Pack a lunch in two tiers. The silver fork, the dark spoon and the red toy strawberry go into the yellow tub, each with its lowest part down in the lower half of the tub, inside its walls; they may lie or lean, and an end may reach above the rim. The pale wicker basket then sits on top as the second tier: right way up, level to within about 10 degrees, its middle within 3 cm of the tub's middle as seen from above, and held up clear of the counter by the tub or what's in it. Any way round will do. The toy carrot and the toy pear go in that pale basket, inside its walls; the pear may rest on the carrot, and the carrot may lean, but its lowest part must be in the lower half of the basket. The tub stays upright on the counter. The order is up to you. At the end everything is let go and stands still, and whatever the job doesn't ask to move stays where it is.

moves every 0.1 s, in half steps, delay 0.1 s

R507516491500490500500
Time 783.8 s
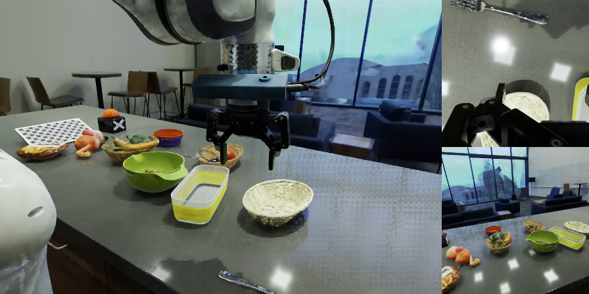C518 R514552370505600504406503533088e420460293

R515532481500480500500
R525550469499454502490
R535562462499434502490
R541570458498418499485
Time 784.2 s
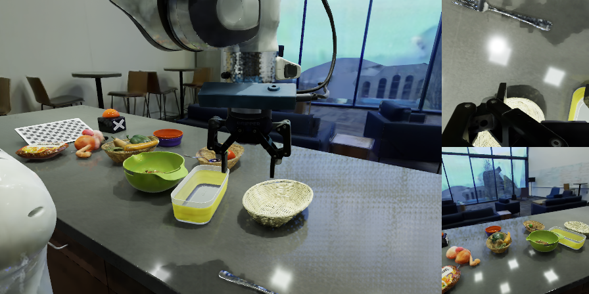C518 R515557366502600504401501517077e422460293

R542574459498410499493
R542576462498404499486
R542574462498402499492
R542574462497402498486
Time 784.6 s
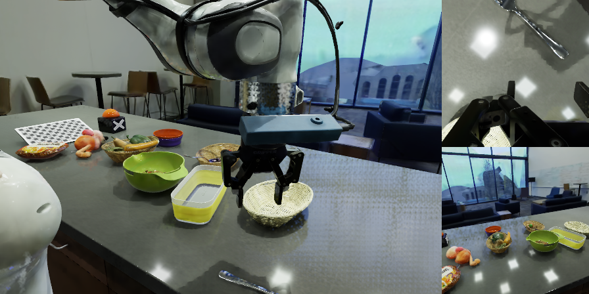C518 R520568360499600503404500472062e429459293

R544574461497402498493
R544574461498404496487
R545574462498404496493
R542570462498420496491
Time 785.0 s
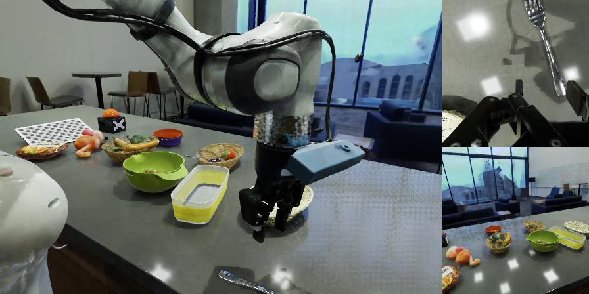C518 R525579353498600501428499431047e436459296

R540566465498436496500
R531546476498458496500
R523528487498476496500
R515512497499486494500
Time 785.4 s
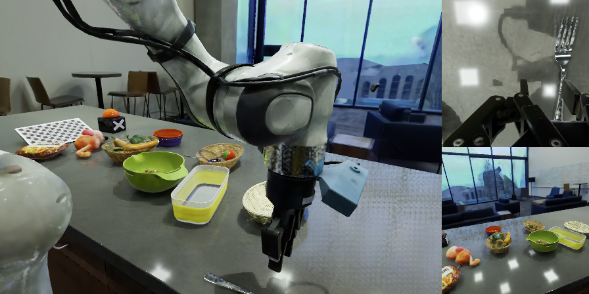C518 R528586348498600500447498415044e441458300

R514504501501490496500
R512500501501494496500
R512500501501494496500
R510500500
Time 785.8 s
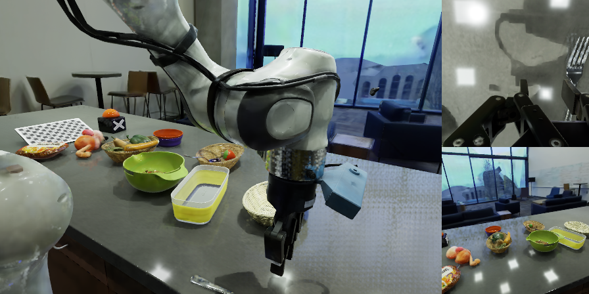C518 R529587349499600499449499414044e442458301

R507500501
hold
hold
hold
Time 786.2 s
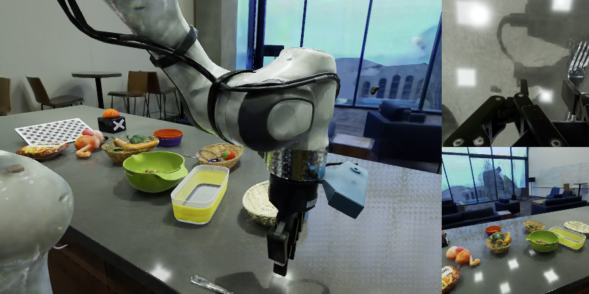C518 R530587349500600500451500413044e442458301

hold
R478504493
R457506487
R418512479
R384514473503506500500
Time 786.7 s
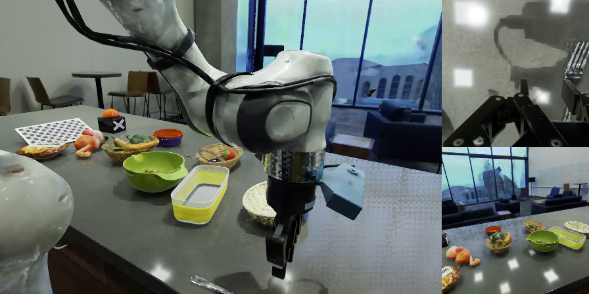C518 R527589347500600497453497412044e440458299

R385522478506508499500
R398528484508508499500
R431532494510508497500
R458534498505506497500
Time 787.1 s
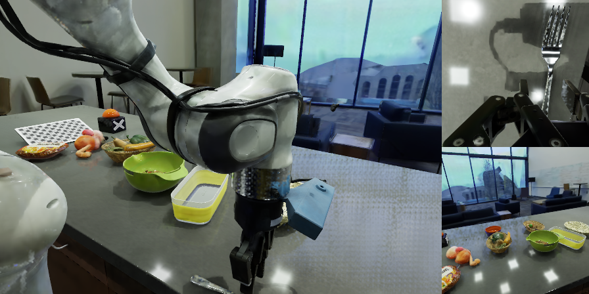C518 R513594343499600499452498412044e434460292

R477532500502506497500
R488528499501506498500
R494526495501508498500
R497522495500508500500
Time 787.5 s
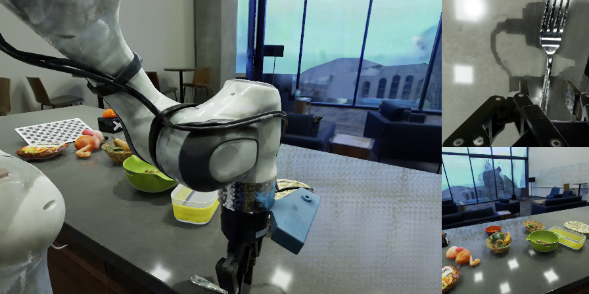C518 R511598344500600500452500412044e434460292

R497518495498506499500
R495514496
R496510499500506500460
R496508499500506500460
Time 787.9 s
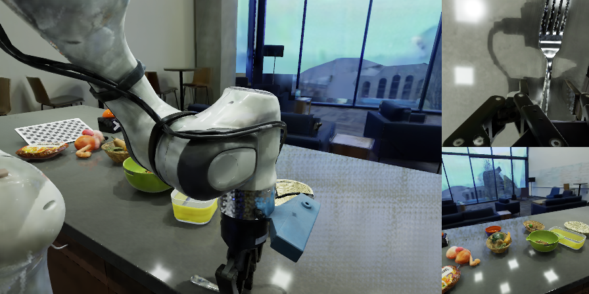C518 R511600343500600500452500412041e435459294

R494506501500506500460
R494504501500506500469e503502492
R494504501500506500478e503502490
R494502501500504500486
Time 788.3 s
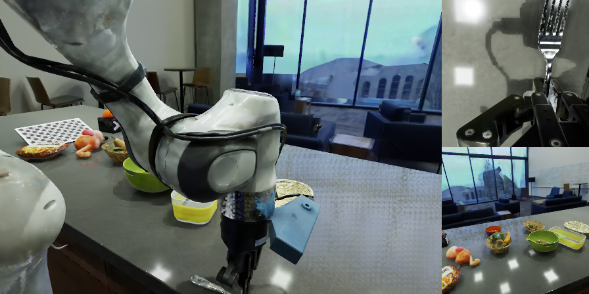C518 R511600343500600500451500413008e436459294

R494502501500504500493
R494502501500502500493
R494492501500500500493
R494484501
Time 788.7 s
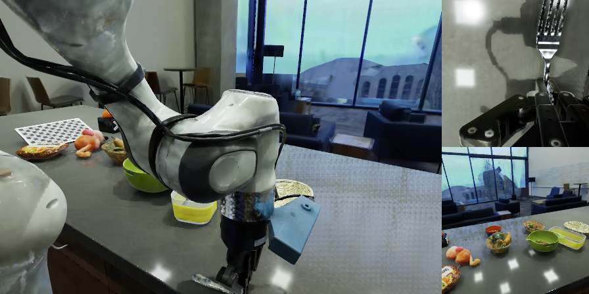C518 R511600343501600500450500414008e436459293

R493466502
R493448505500502503493
R489416527500516503493
R486390550500530500493
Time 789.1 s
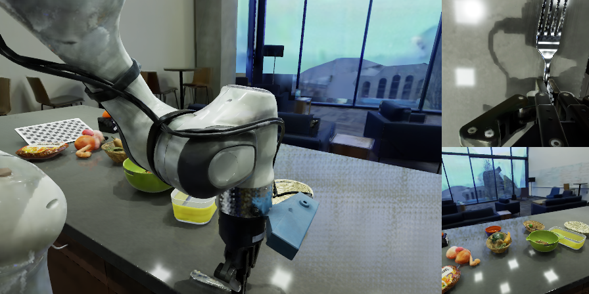C518 R510597345500600500448500414008e433460290

R477384591500550500493
R465388622502562501493
R456402643500570503493
R452412655498574503493
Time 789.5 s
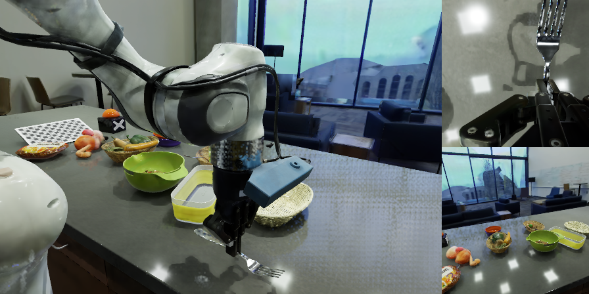C518 R506582361501600502426502432008e429461288

R451428663496574505493
R453442667496576505493
R455456671495576506493
R457466672492576507493
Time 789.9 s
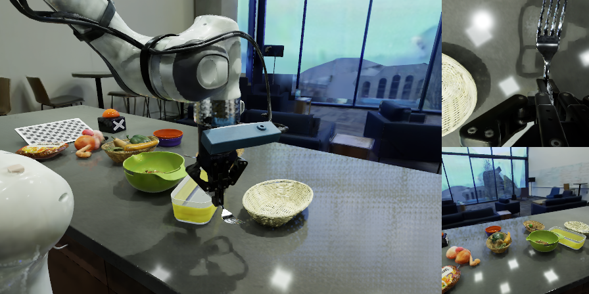C518 R498572385502600504406503466008e431459296

R457476675492574507493
R456484679492572507493
R461492660492554507493
R465498638493536505493
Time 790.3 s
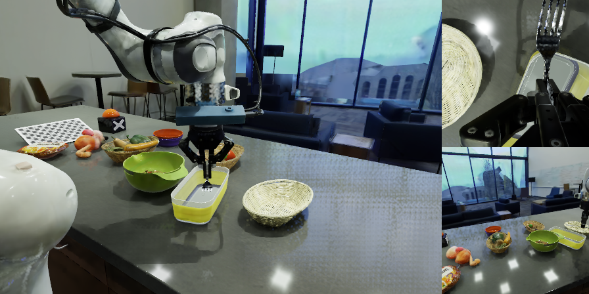C518 R492569409503600503400503502008e435456311

R477502591495518506493
R486500553495510506493
R492496527497504508493
R490492515498502506493
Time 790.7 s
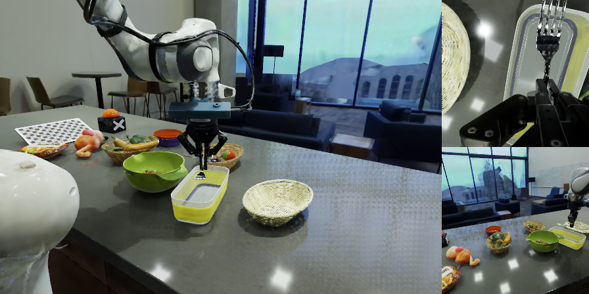C518 R490571419503600501400503510007e438456321

R487490510498500506493
R487490507498500506493
R488492506498500506493
R492494507
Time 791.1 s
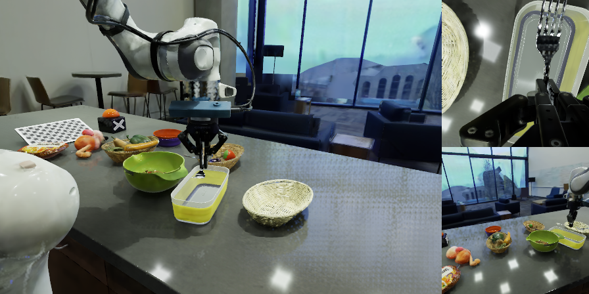C518 R489570420501600501401501511008e438456322

R498498503
hold
R504502498
hold
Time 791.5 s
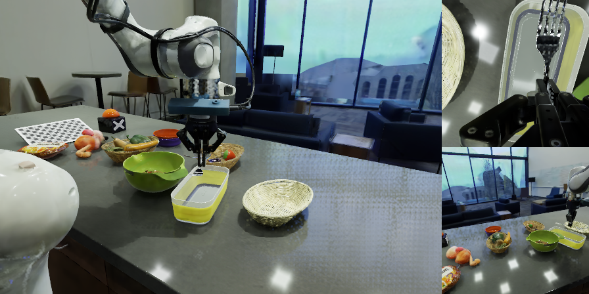C518 R489569421500600500401500511008e438456323

hold
hold
hold
hold
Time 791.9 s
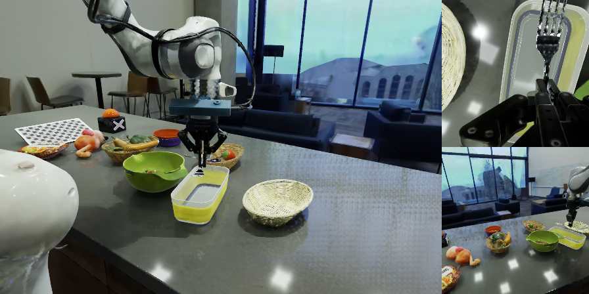C518 R489569421500600500401500510008e438456323

hold
R499520512
R497538526
R499574537
R502604550
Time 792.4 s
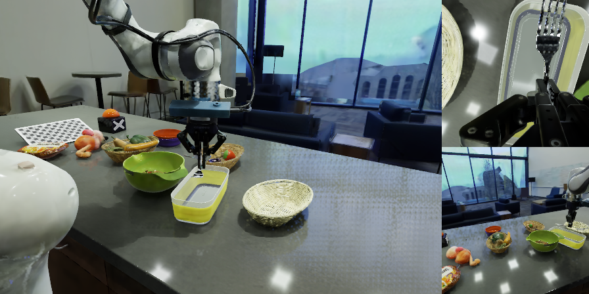C518 R488573422499600500401499510008e439457327

R504612541
R505608529
R504586521
R503566515
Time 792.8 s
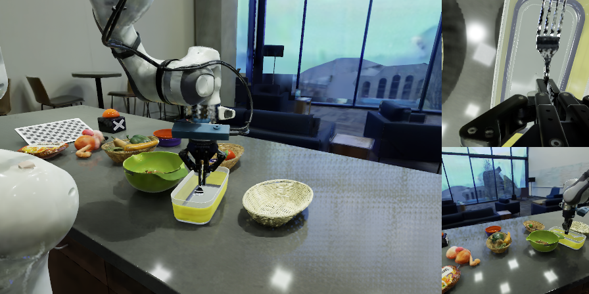C518 R489588426499600498401499510008e442459337

R501546511
R500536510
R498526509
R497522508
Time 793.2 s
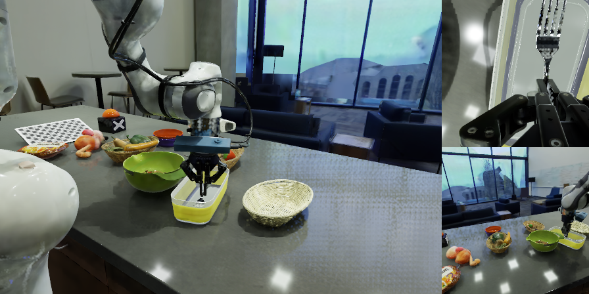C518 R489594426499600498401499510008e444460342

R498518506
R498516506
R496512505504498498514
R496510505504498498512
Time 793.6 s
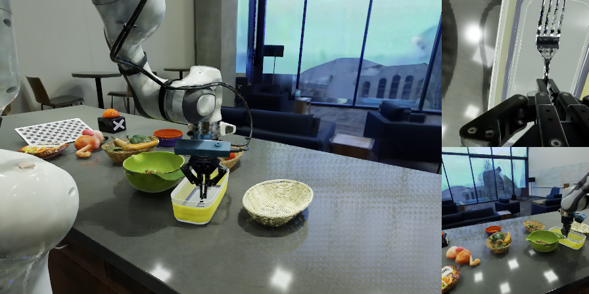C518 R489596426498600498401499510008e444461343

R496506505505498497512
R498506506
R496482505
R496458502
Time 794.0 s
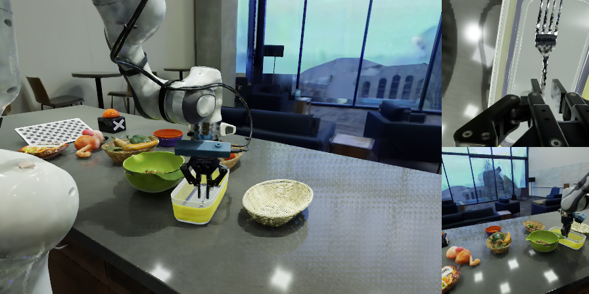C518 R489596427499600499400499509020e444461342

R497410500
R497366498
R499348514497508498500
R499348530494514498500
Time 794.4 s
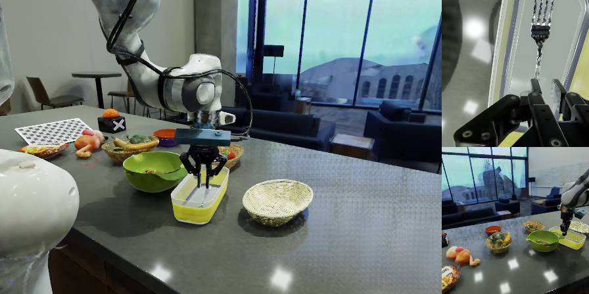C518 R489583429498600501400498509020e443459338

R503390574487528497509
R508434613481540498509
R511474648477546500512
R517502673474550500505
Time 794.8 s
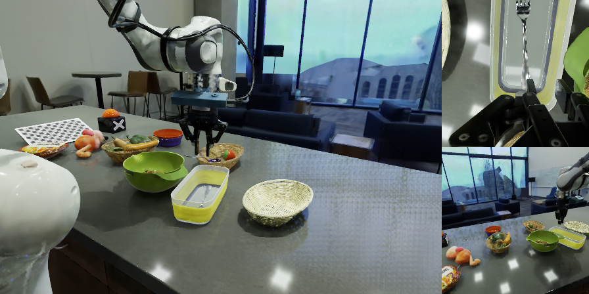C518 R488565441497600498403497523030e442461341

R518516687475550503510
R519520693476552504506
R520526686476552504511
R521520641483540502506
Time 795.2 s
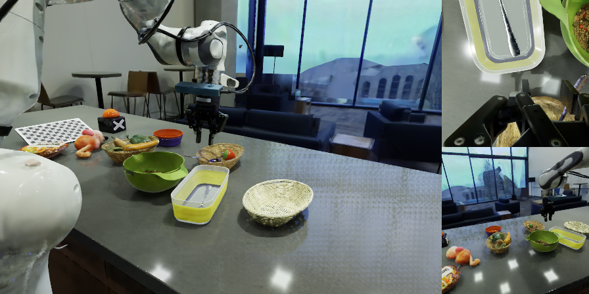C518 R487569464490599487411497545042e448473364

R525510639487536500505
R523494610491530498500
R521516587491528498500
R519546573491524498500
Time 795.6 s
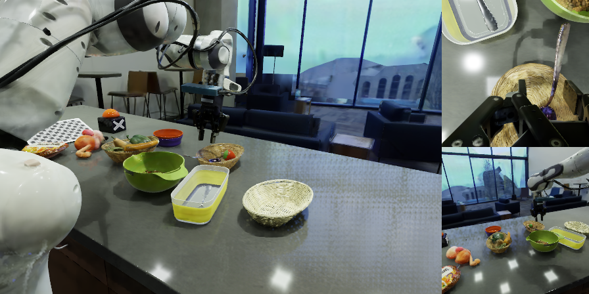C518 R489570480486598484418498557047e453490380

R516546551494518498500
R513534533494514498500
R511512519495510496500
R507496511498510496500
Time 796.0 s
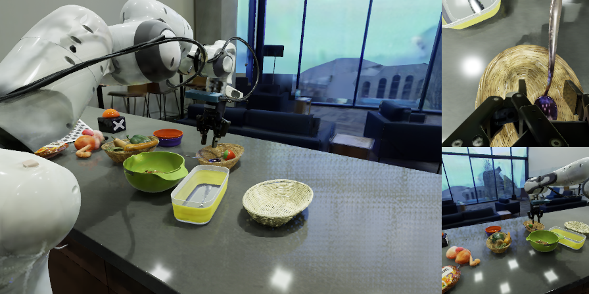C518 R490578486485597483420498560047e455501386

R505488507498510496500
R504490501498510496500
R503494500497506498500
R504502498
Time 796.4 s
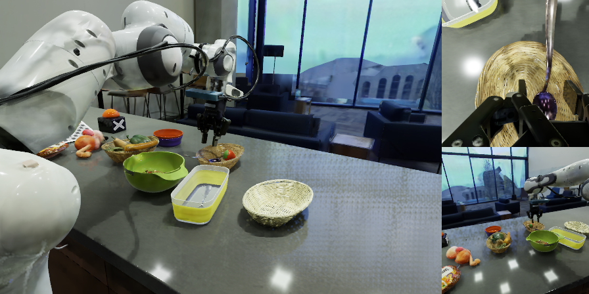C518 R490576487485597483422499563047e456503387

R504506498
R504506498
R504502498
hold
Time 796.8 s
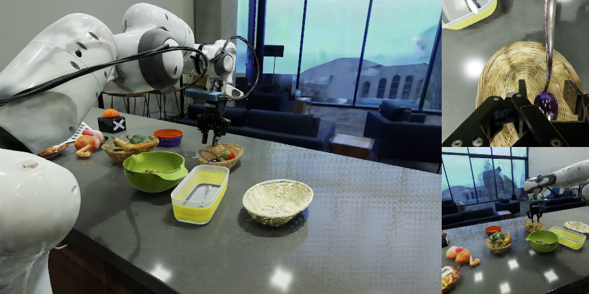C518 R490577487485597482423499563047e456504388

R501496498
R501498498
hold
hold
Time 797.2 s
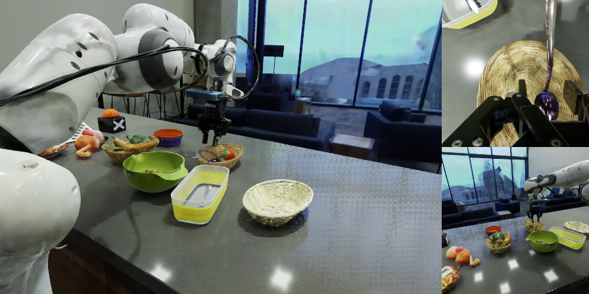C518 R490576487485597482423500563047e456503388

hold
R492480491498496499500
R484460485498492499500
R456460463497484500491
R430464440496478502491
R427500430495474503489
R436534429496476502500
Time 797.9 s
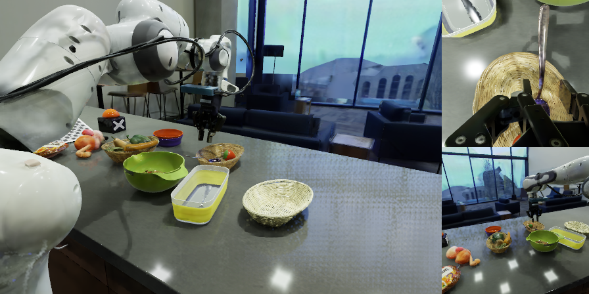C518 R483572483486597479419500558037e453498386

R459554442499482502500
R477562451500488500500
R488552463502492501500
R492540471503492500500
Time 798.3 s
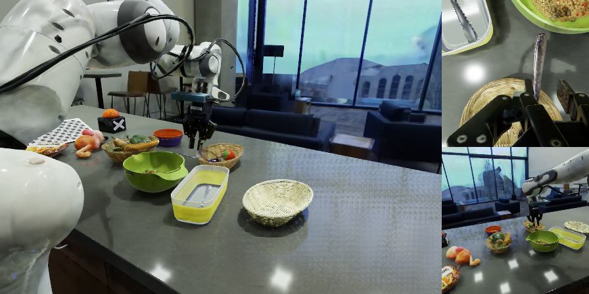C518 R478580478486596476416501554033e449492383

R494524478503494500500
R494516482506494499500
R493510487506494499500
R493506487506494499500
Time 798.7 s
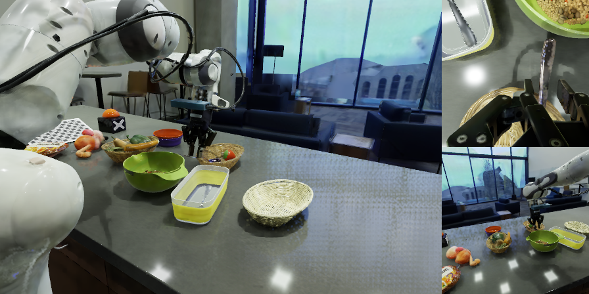C518 R478584476486596476416501554033e449491382

R493504489506494499467
R493502489504494498467
R495500491504494498469
R496500492504494498478
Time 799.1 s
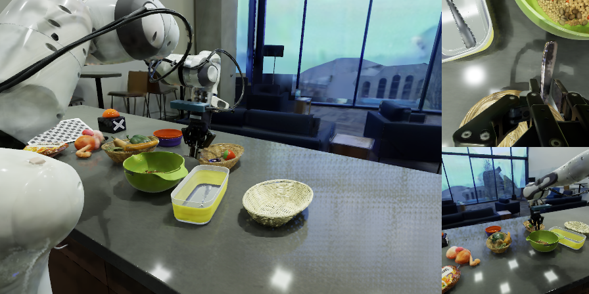C518 R478585476486596476416501553013e449490382

R496498492504494498488
R496498492506494499488
R495490491503496500488
R496484489
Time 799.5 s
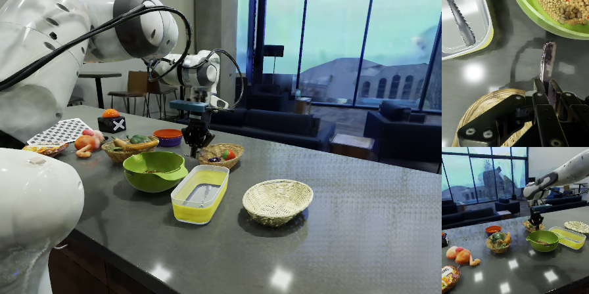C518 R478584476487597478415500552012e448489381

R496470492
R499460494
R498432493
R497408490
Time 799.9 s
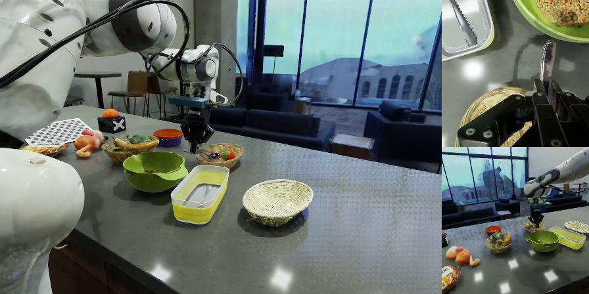C518 R477579476487597479414500552012e448486379

R499378482
R501360476497498500490
R502384436504496495490
R502416400508496493490
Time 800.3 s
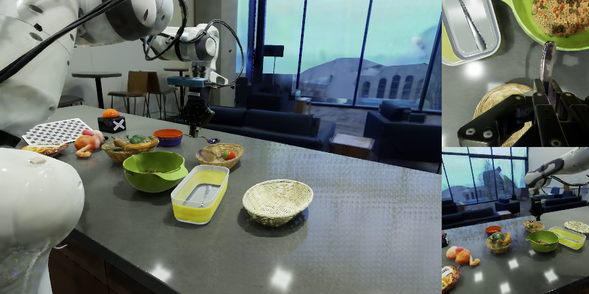C518 R478560473488597481414500551012e446479372

R500458355512494491490
R497488322516492492490
R491504300516492492490
R483518281515492494490
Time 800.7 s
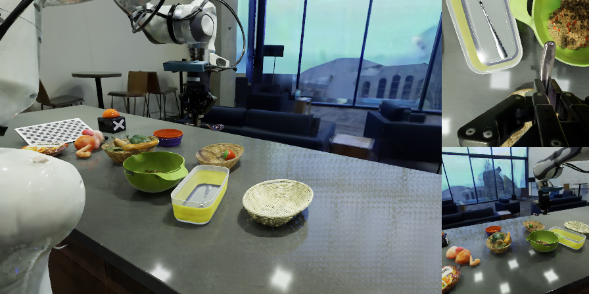C518 R482550457495599489413501549012e442466353

R478534272514492495490
R474540274515492494490
R477554299518492494490
R483556327523492493490
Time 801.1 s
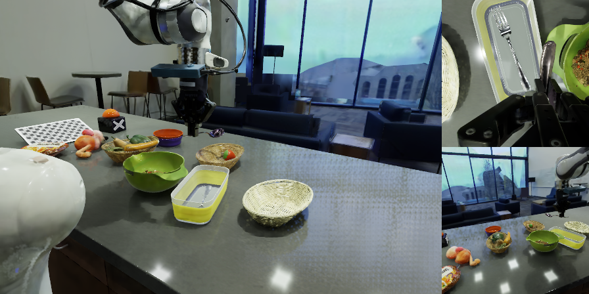C518 R481554427499600495411502546012e438457324

R489568377521494493490
R493576418517496495490e471506417
R498554458511498496490e478504463
R505530484505498497490
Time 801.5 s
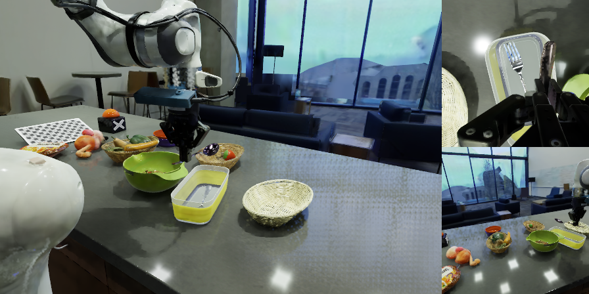C518 R478565410501600503410499543012e435457305

R509506502
R513494510
R514490511
R515490510
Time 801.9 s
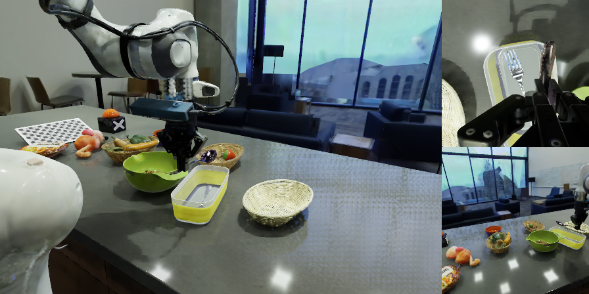C518 R478567409502600504409500542012e434457304

R511492509
R508494509
R504496508
R502500507
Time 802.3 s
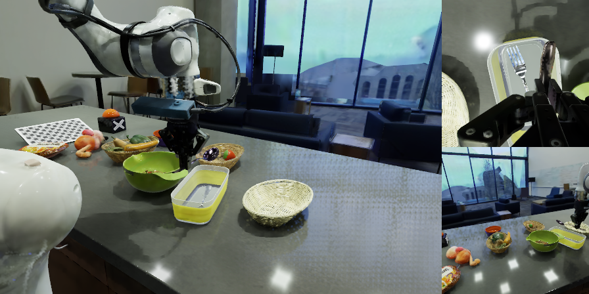C518 R479566410503600505409500542012e433457304

R500502503
R499504502
hold
hold
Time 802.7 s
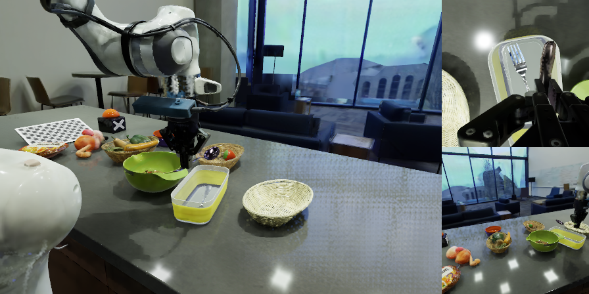C518 R480566410503600505409501542012e433457305

hold
hold
hold
hold
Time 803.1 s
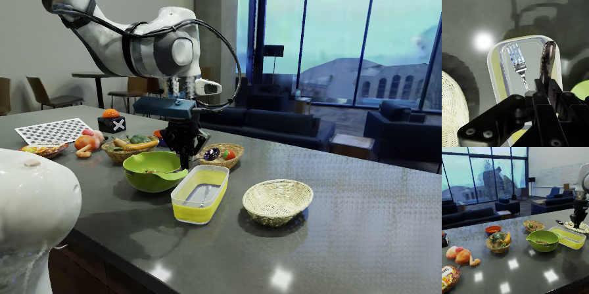C518 R480567410502600505410500543012e434456307

R505524507500502500490
R513552515500504500490
R516586518
R518616519
R514616511
R509604505
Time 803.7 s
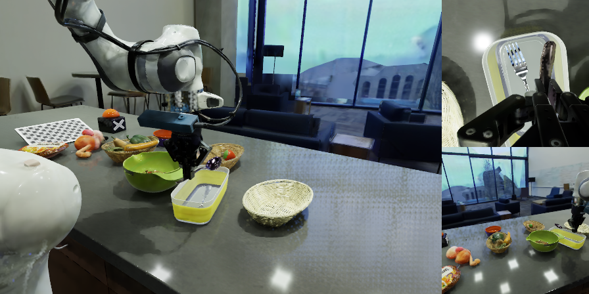C518 R481579413502600504410500544012e436456315

R507576501
R504556501
R503538500
R503528500
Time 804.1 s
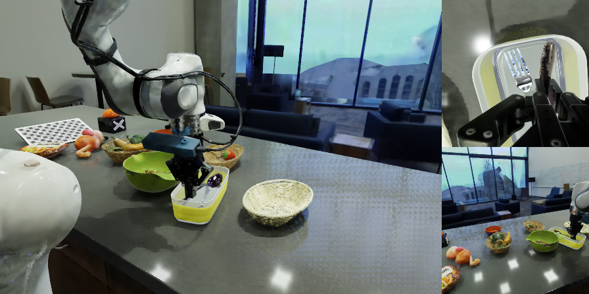C518 R482589413502600503410501544012e439456324

R501520498
R501516498
R500512497504500501514
R500508497504500501513
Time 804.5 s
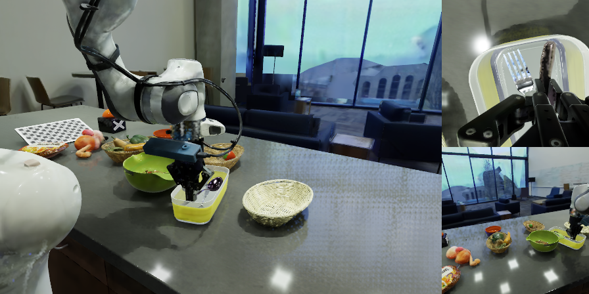C518 R482591413502600503410501544012e439456326

R500506497504500498513
R500506497504500498505
R500480497
R500454497
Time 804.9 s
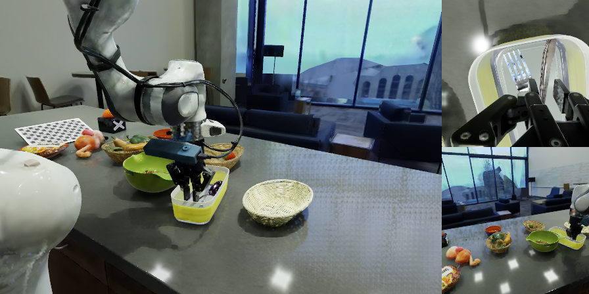C518 R482592413502600503410500544025e439456325

R499404502
R499362504
R512360537502510501505
R521376567503520500505
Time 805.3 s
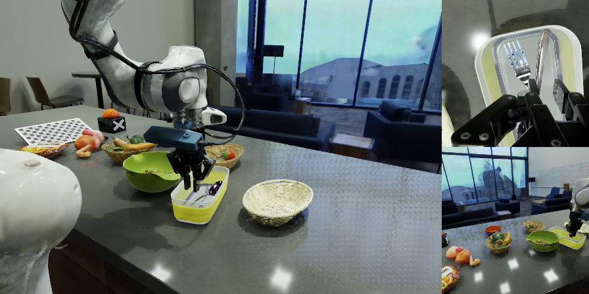C518 R483578416501600506410498544026e438456321

R533424610503534502510
R537466644502542504506
R543498669501546506511
R548514682498546506507
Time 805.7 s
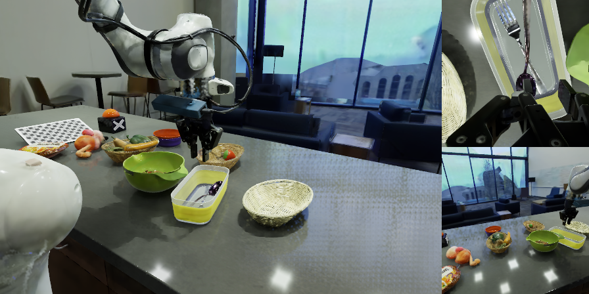C518 R488567433502599512419494558038e439457326

R552518690499546504511
R553516694501548506506
R553516694502548504511
R553516692502548504506
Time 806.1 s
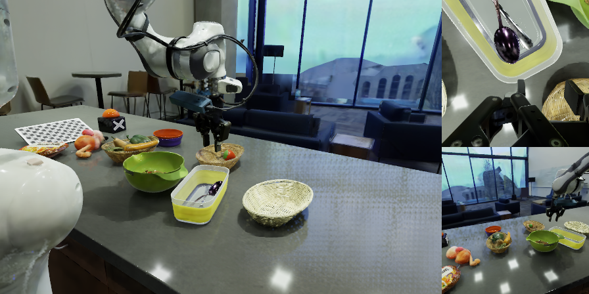C518 R496569459503599515434491574050e444463348

R552522690502548504511
R550528692503548505506
R550540689505548504511
R551550685506548502506
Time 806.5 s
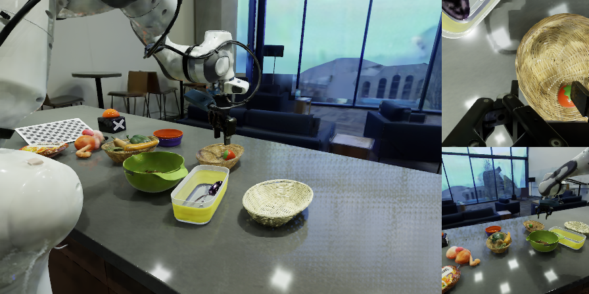C518 R503572485505598518452486586063e449477368

R544562654502538501505
R539568625500528500500
R528550581499518502500
R520526549499512502500
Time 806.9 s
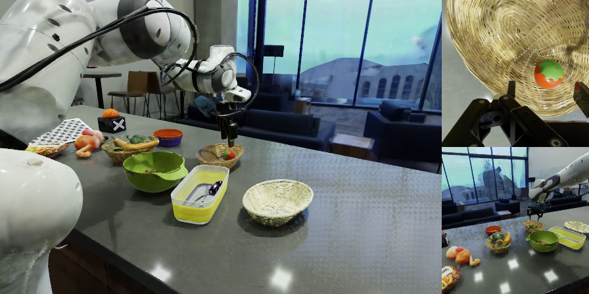C518 R508582503508598519464485592068e453493382

R513502525499510502500
R507488511498508503500
R502484504498508503500
R502488501498508503500
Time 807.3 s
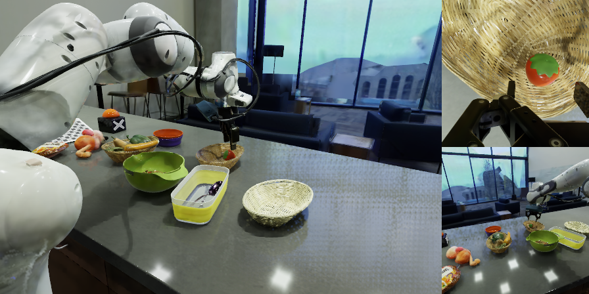C518 R510583506508598519465485592068e454499386

R502494501499506502500
hold
R501504498
R501504498
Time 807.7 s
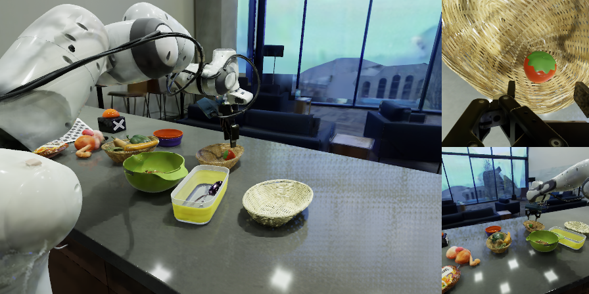C518 R510582507508598519467485593068e454500386

hold
hold
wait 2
R495522503498488499493
R491544511497478498493
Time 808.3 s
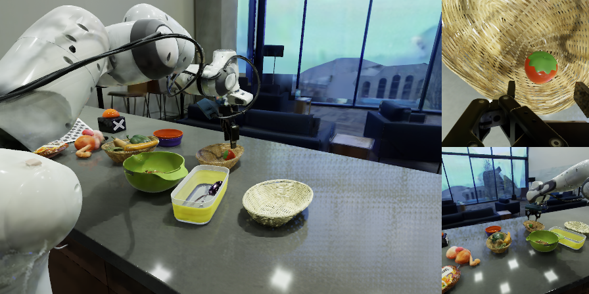C518 R510583507508598518467485593066e455501387

R492562514497476498494
R492568519497480498500
R497560520500486497500
R502548520502490497500
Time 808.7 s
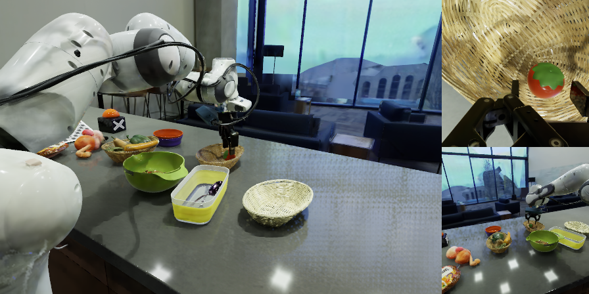C518 R508592507507599515461488591060e455505389

R505532519504490498500
R506522518504492498500
R506514518506492499500
R505510517506492499500
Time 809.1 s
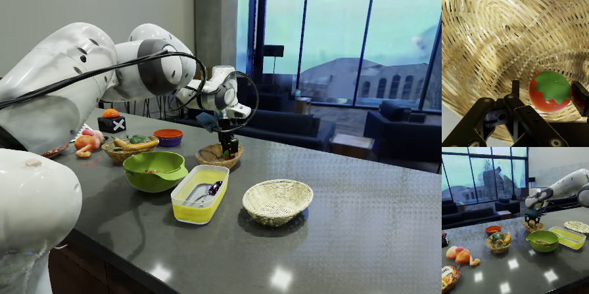C518 R509596508507599515460489591060e455508390

R502508514506492499460
R502506514506494499460
R500504513506494499460
R500502513506494499460
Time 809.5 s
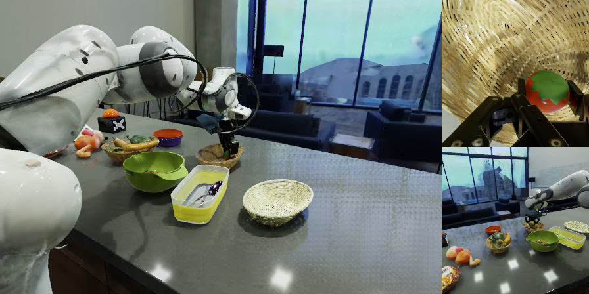C518 R509597508507599515460489591042e456509390

R501504511506494499460
R501504511506494499460
R501496508503494500460
R500488503
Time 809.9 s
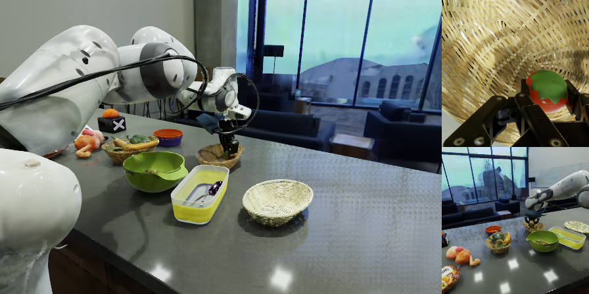C518 R509597509507598517458487590042e456509390

R500472500
R498456499
R496426489
R492398478
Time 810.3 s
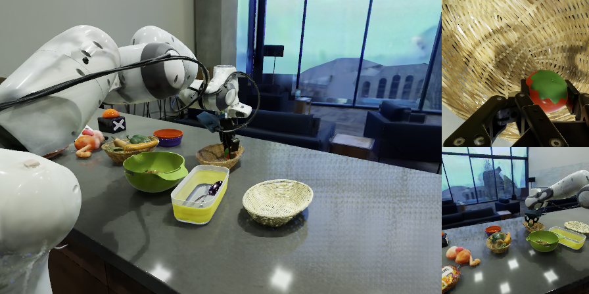C518 R510593511507598519458485589042e456508389

R483374444494502501490
R477358413492506501490
R468382363488514503490
R458412320482522504490
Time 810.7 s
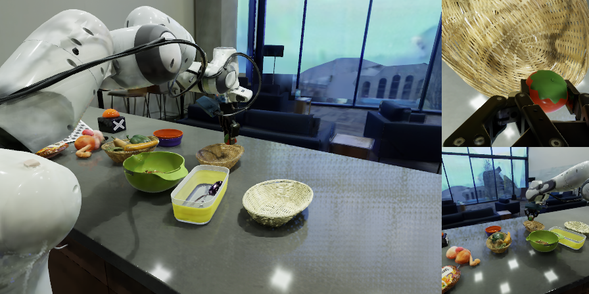C518 R509575508507598521459484590042e454497384

R452444289481528505490
R447464273479530507490
R445476269482530506490
R445480269485532506490
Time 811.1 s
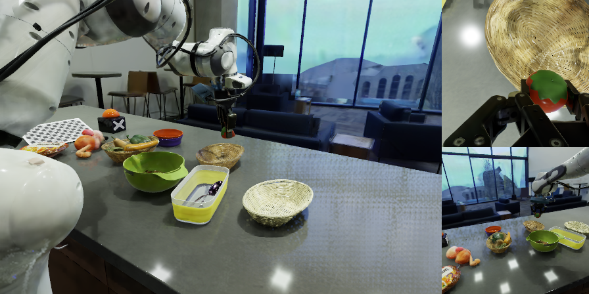C518 R505567484506599512470490595042e449478370

R445488272488532506490
R443492275489530507490
R443496278491530505490
R443498280492530507490
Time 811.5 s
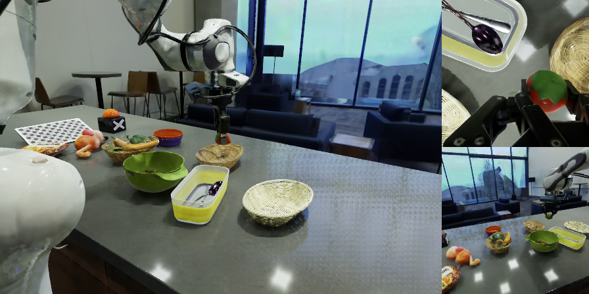C518 R500565456504600505484496599042e444465351

R443506288492528507490
R442514292494528508490
R449528322496522505490
R455538350499516504490
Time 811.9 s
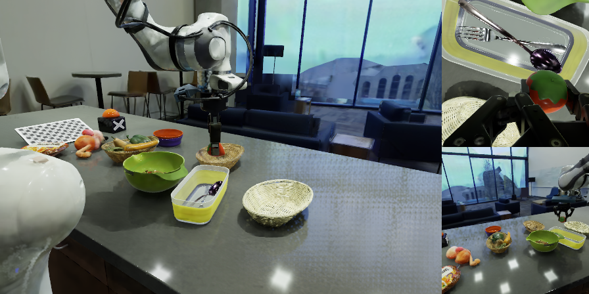C518 R495566430500600499496501600042e442458333

R466530397502510501490
R475520435501508498490
R482510461501506498490
R490506474
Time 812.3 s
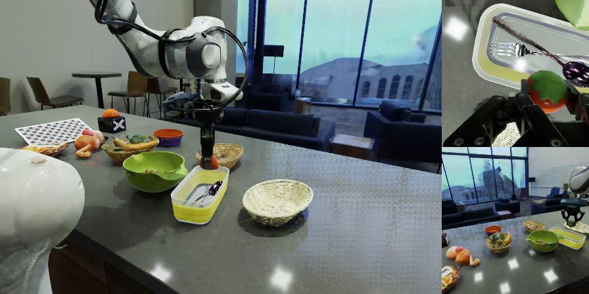C518 R492569420499600500498500600042e440456323

R492504478
R493506479
R494504482
R494502488
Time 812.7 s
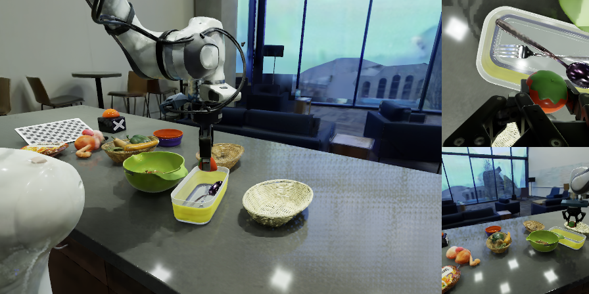C518 R491570418500600500500500600042e440456321

R496500492
hold
hold
hold
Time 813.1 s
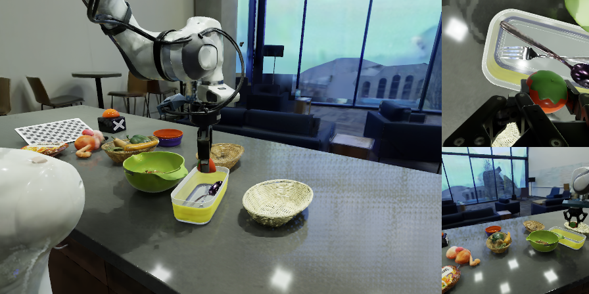C518 R491570417500600500501500600042e440456319

R502500504
R502500504
R502500504
R503500502
R503500502
R503500502
R503500502
R505528504498498499490
R506554505498494499490
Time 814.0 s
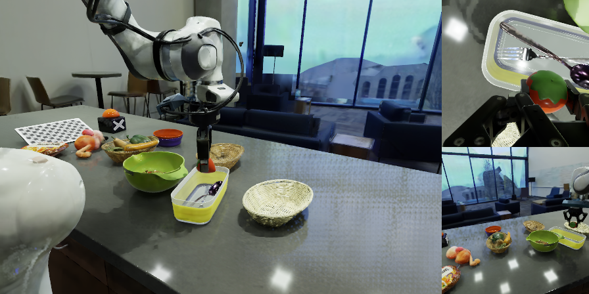C518 R491570417500600500500500600042e440456320

R505584504
R502606501
R498600499
R498588499
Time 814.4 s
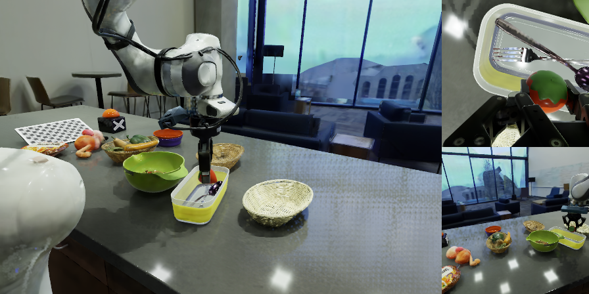C518 R492582418502600499500501600042e441457327

R497564500501496506490
R497548500502498507490
R494534501503498505490
R494528501502496504490
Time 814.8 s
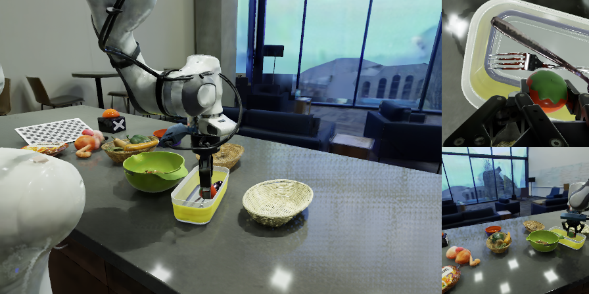C518 R492590418502600499500501600042e442458333

R494522498502496504490
R494518498502496504490
R494514498503496505516
R492510497503498505516
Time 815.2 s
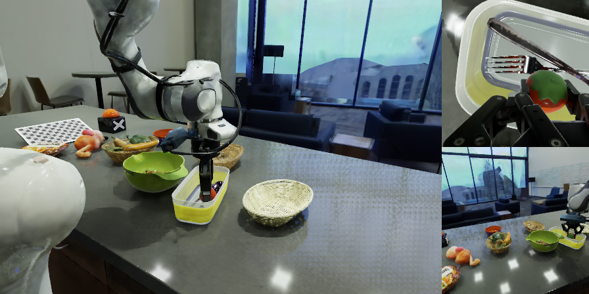C518 R492592418502600499499501600042e443458335

R492508497503498505516
R492508497502498504510
R492478497
R494450498
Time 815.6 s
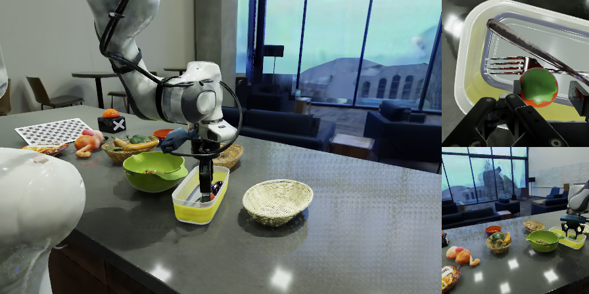C518 R492593418502600499499501600058e443458334

R500398500500496503500
R503354500
R538358517480476500494
R567380532461458498494
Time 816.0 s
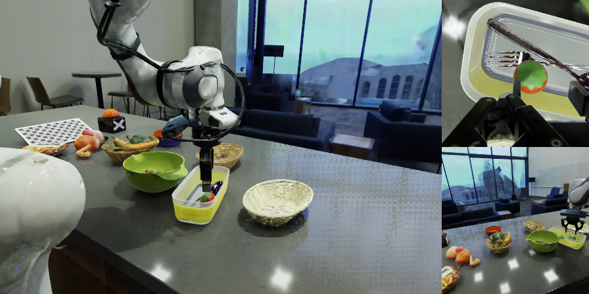C518 R493578420500600500496500600056e442458332

R611436559446442491491
R646486586436436485495
R664528606430432476491
R675552614428430472495
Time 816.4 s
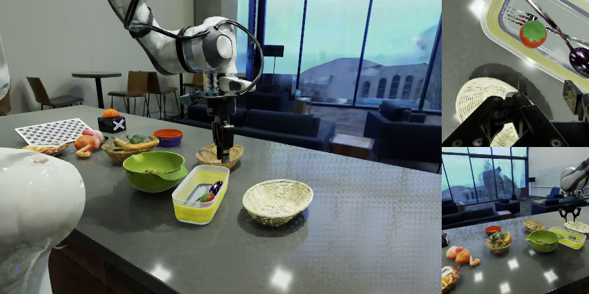C518 R508568427510597479467523592045e444463344

R647566600438440472494
R618568583450454476500
R576544552467472484500
R545514527479486491500
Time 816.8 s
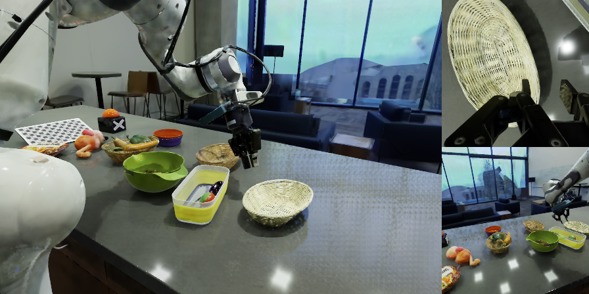C518 R526581440530587461450549571039e448476368

R525488510488494496500
R517476501491498498500
R514476495493500499500
R511482493493500499500
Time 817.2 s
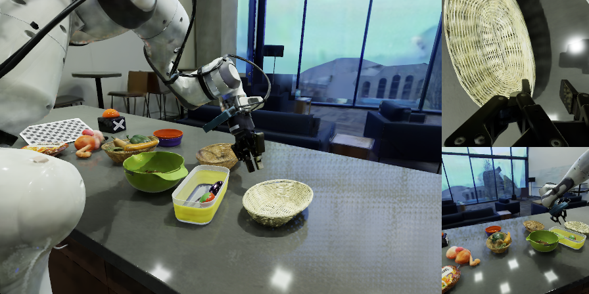C518 R528581442532585459449552568039e449480373

R509490495
R505498497
hold
R499504502
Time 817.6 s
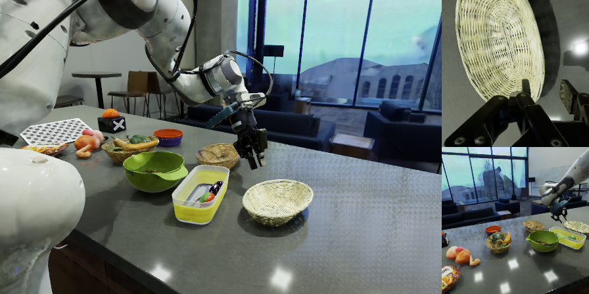C518 R530579441532584457449554567039e450481373

R498504503
hold
hold
hold
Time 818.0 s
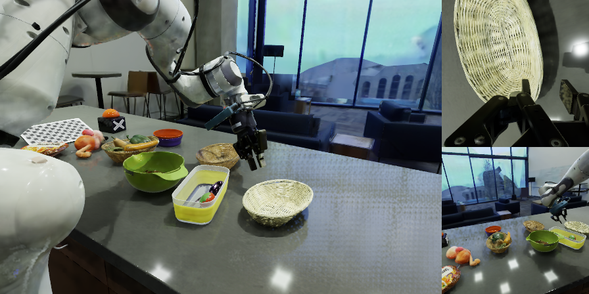C518 R530579442532584457449554567039e450481374

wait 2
R501518486501494498500
R505540471501488498500
R510556465503486500500
R510562462503486502500
R509552466505490504500
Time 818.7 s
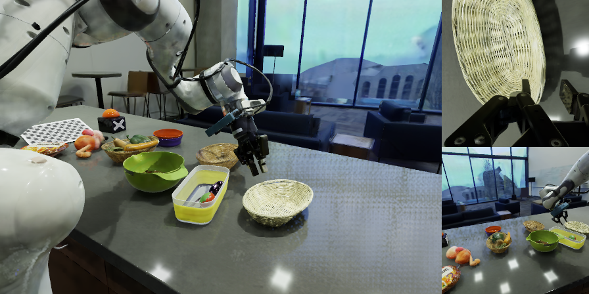C518 R532586438535583457446555564039e450481374

R507540472506492502500
R505528481506494502500
R502520484504494501500
R501514488504496501500
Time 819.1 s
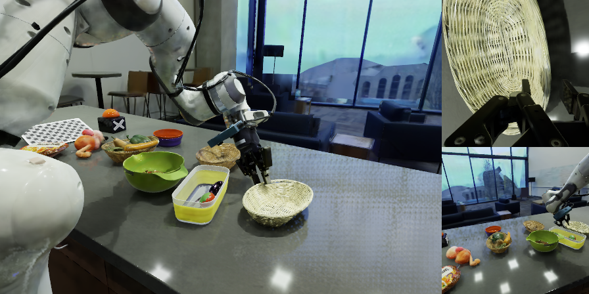C518 R533591435535584458445555563039e451481373

R500510490504496501500
R501508493506496499461
R499506494506496499461
R499506494506496499464
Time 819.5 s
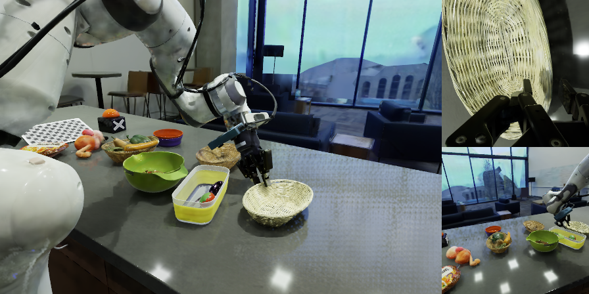C518 R533592435535584458444555562028e451481373

R498504496504498501473
R498502496504498501481
R498500493504498501491
R497500495504500501494
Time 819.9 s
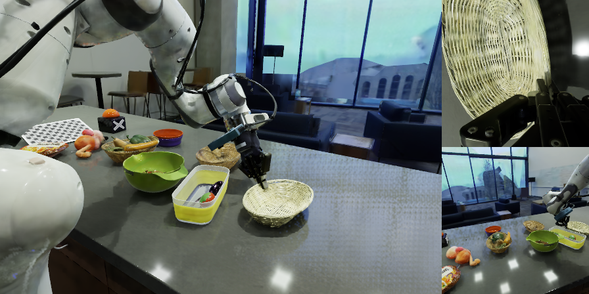C518 R534592435536584459444555562006e451481373

R497502495504500501494
R495496496502500501494
R497490498
R497474500
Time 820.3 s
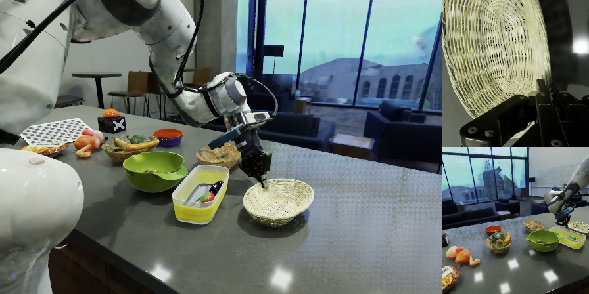C518 R534591434535585460444553563006e451479371

R496458502
R496424502
R494394501
R490356497
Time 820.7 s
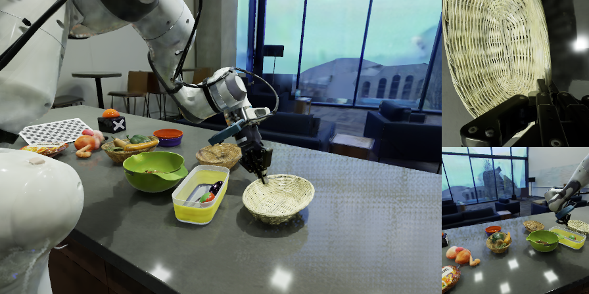C518 R534585434536585462443552564006e450476368

R486328499496504499495
R452344506494518501495
R420370514494534501495
R375420524494546501495
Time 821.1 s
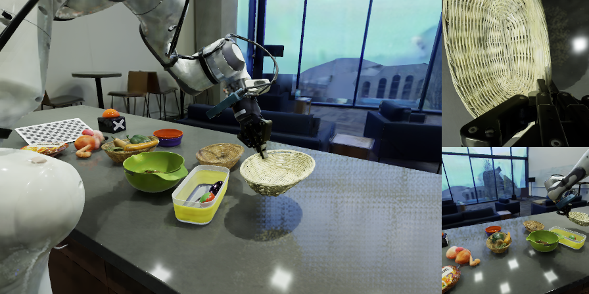C518 R529563434533586460446552567006e447471363

R343462535496554499495
R327490539496556499495
R323502541494558498495
R355520536493550499495
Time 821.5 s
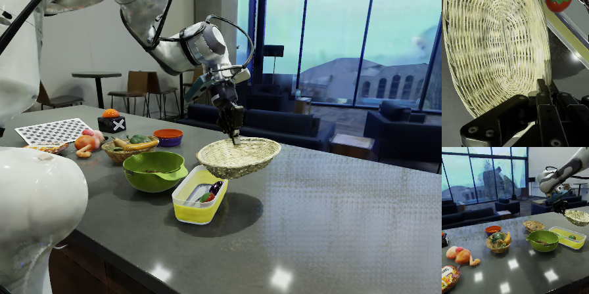C518 R505560438522586454464551578006e443471363

R387534531493542499495
R434528522494530501495
R466514514494520501495
R483498512494514501495
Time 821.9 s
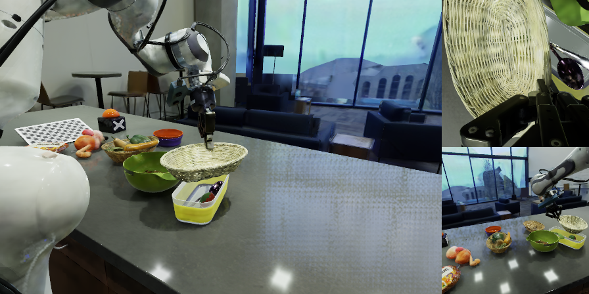C518 R492565440516585450475552582006e440473366

R487490510496510499495
R489488511496508502495
R487488510496508502495
R489490511497506500495
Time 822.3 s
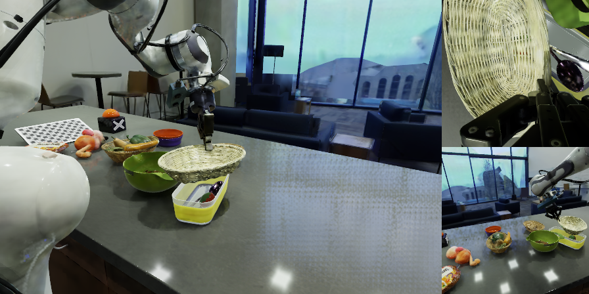C518 R491565440514585449477553582006e440474368

R496492512
R497494510
R498494506
R500496503
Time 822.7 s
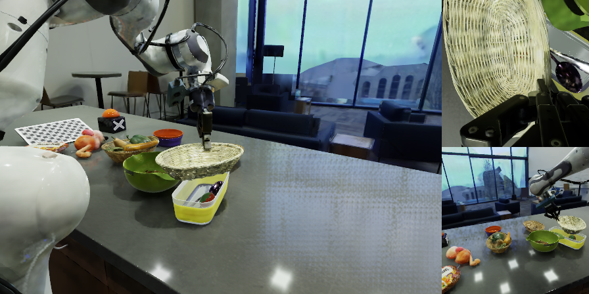C518 R491564442514584448479554582006e440475369

hold
hold
hold
hold
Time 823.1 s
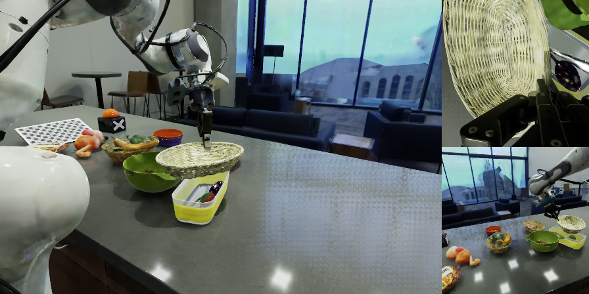C518 R491564442514585448479553582006e440475370

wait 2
R498516499495494503495
R500532500489488507495
R500542500491488505495
R504548501493490505495
R508540503496492502495
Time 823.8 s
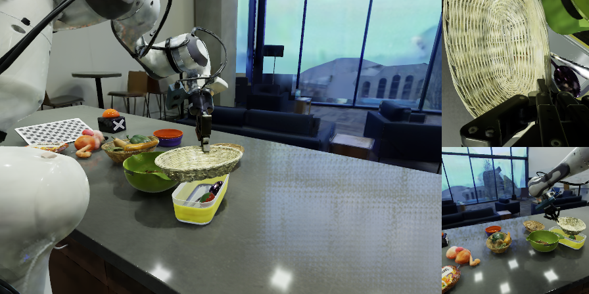C518 R490568441513583445476556579006e441477371

R509534507499492502495
R511526509502492501495
R511522509503494502495
R509518507503494502495
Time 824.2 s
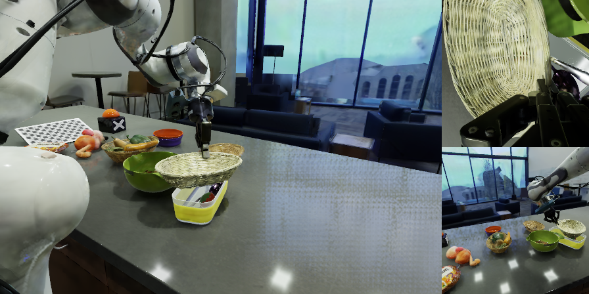C518 R490572441513582444476557578006e441478373

R508518506503494502495
R507514508503494502495
R505512507503494502495
R505512507503494502534
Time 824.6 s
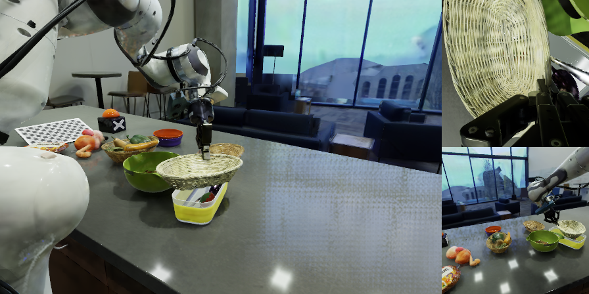C518 R490573441513582444476557578006e441479373

R505512507503494502534
R506512505503494502532
R505510504502496501523
R504508501502496501515
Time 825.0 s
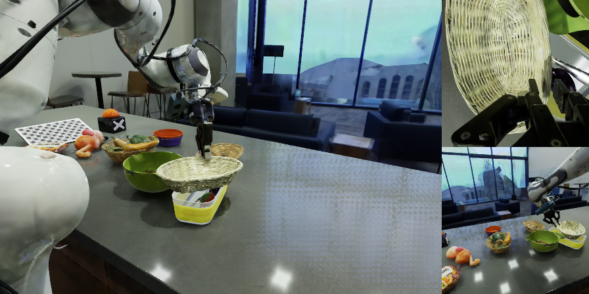C518 R491574442514582445474556578033e441479373

R503504500502498501507
R498480509
R495458519
R479420542503500500500
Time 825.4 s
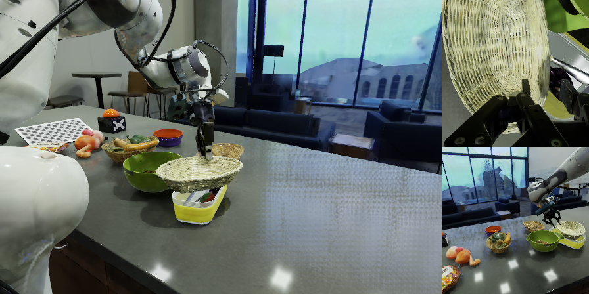C518 R491574443514583446473555579040e441479374

R466390560503498500500
R436402585513492503500
R411428603521486506500
R393464614527482508500
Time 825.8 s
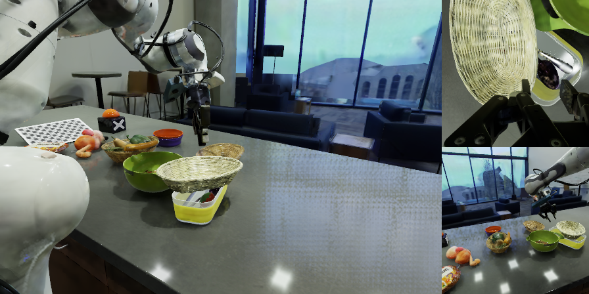C518 R484561454515587454469548582040e439479374

R385488621529480508500
R387502628532480507500
R389508629534480509500
R389512632533480510500
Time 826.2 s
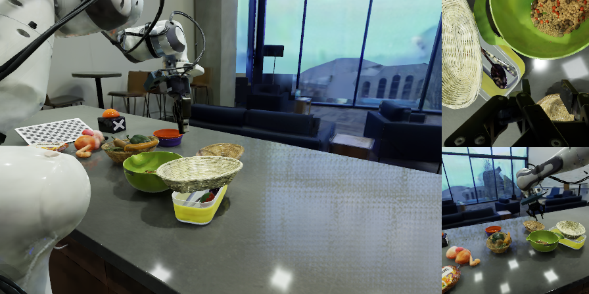C518 R466560472514595471457532584040e436480375

R389512632534480512500
R389512634533480513500
R389512634532478515500
R393526630533476516500
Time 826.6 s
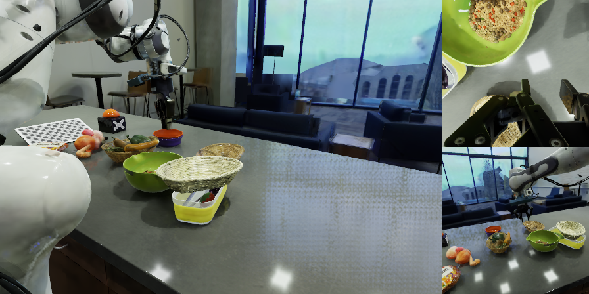C518 R449562491509599490446513583040e433483378

R397538628532476517500
R421558601525482514500
R442568574515486510500
R469552547509492505500
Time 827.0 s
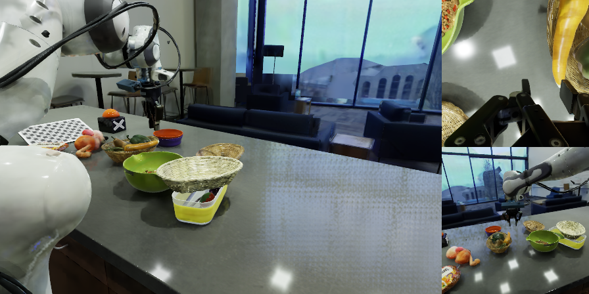C518 R436570506501600505437496578040e431488382

R483528528504496501500
R490506515
R491494511
R491492508
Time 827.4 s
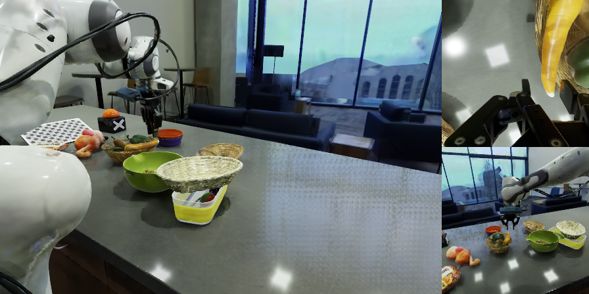C518 R435574509501600507436495577040e431491385

R492494507
R492498504
R493502502
R496504499
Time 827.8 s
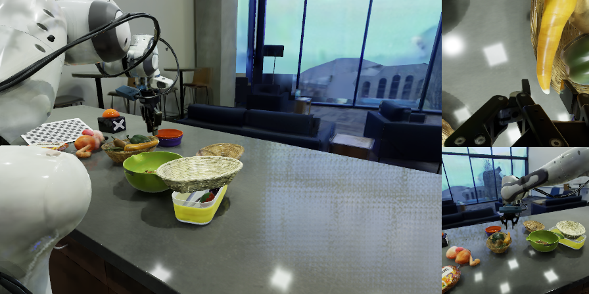C518 R434573510500600508436494577040e431491385

R498504499
R501500496
R502498497
R502496497
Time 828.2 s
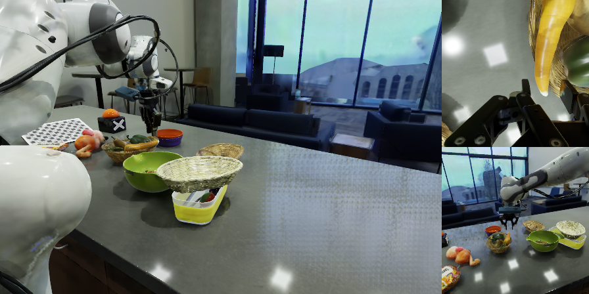C518 R433573510500600508436494577040e431492385

R502498497
hold
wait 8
R496524505
R491546511
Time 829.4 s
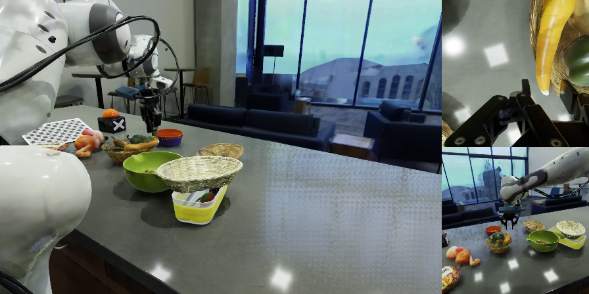C518 R434573510500600507436495577040e431493386

R492562514
R491568518
R493558522
R494546521
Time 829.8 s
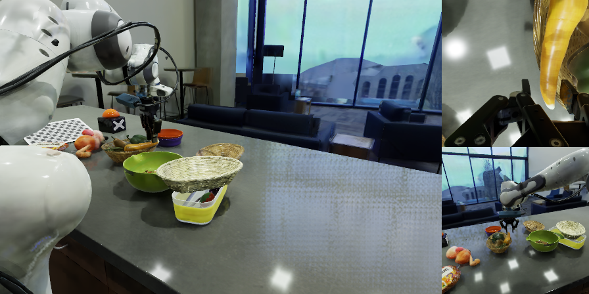C518 R433583510500600505436497577040e430495387

R495530519
R495520519
R495514516
R495510516
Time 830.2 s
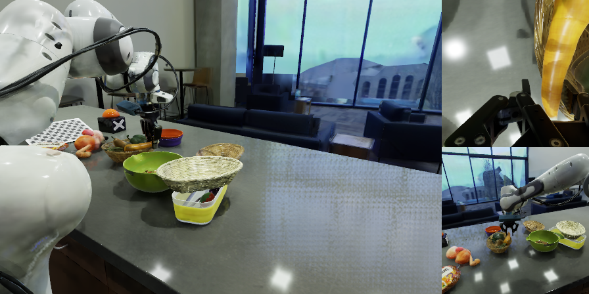C518 R433587510501600505436497577040e430497389

R495506516
R495504516
R495502516504500501461
R495502516504500501461
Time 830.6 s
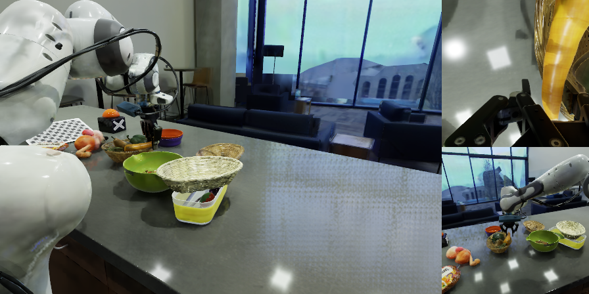C518 R433588510500600505436497577037e430498389

R495502516504500501463
R496502515504500501473
R497502510503500500477
R498502506502500501477
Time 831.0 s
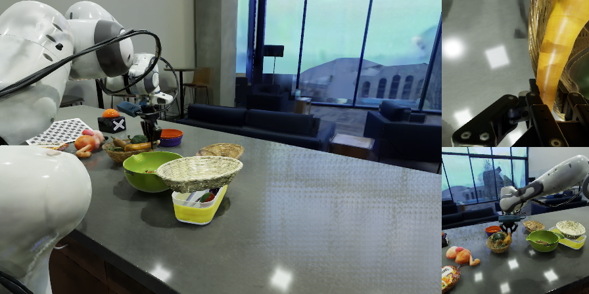C518 R433588512500600506436495577023e430498389

R498492503500500500477
R497484500
R498466499
R498450496
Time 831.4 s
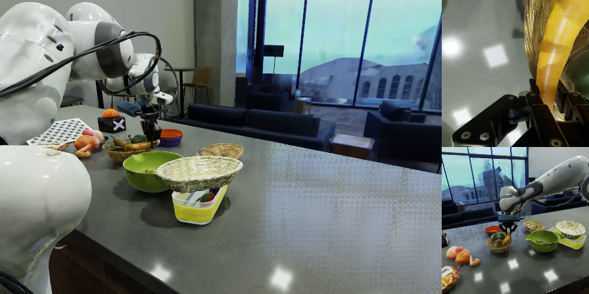C518 R432587513500600508436494576023e430499389

R500416490
R500384480
R514358460
R527342440
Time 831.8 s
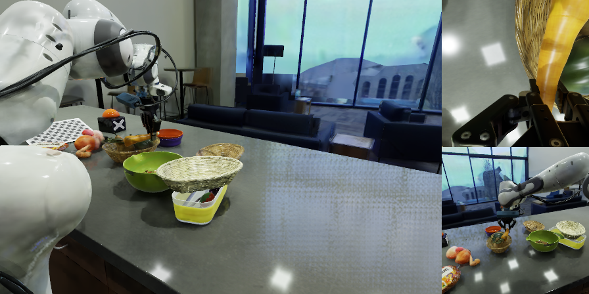C518 R432575514500600509436493576023e431496387

R562370401494498501490
R594404370493494499490
R617444338493492499490
R625468318493492499490
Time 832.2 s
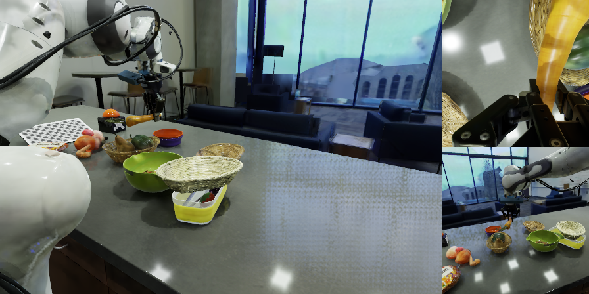C518 R442557505500600509435493575023e433484379

R622480309494490501490
R615486305496490499490
R610490304497488500490
R606494306499488502490
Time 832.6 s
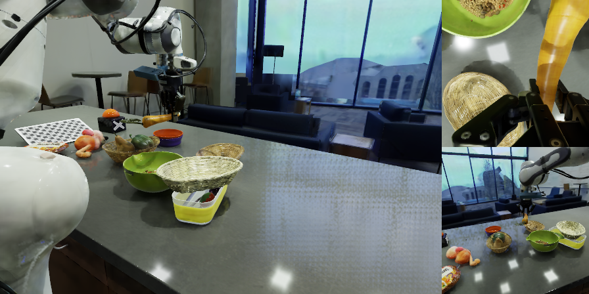C518 R462554485500600507432495573023e438471363

R605498308499488502490
R604500312499488502490
R602500315500488500490
R601502320502488501490
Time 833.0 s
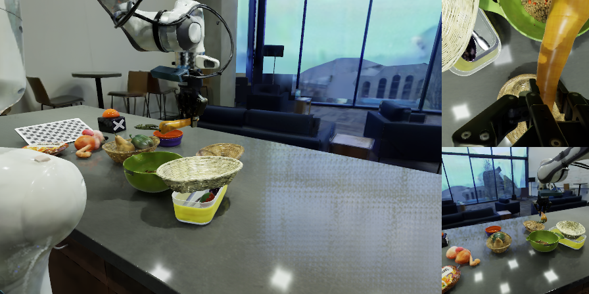C518 R481554462499600506429495570023e441462348

R598502323502488501490
R597502327500488500490
R580504349501490498490
R566506371501492498490
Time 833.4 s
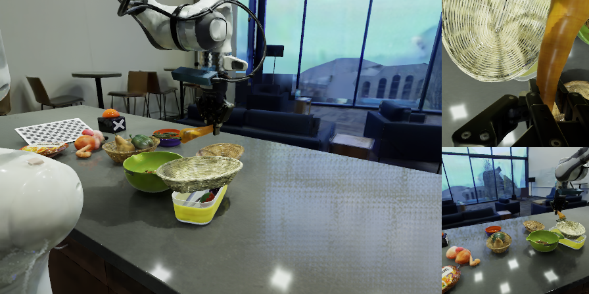C518 R499553440498600507426494567023e442458335

R533506409500494497490
R510506442500494497490
R494504465500494497490
R490504474498496496490
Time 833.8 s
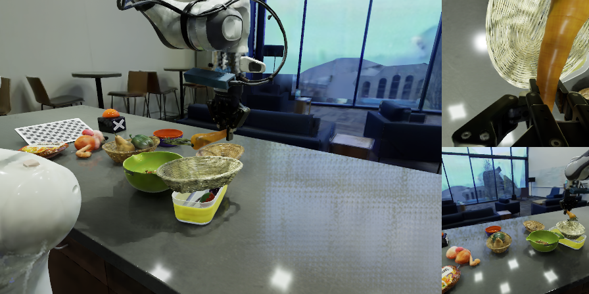C518 R504554432497600508426493567023e442457330

R491504475
R491504475
R490502480
R493500487
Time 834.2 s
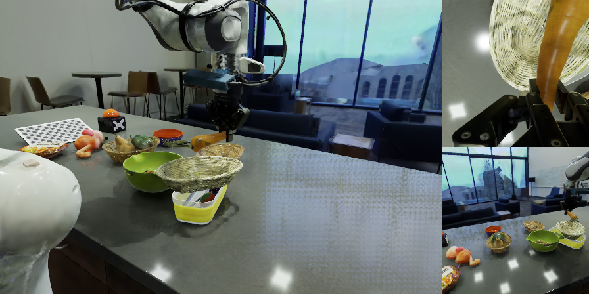C518 R504554430499600506425495566023e442457328

R496498492
hold
hold
hold
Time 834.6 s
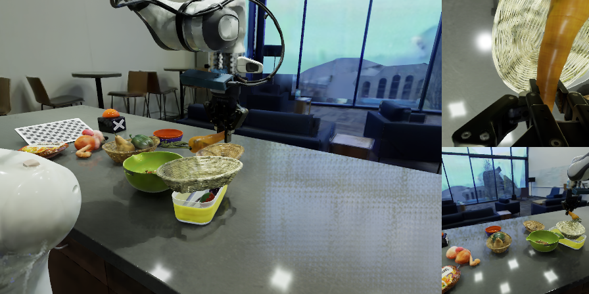C518 R503554428499600507424495565023e441457326

R502502504
R502502504
R502502504
R502502504
R503502502
R503502502
R503502502
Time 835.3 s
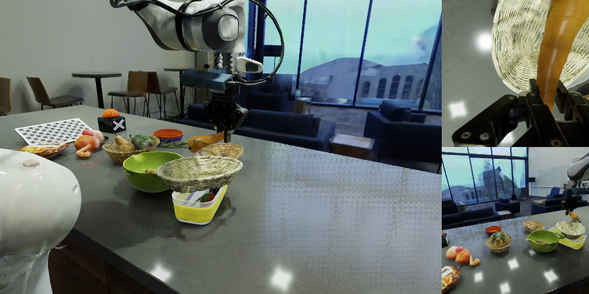C518 R503554429499600507425495566023e441457326

R507524511500498500490
R512546520
R511568519
R508584516
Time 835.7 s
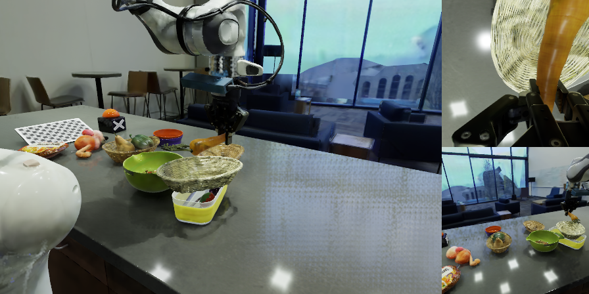C518 R504558430500600507425496566023e442457329

R503578510
R498568506502496504490
R496548502503496505490
R494534501503496505490
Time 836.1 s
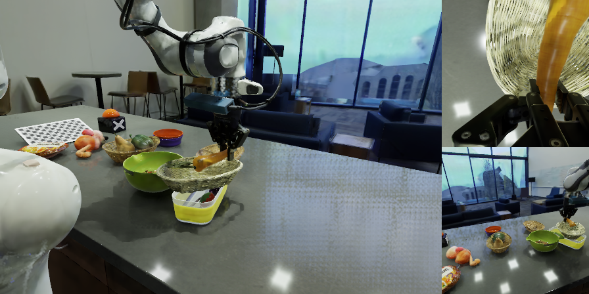C518 R505570431501600505425498566023e444458335

R494524501505496507490
R494518501505496507490
R494514501503496505490
R496512499503496505490
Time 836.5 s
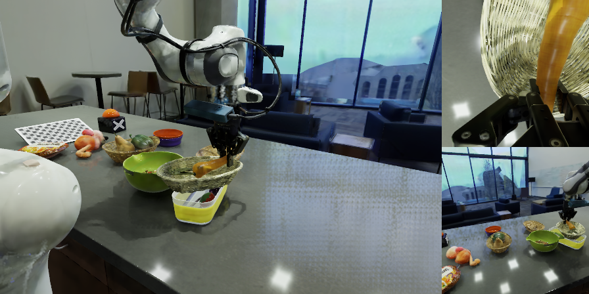C518 R505573432501600505425497566023e444459337

R496508499505496504514
R496506499505496504514
R496502499503496505514
R496502499503496505508
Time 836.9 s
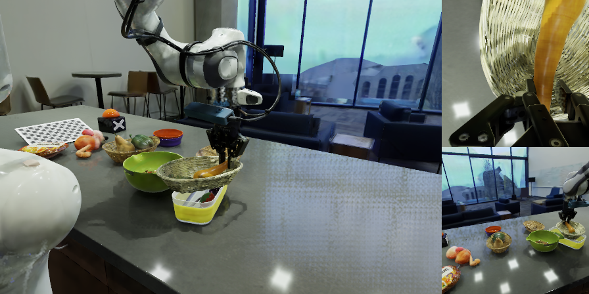C518 R505574432501600505425497566037e444459337

R496476499503496505500
R496452499503496505500
R479420511503496505500
R461396520502496504500
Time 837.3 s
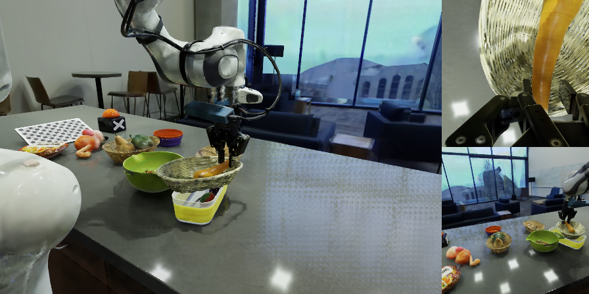C518 R505571433501600507425496566037e444459336

R422408548501498506506
R392432570499502504506
R368464587498504503510
R362486595496504502506
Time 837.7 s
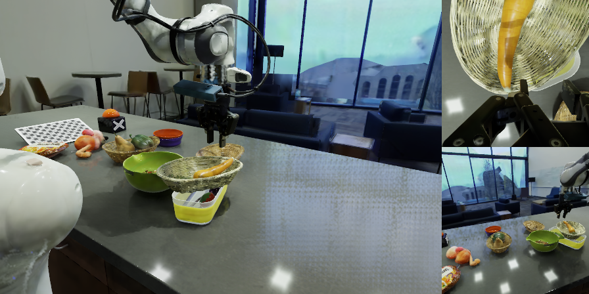C518 R492559443500600510424493565045e441458335

R365498598495506503510
R373502601495506503506
R377506605493506502509
R378508607494508501505
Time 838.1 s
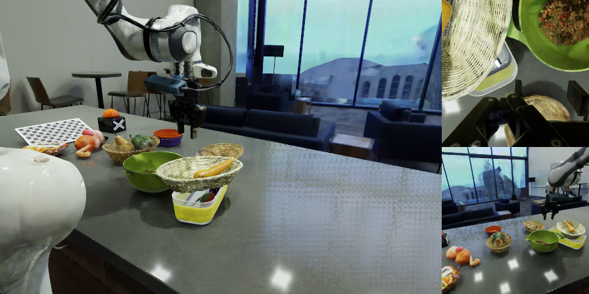C518 R470559458499599510425493565056e438460341

R376508609494508501509
R375510611494508501506
R378510610494506501510
R380508611494506501506
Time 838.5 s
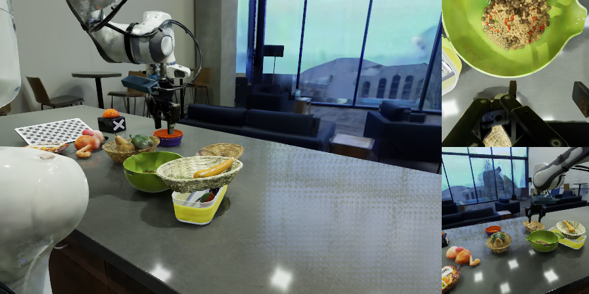C518 R449561474498599511426491567067e435464352

R381508613493506499509
R380508614494506498505
R380510617494506498509
R379510619494508498505
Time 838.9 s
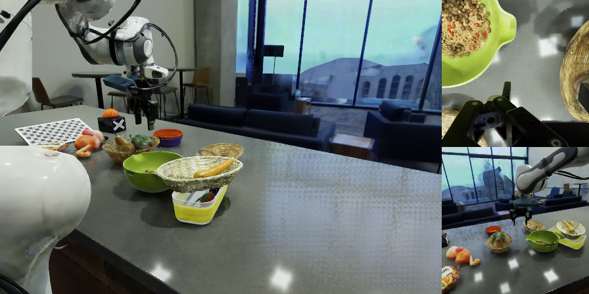C518 R429562489497599511427491568078e431471365

R383522617494508498509
R386534616495506496505
R413552597495506496506
R437564577495504496500
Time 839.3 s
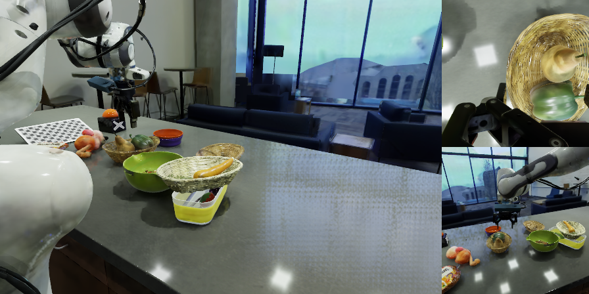C518 R409566504497599510429491569087e425483378

R471548551495504496500
R494524531
R506500515
R508488506
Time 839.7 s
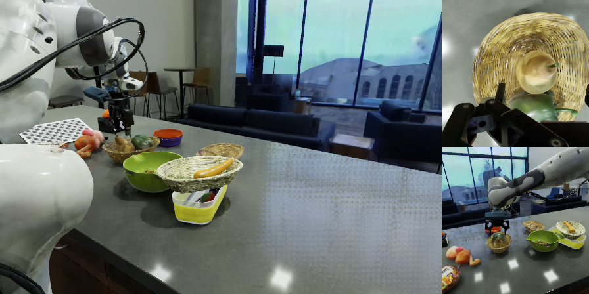C518 R405574511498599510429491570088e422493385

R508486499
R510490497
R507494498
R506500499
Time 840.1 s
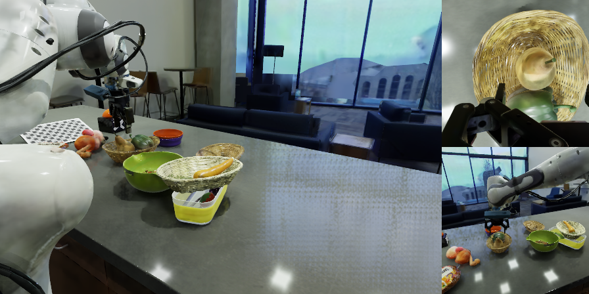C518 R405572511499600509429493570088e422494386

hold
hold
hold
hold
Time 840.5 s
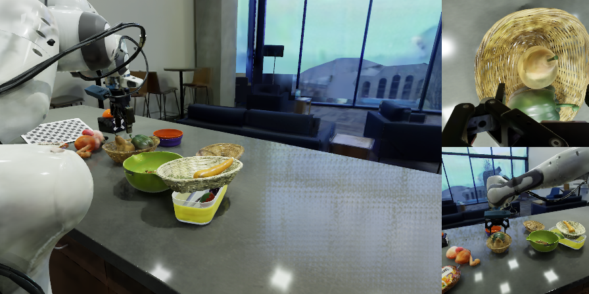C518 R406573511499600508430494571088e422495386

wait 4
R498524503502506501500
R497548508503510502500
R497576510503510502500
R497594513503506502500
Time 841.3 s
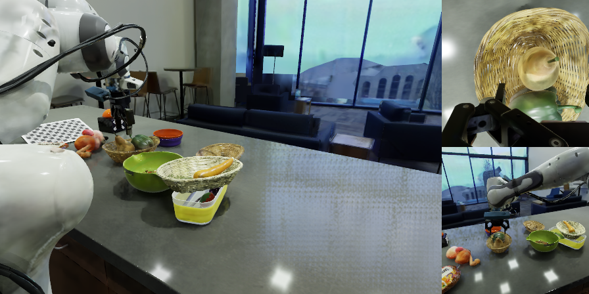C518 R406577511499600508432494573088e422496387

R496590512
R496578512
R497556510
R497540510
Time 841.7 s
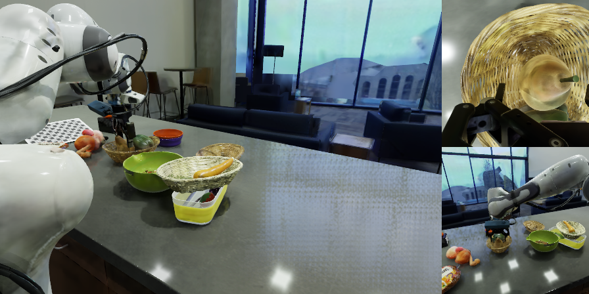C518 R406589512499600507433494574088e422500389

R497528508
R497522508
R497516508
R497514508
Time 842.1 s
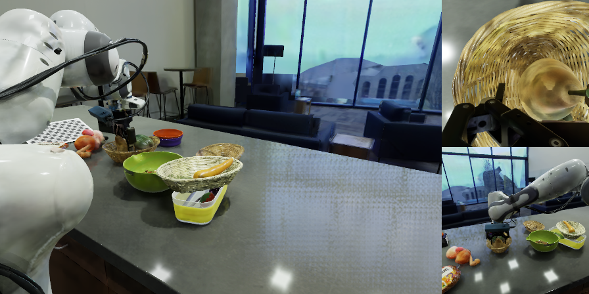C518 R406593512499600507433494574088e422502390

R497512508504502501460
R497510508504502501460
R497508508504502501460
R497506508506500502460
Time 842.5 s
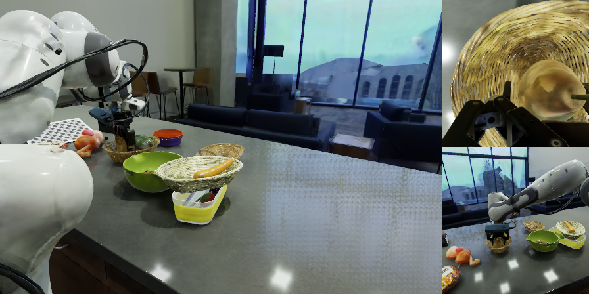C518 R406594512499600507433494574067e422503391

R497504508506500502460
R498506503503500502460
R498498499502500501460
R498490496499500502460
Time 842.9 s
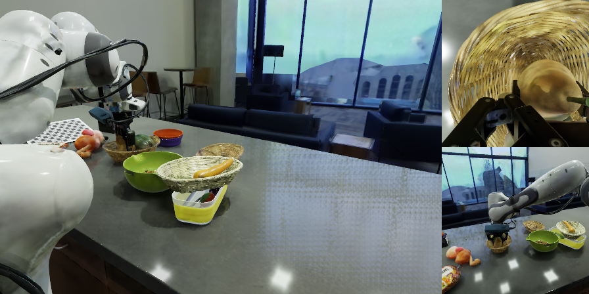C518 R405593514499600510433492574059e422503391

R499470494
R499450494
R500410490
R500374487
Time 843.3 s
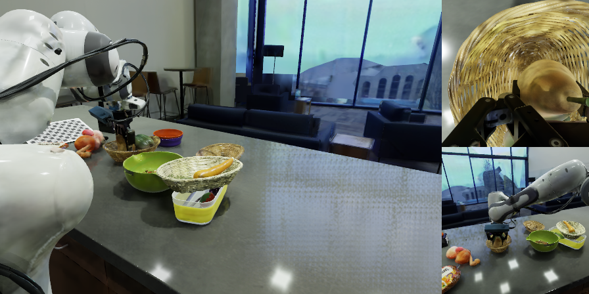C518 R405590514499599511433491574059e422501390

R504336475
R507314468
R537334440498504496490
R565364417501506493490
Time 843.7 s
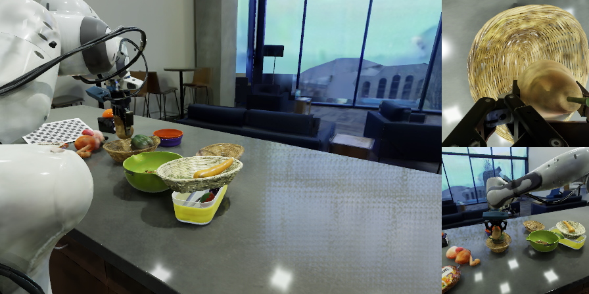C518 R406567513499599512433490574059e423493385

R601416384501510488490
R626456355501514483490
R637478338504514482490
R639486327504514482490
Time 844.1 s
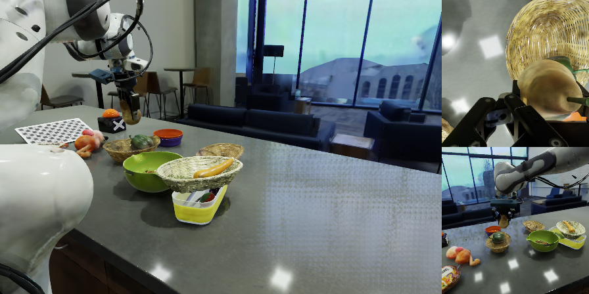C518 R422557501506599514438493578059e426478372

R636486320505514484490
R633482320506514482490
R631480323508514483490
R627480328508512483490
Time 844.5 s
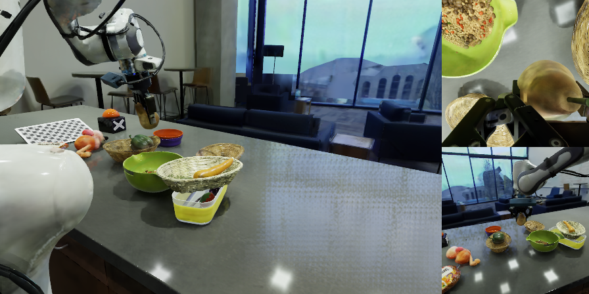C518 R444555481517597516444497583059e431465354

R626482332508512483490
R627482335508512483490
R626486339508514483490
R626486342510514485490
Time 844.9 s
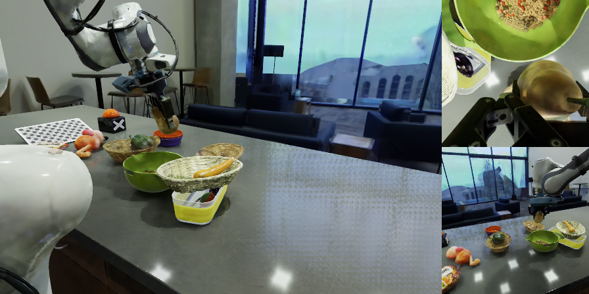C518 R464554459528595516450500587059e435458335

R624490348510512485490
R623492350510512485490
R604494371507508488490
R585494389506504492490
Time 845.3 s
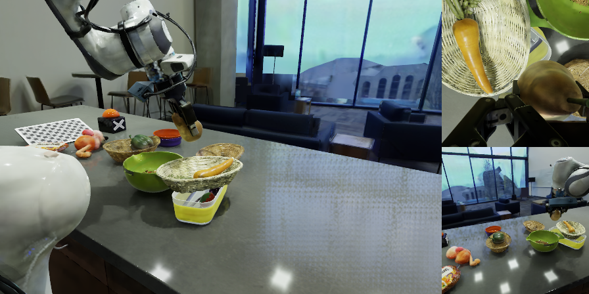C518 R484554439536592517457501590059e438456319

R550492427504500495490
R525490459
R509490482
R506490492
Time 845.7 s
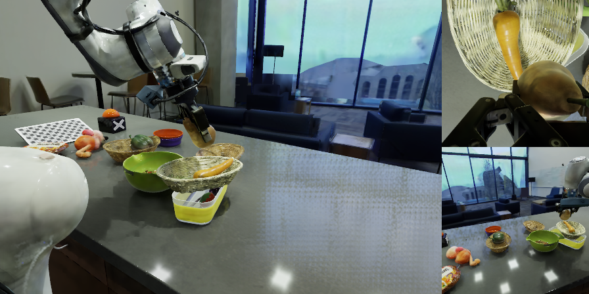C518 R490554431537591517459500591059e438456311

R508492493
R509492495
R508492493
R507494495
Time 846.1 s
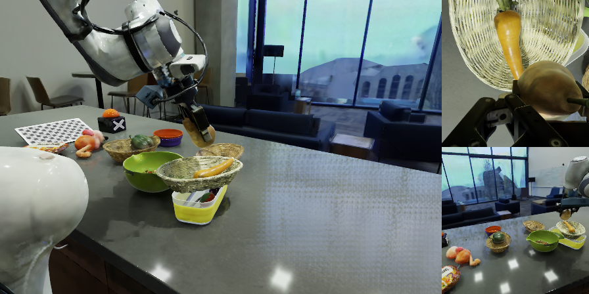C518 R490553431538591518457500590059e438456310

R505496497
R502498497
hold
hold
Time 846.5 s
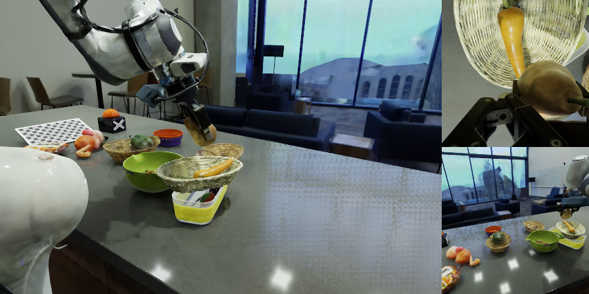C518 R490553430538591518456500590059e438456309

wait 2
R502524501
R504546501
R504566501
R506578502
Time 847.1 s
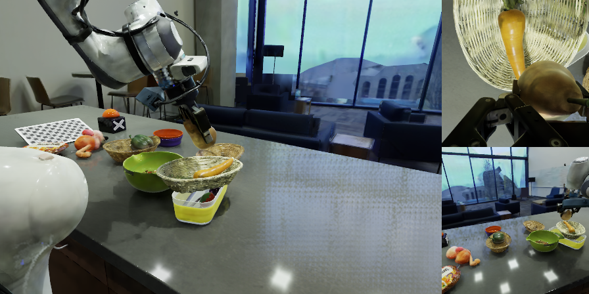C518 R491557429538591519455500589059e438456310

R503574505
R502566507
R501550508502506501490
R503540510502506501490
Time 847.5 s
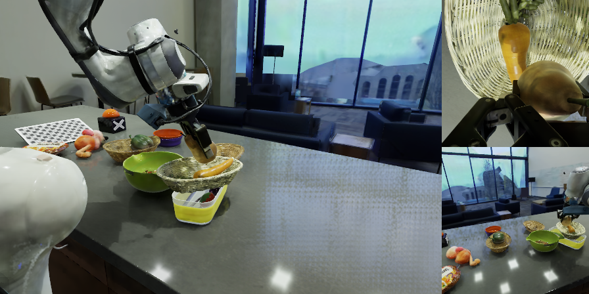C518 R491566429538591519454501589059e438456314

R504530508502506501490
R505524507501506498490
R503520505501506498490
R502516507501506498490
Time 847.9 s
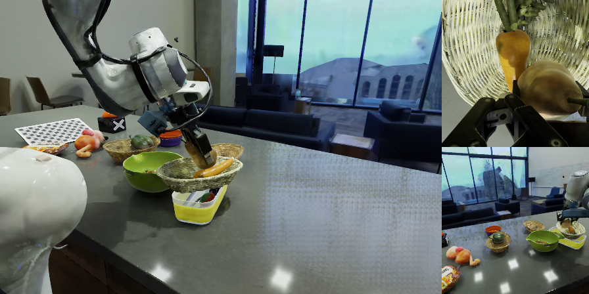C518 R491569429538591519454501589059e439456317

R501514506502508501514
R502510507502508501514
R502508507502506501514
R502508507502506501508
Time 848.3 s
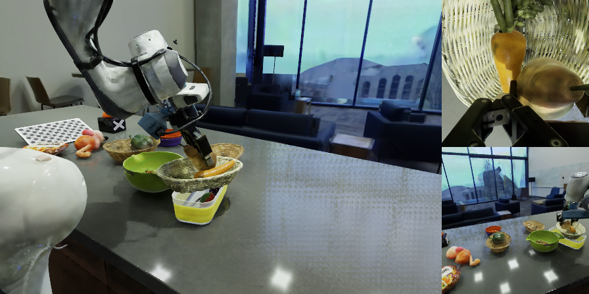C518 R491570429538591519454500589072e439456318

R501488506502506501500
R502468504
R502424504
R500388503
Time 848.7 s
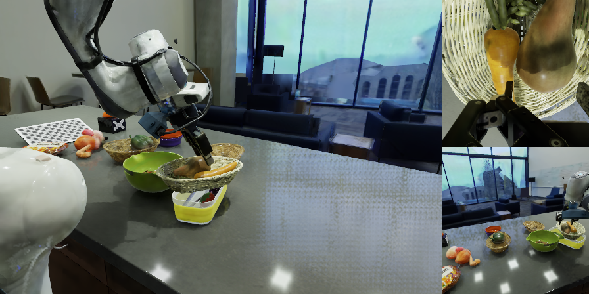C518 R492568430538590520456499590073e438456316

R495358496497502500509
R488344496496500502509
R483362492496498502513
R482384491495498503506
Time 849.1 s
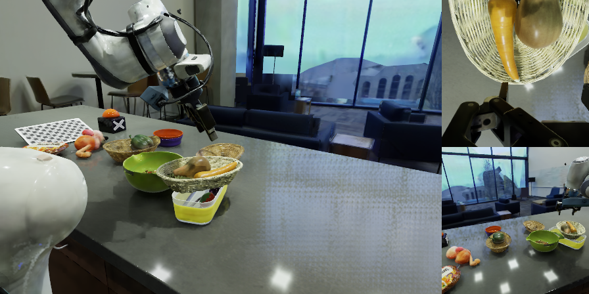C518 R493547431540589521458498591083e437456308

R482430491493498505505
R482464494492498504500
R482488496492496504500
R482496496492496504500
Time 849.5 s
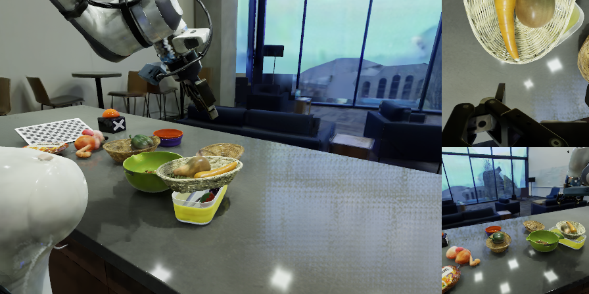C518 R493539430540589521458498591088e437457304

R482498496493498505500
R482498496493498505500
R486496499495498503500
R492494501
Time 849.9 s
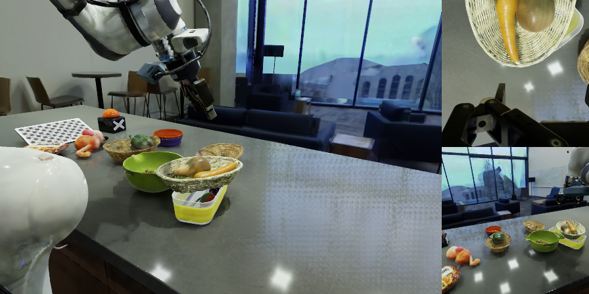C518 R491539430538590519457499590088e437457304

R497496500
hold
hold
hold
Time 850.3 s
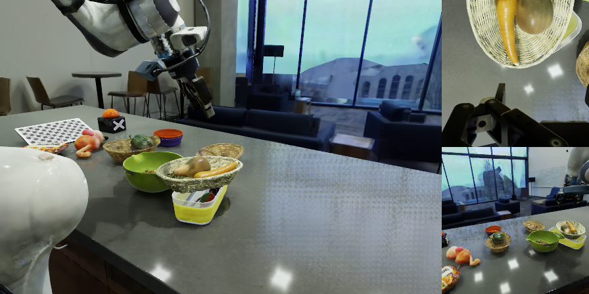C518 R491538430538591518457500590088e437457304

hold
hold
hold
hold
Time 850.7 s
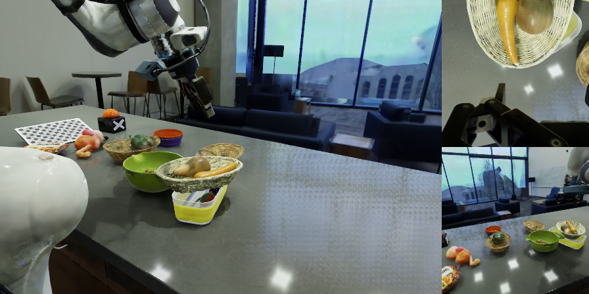C518 R491538430538591518457500590088e437457304

hold
hold
hold
hold
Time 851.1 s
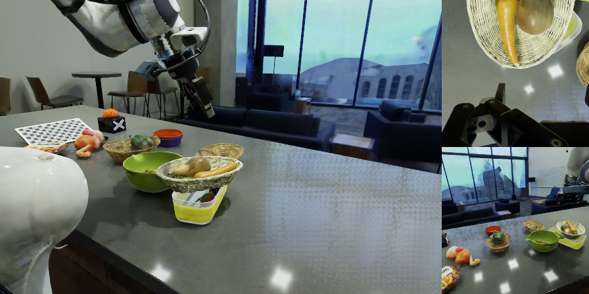C518 R491539430538591518457500590088e437457304

hold
hold
hold
hold
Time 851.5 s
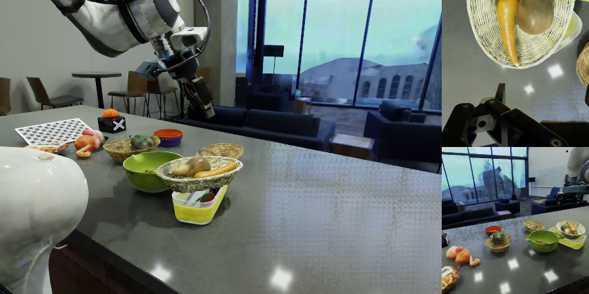C518 R491539430538591518457500590088e437457304

done
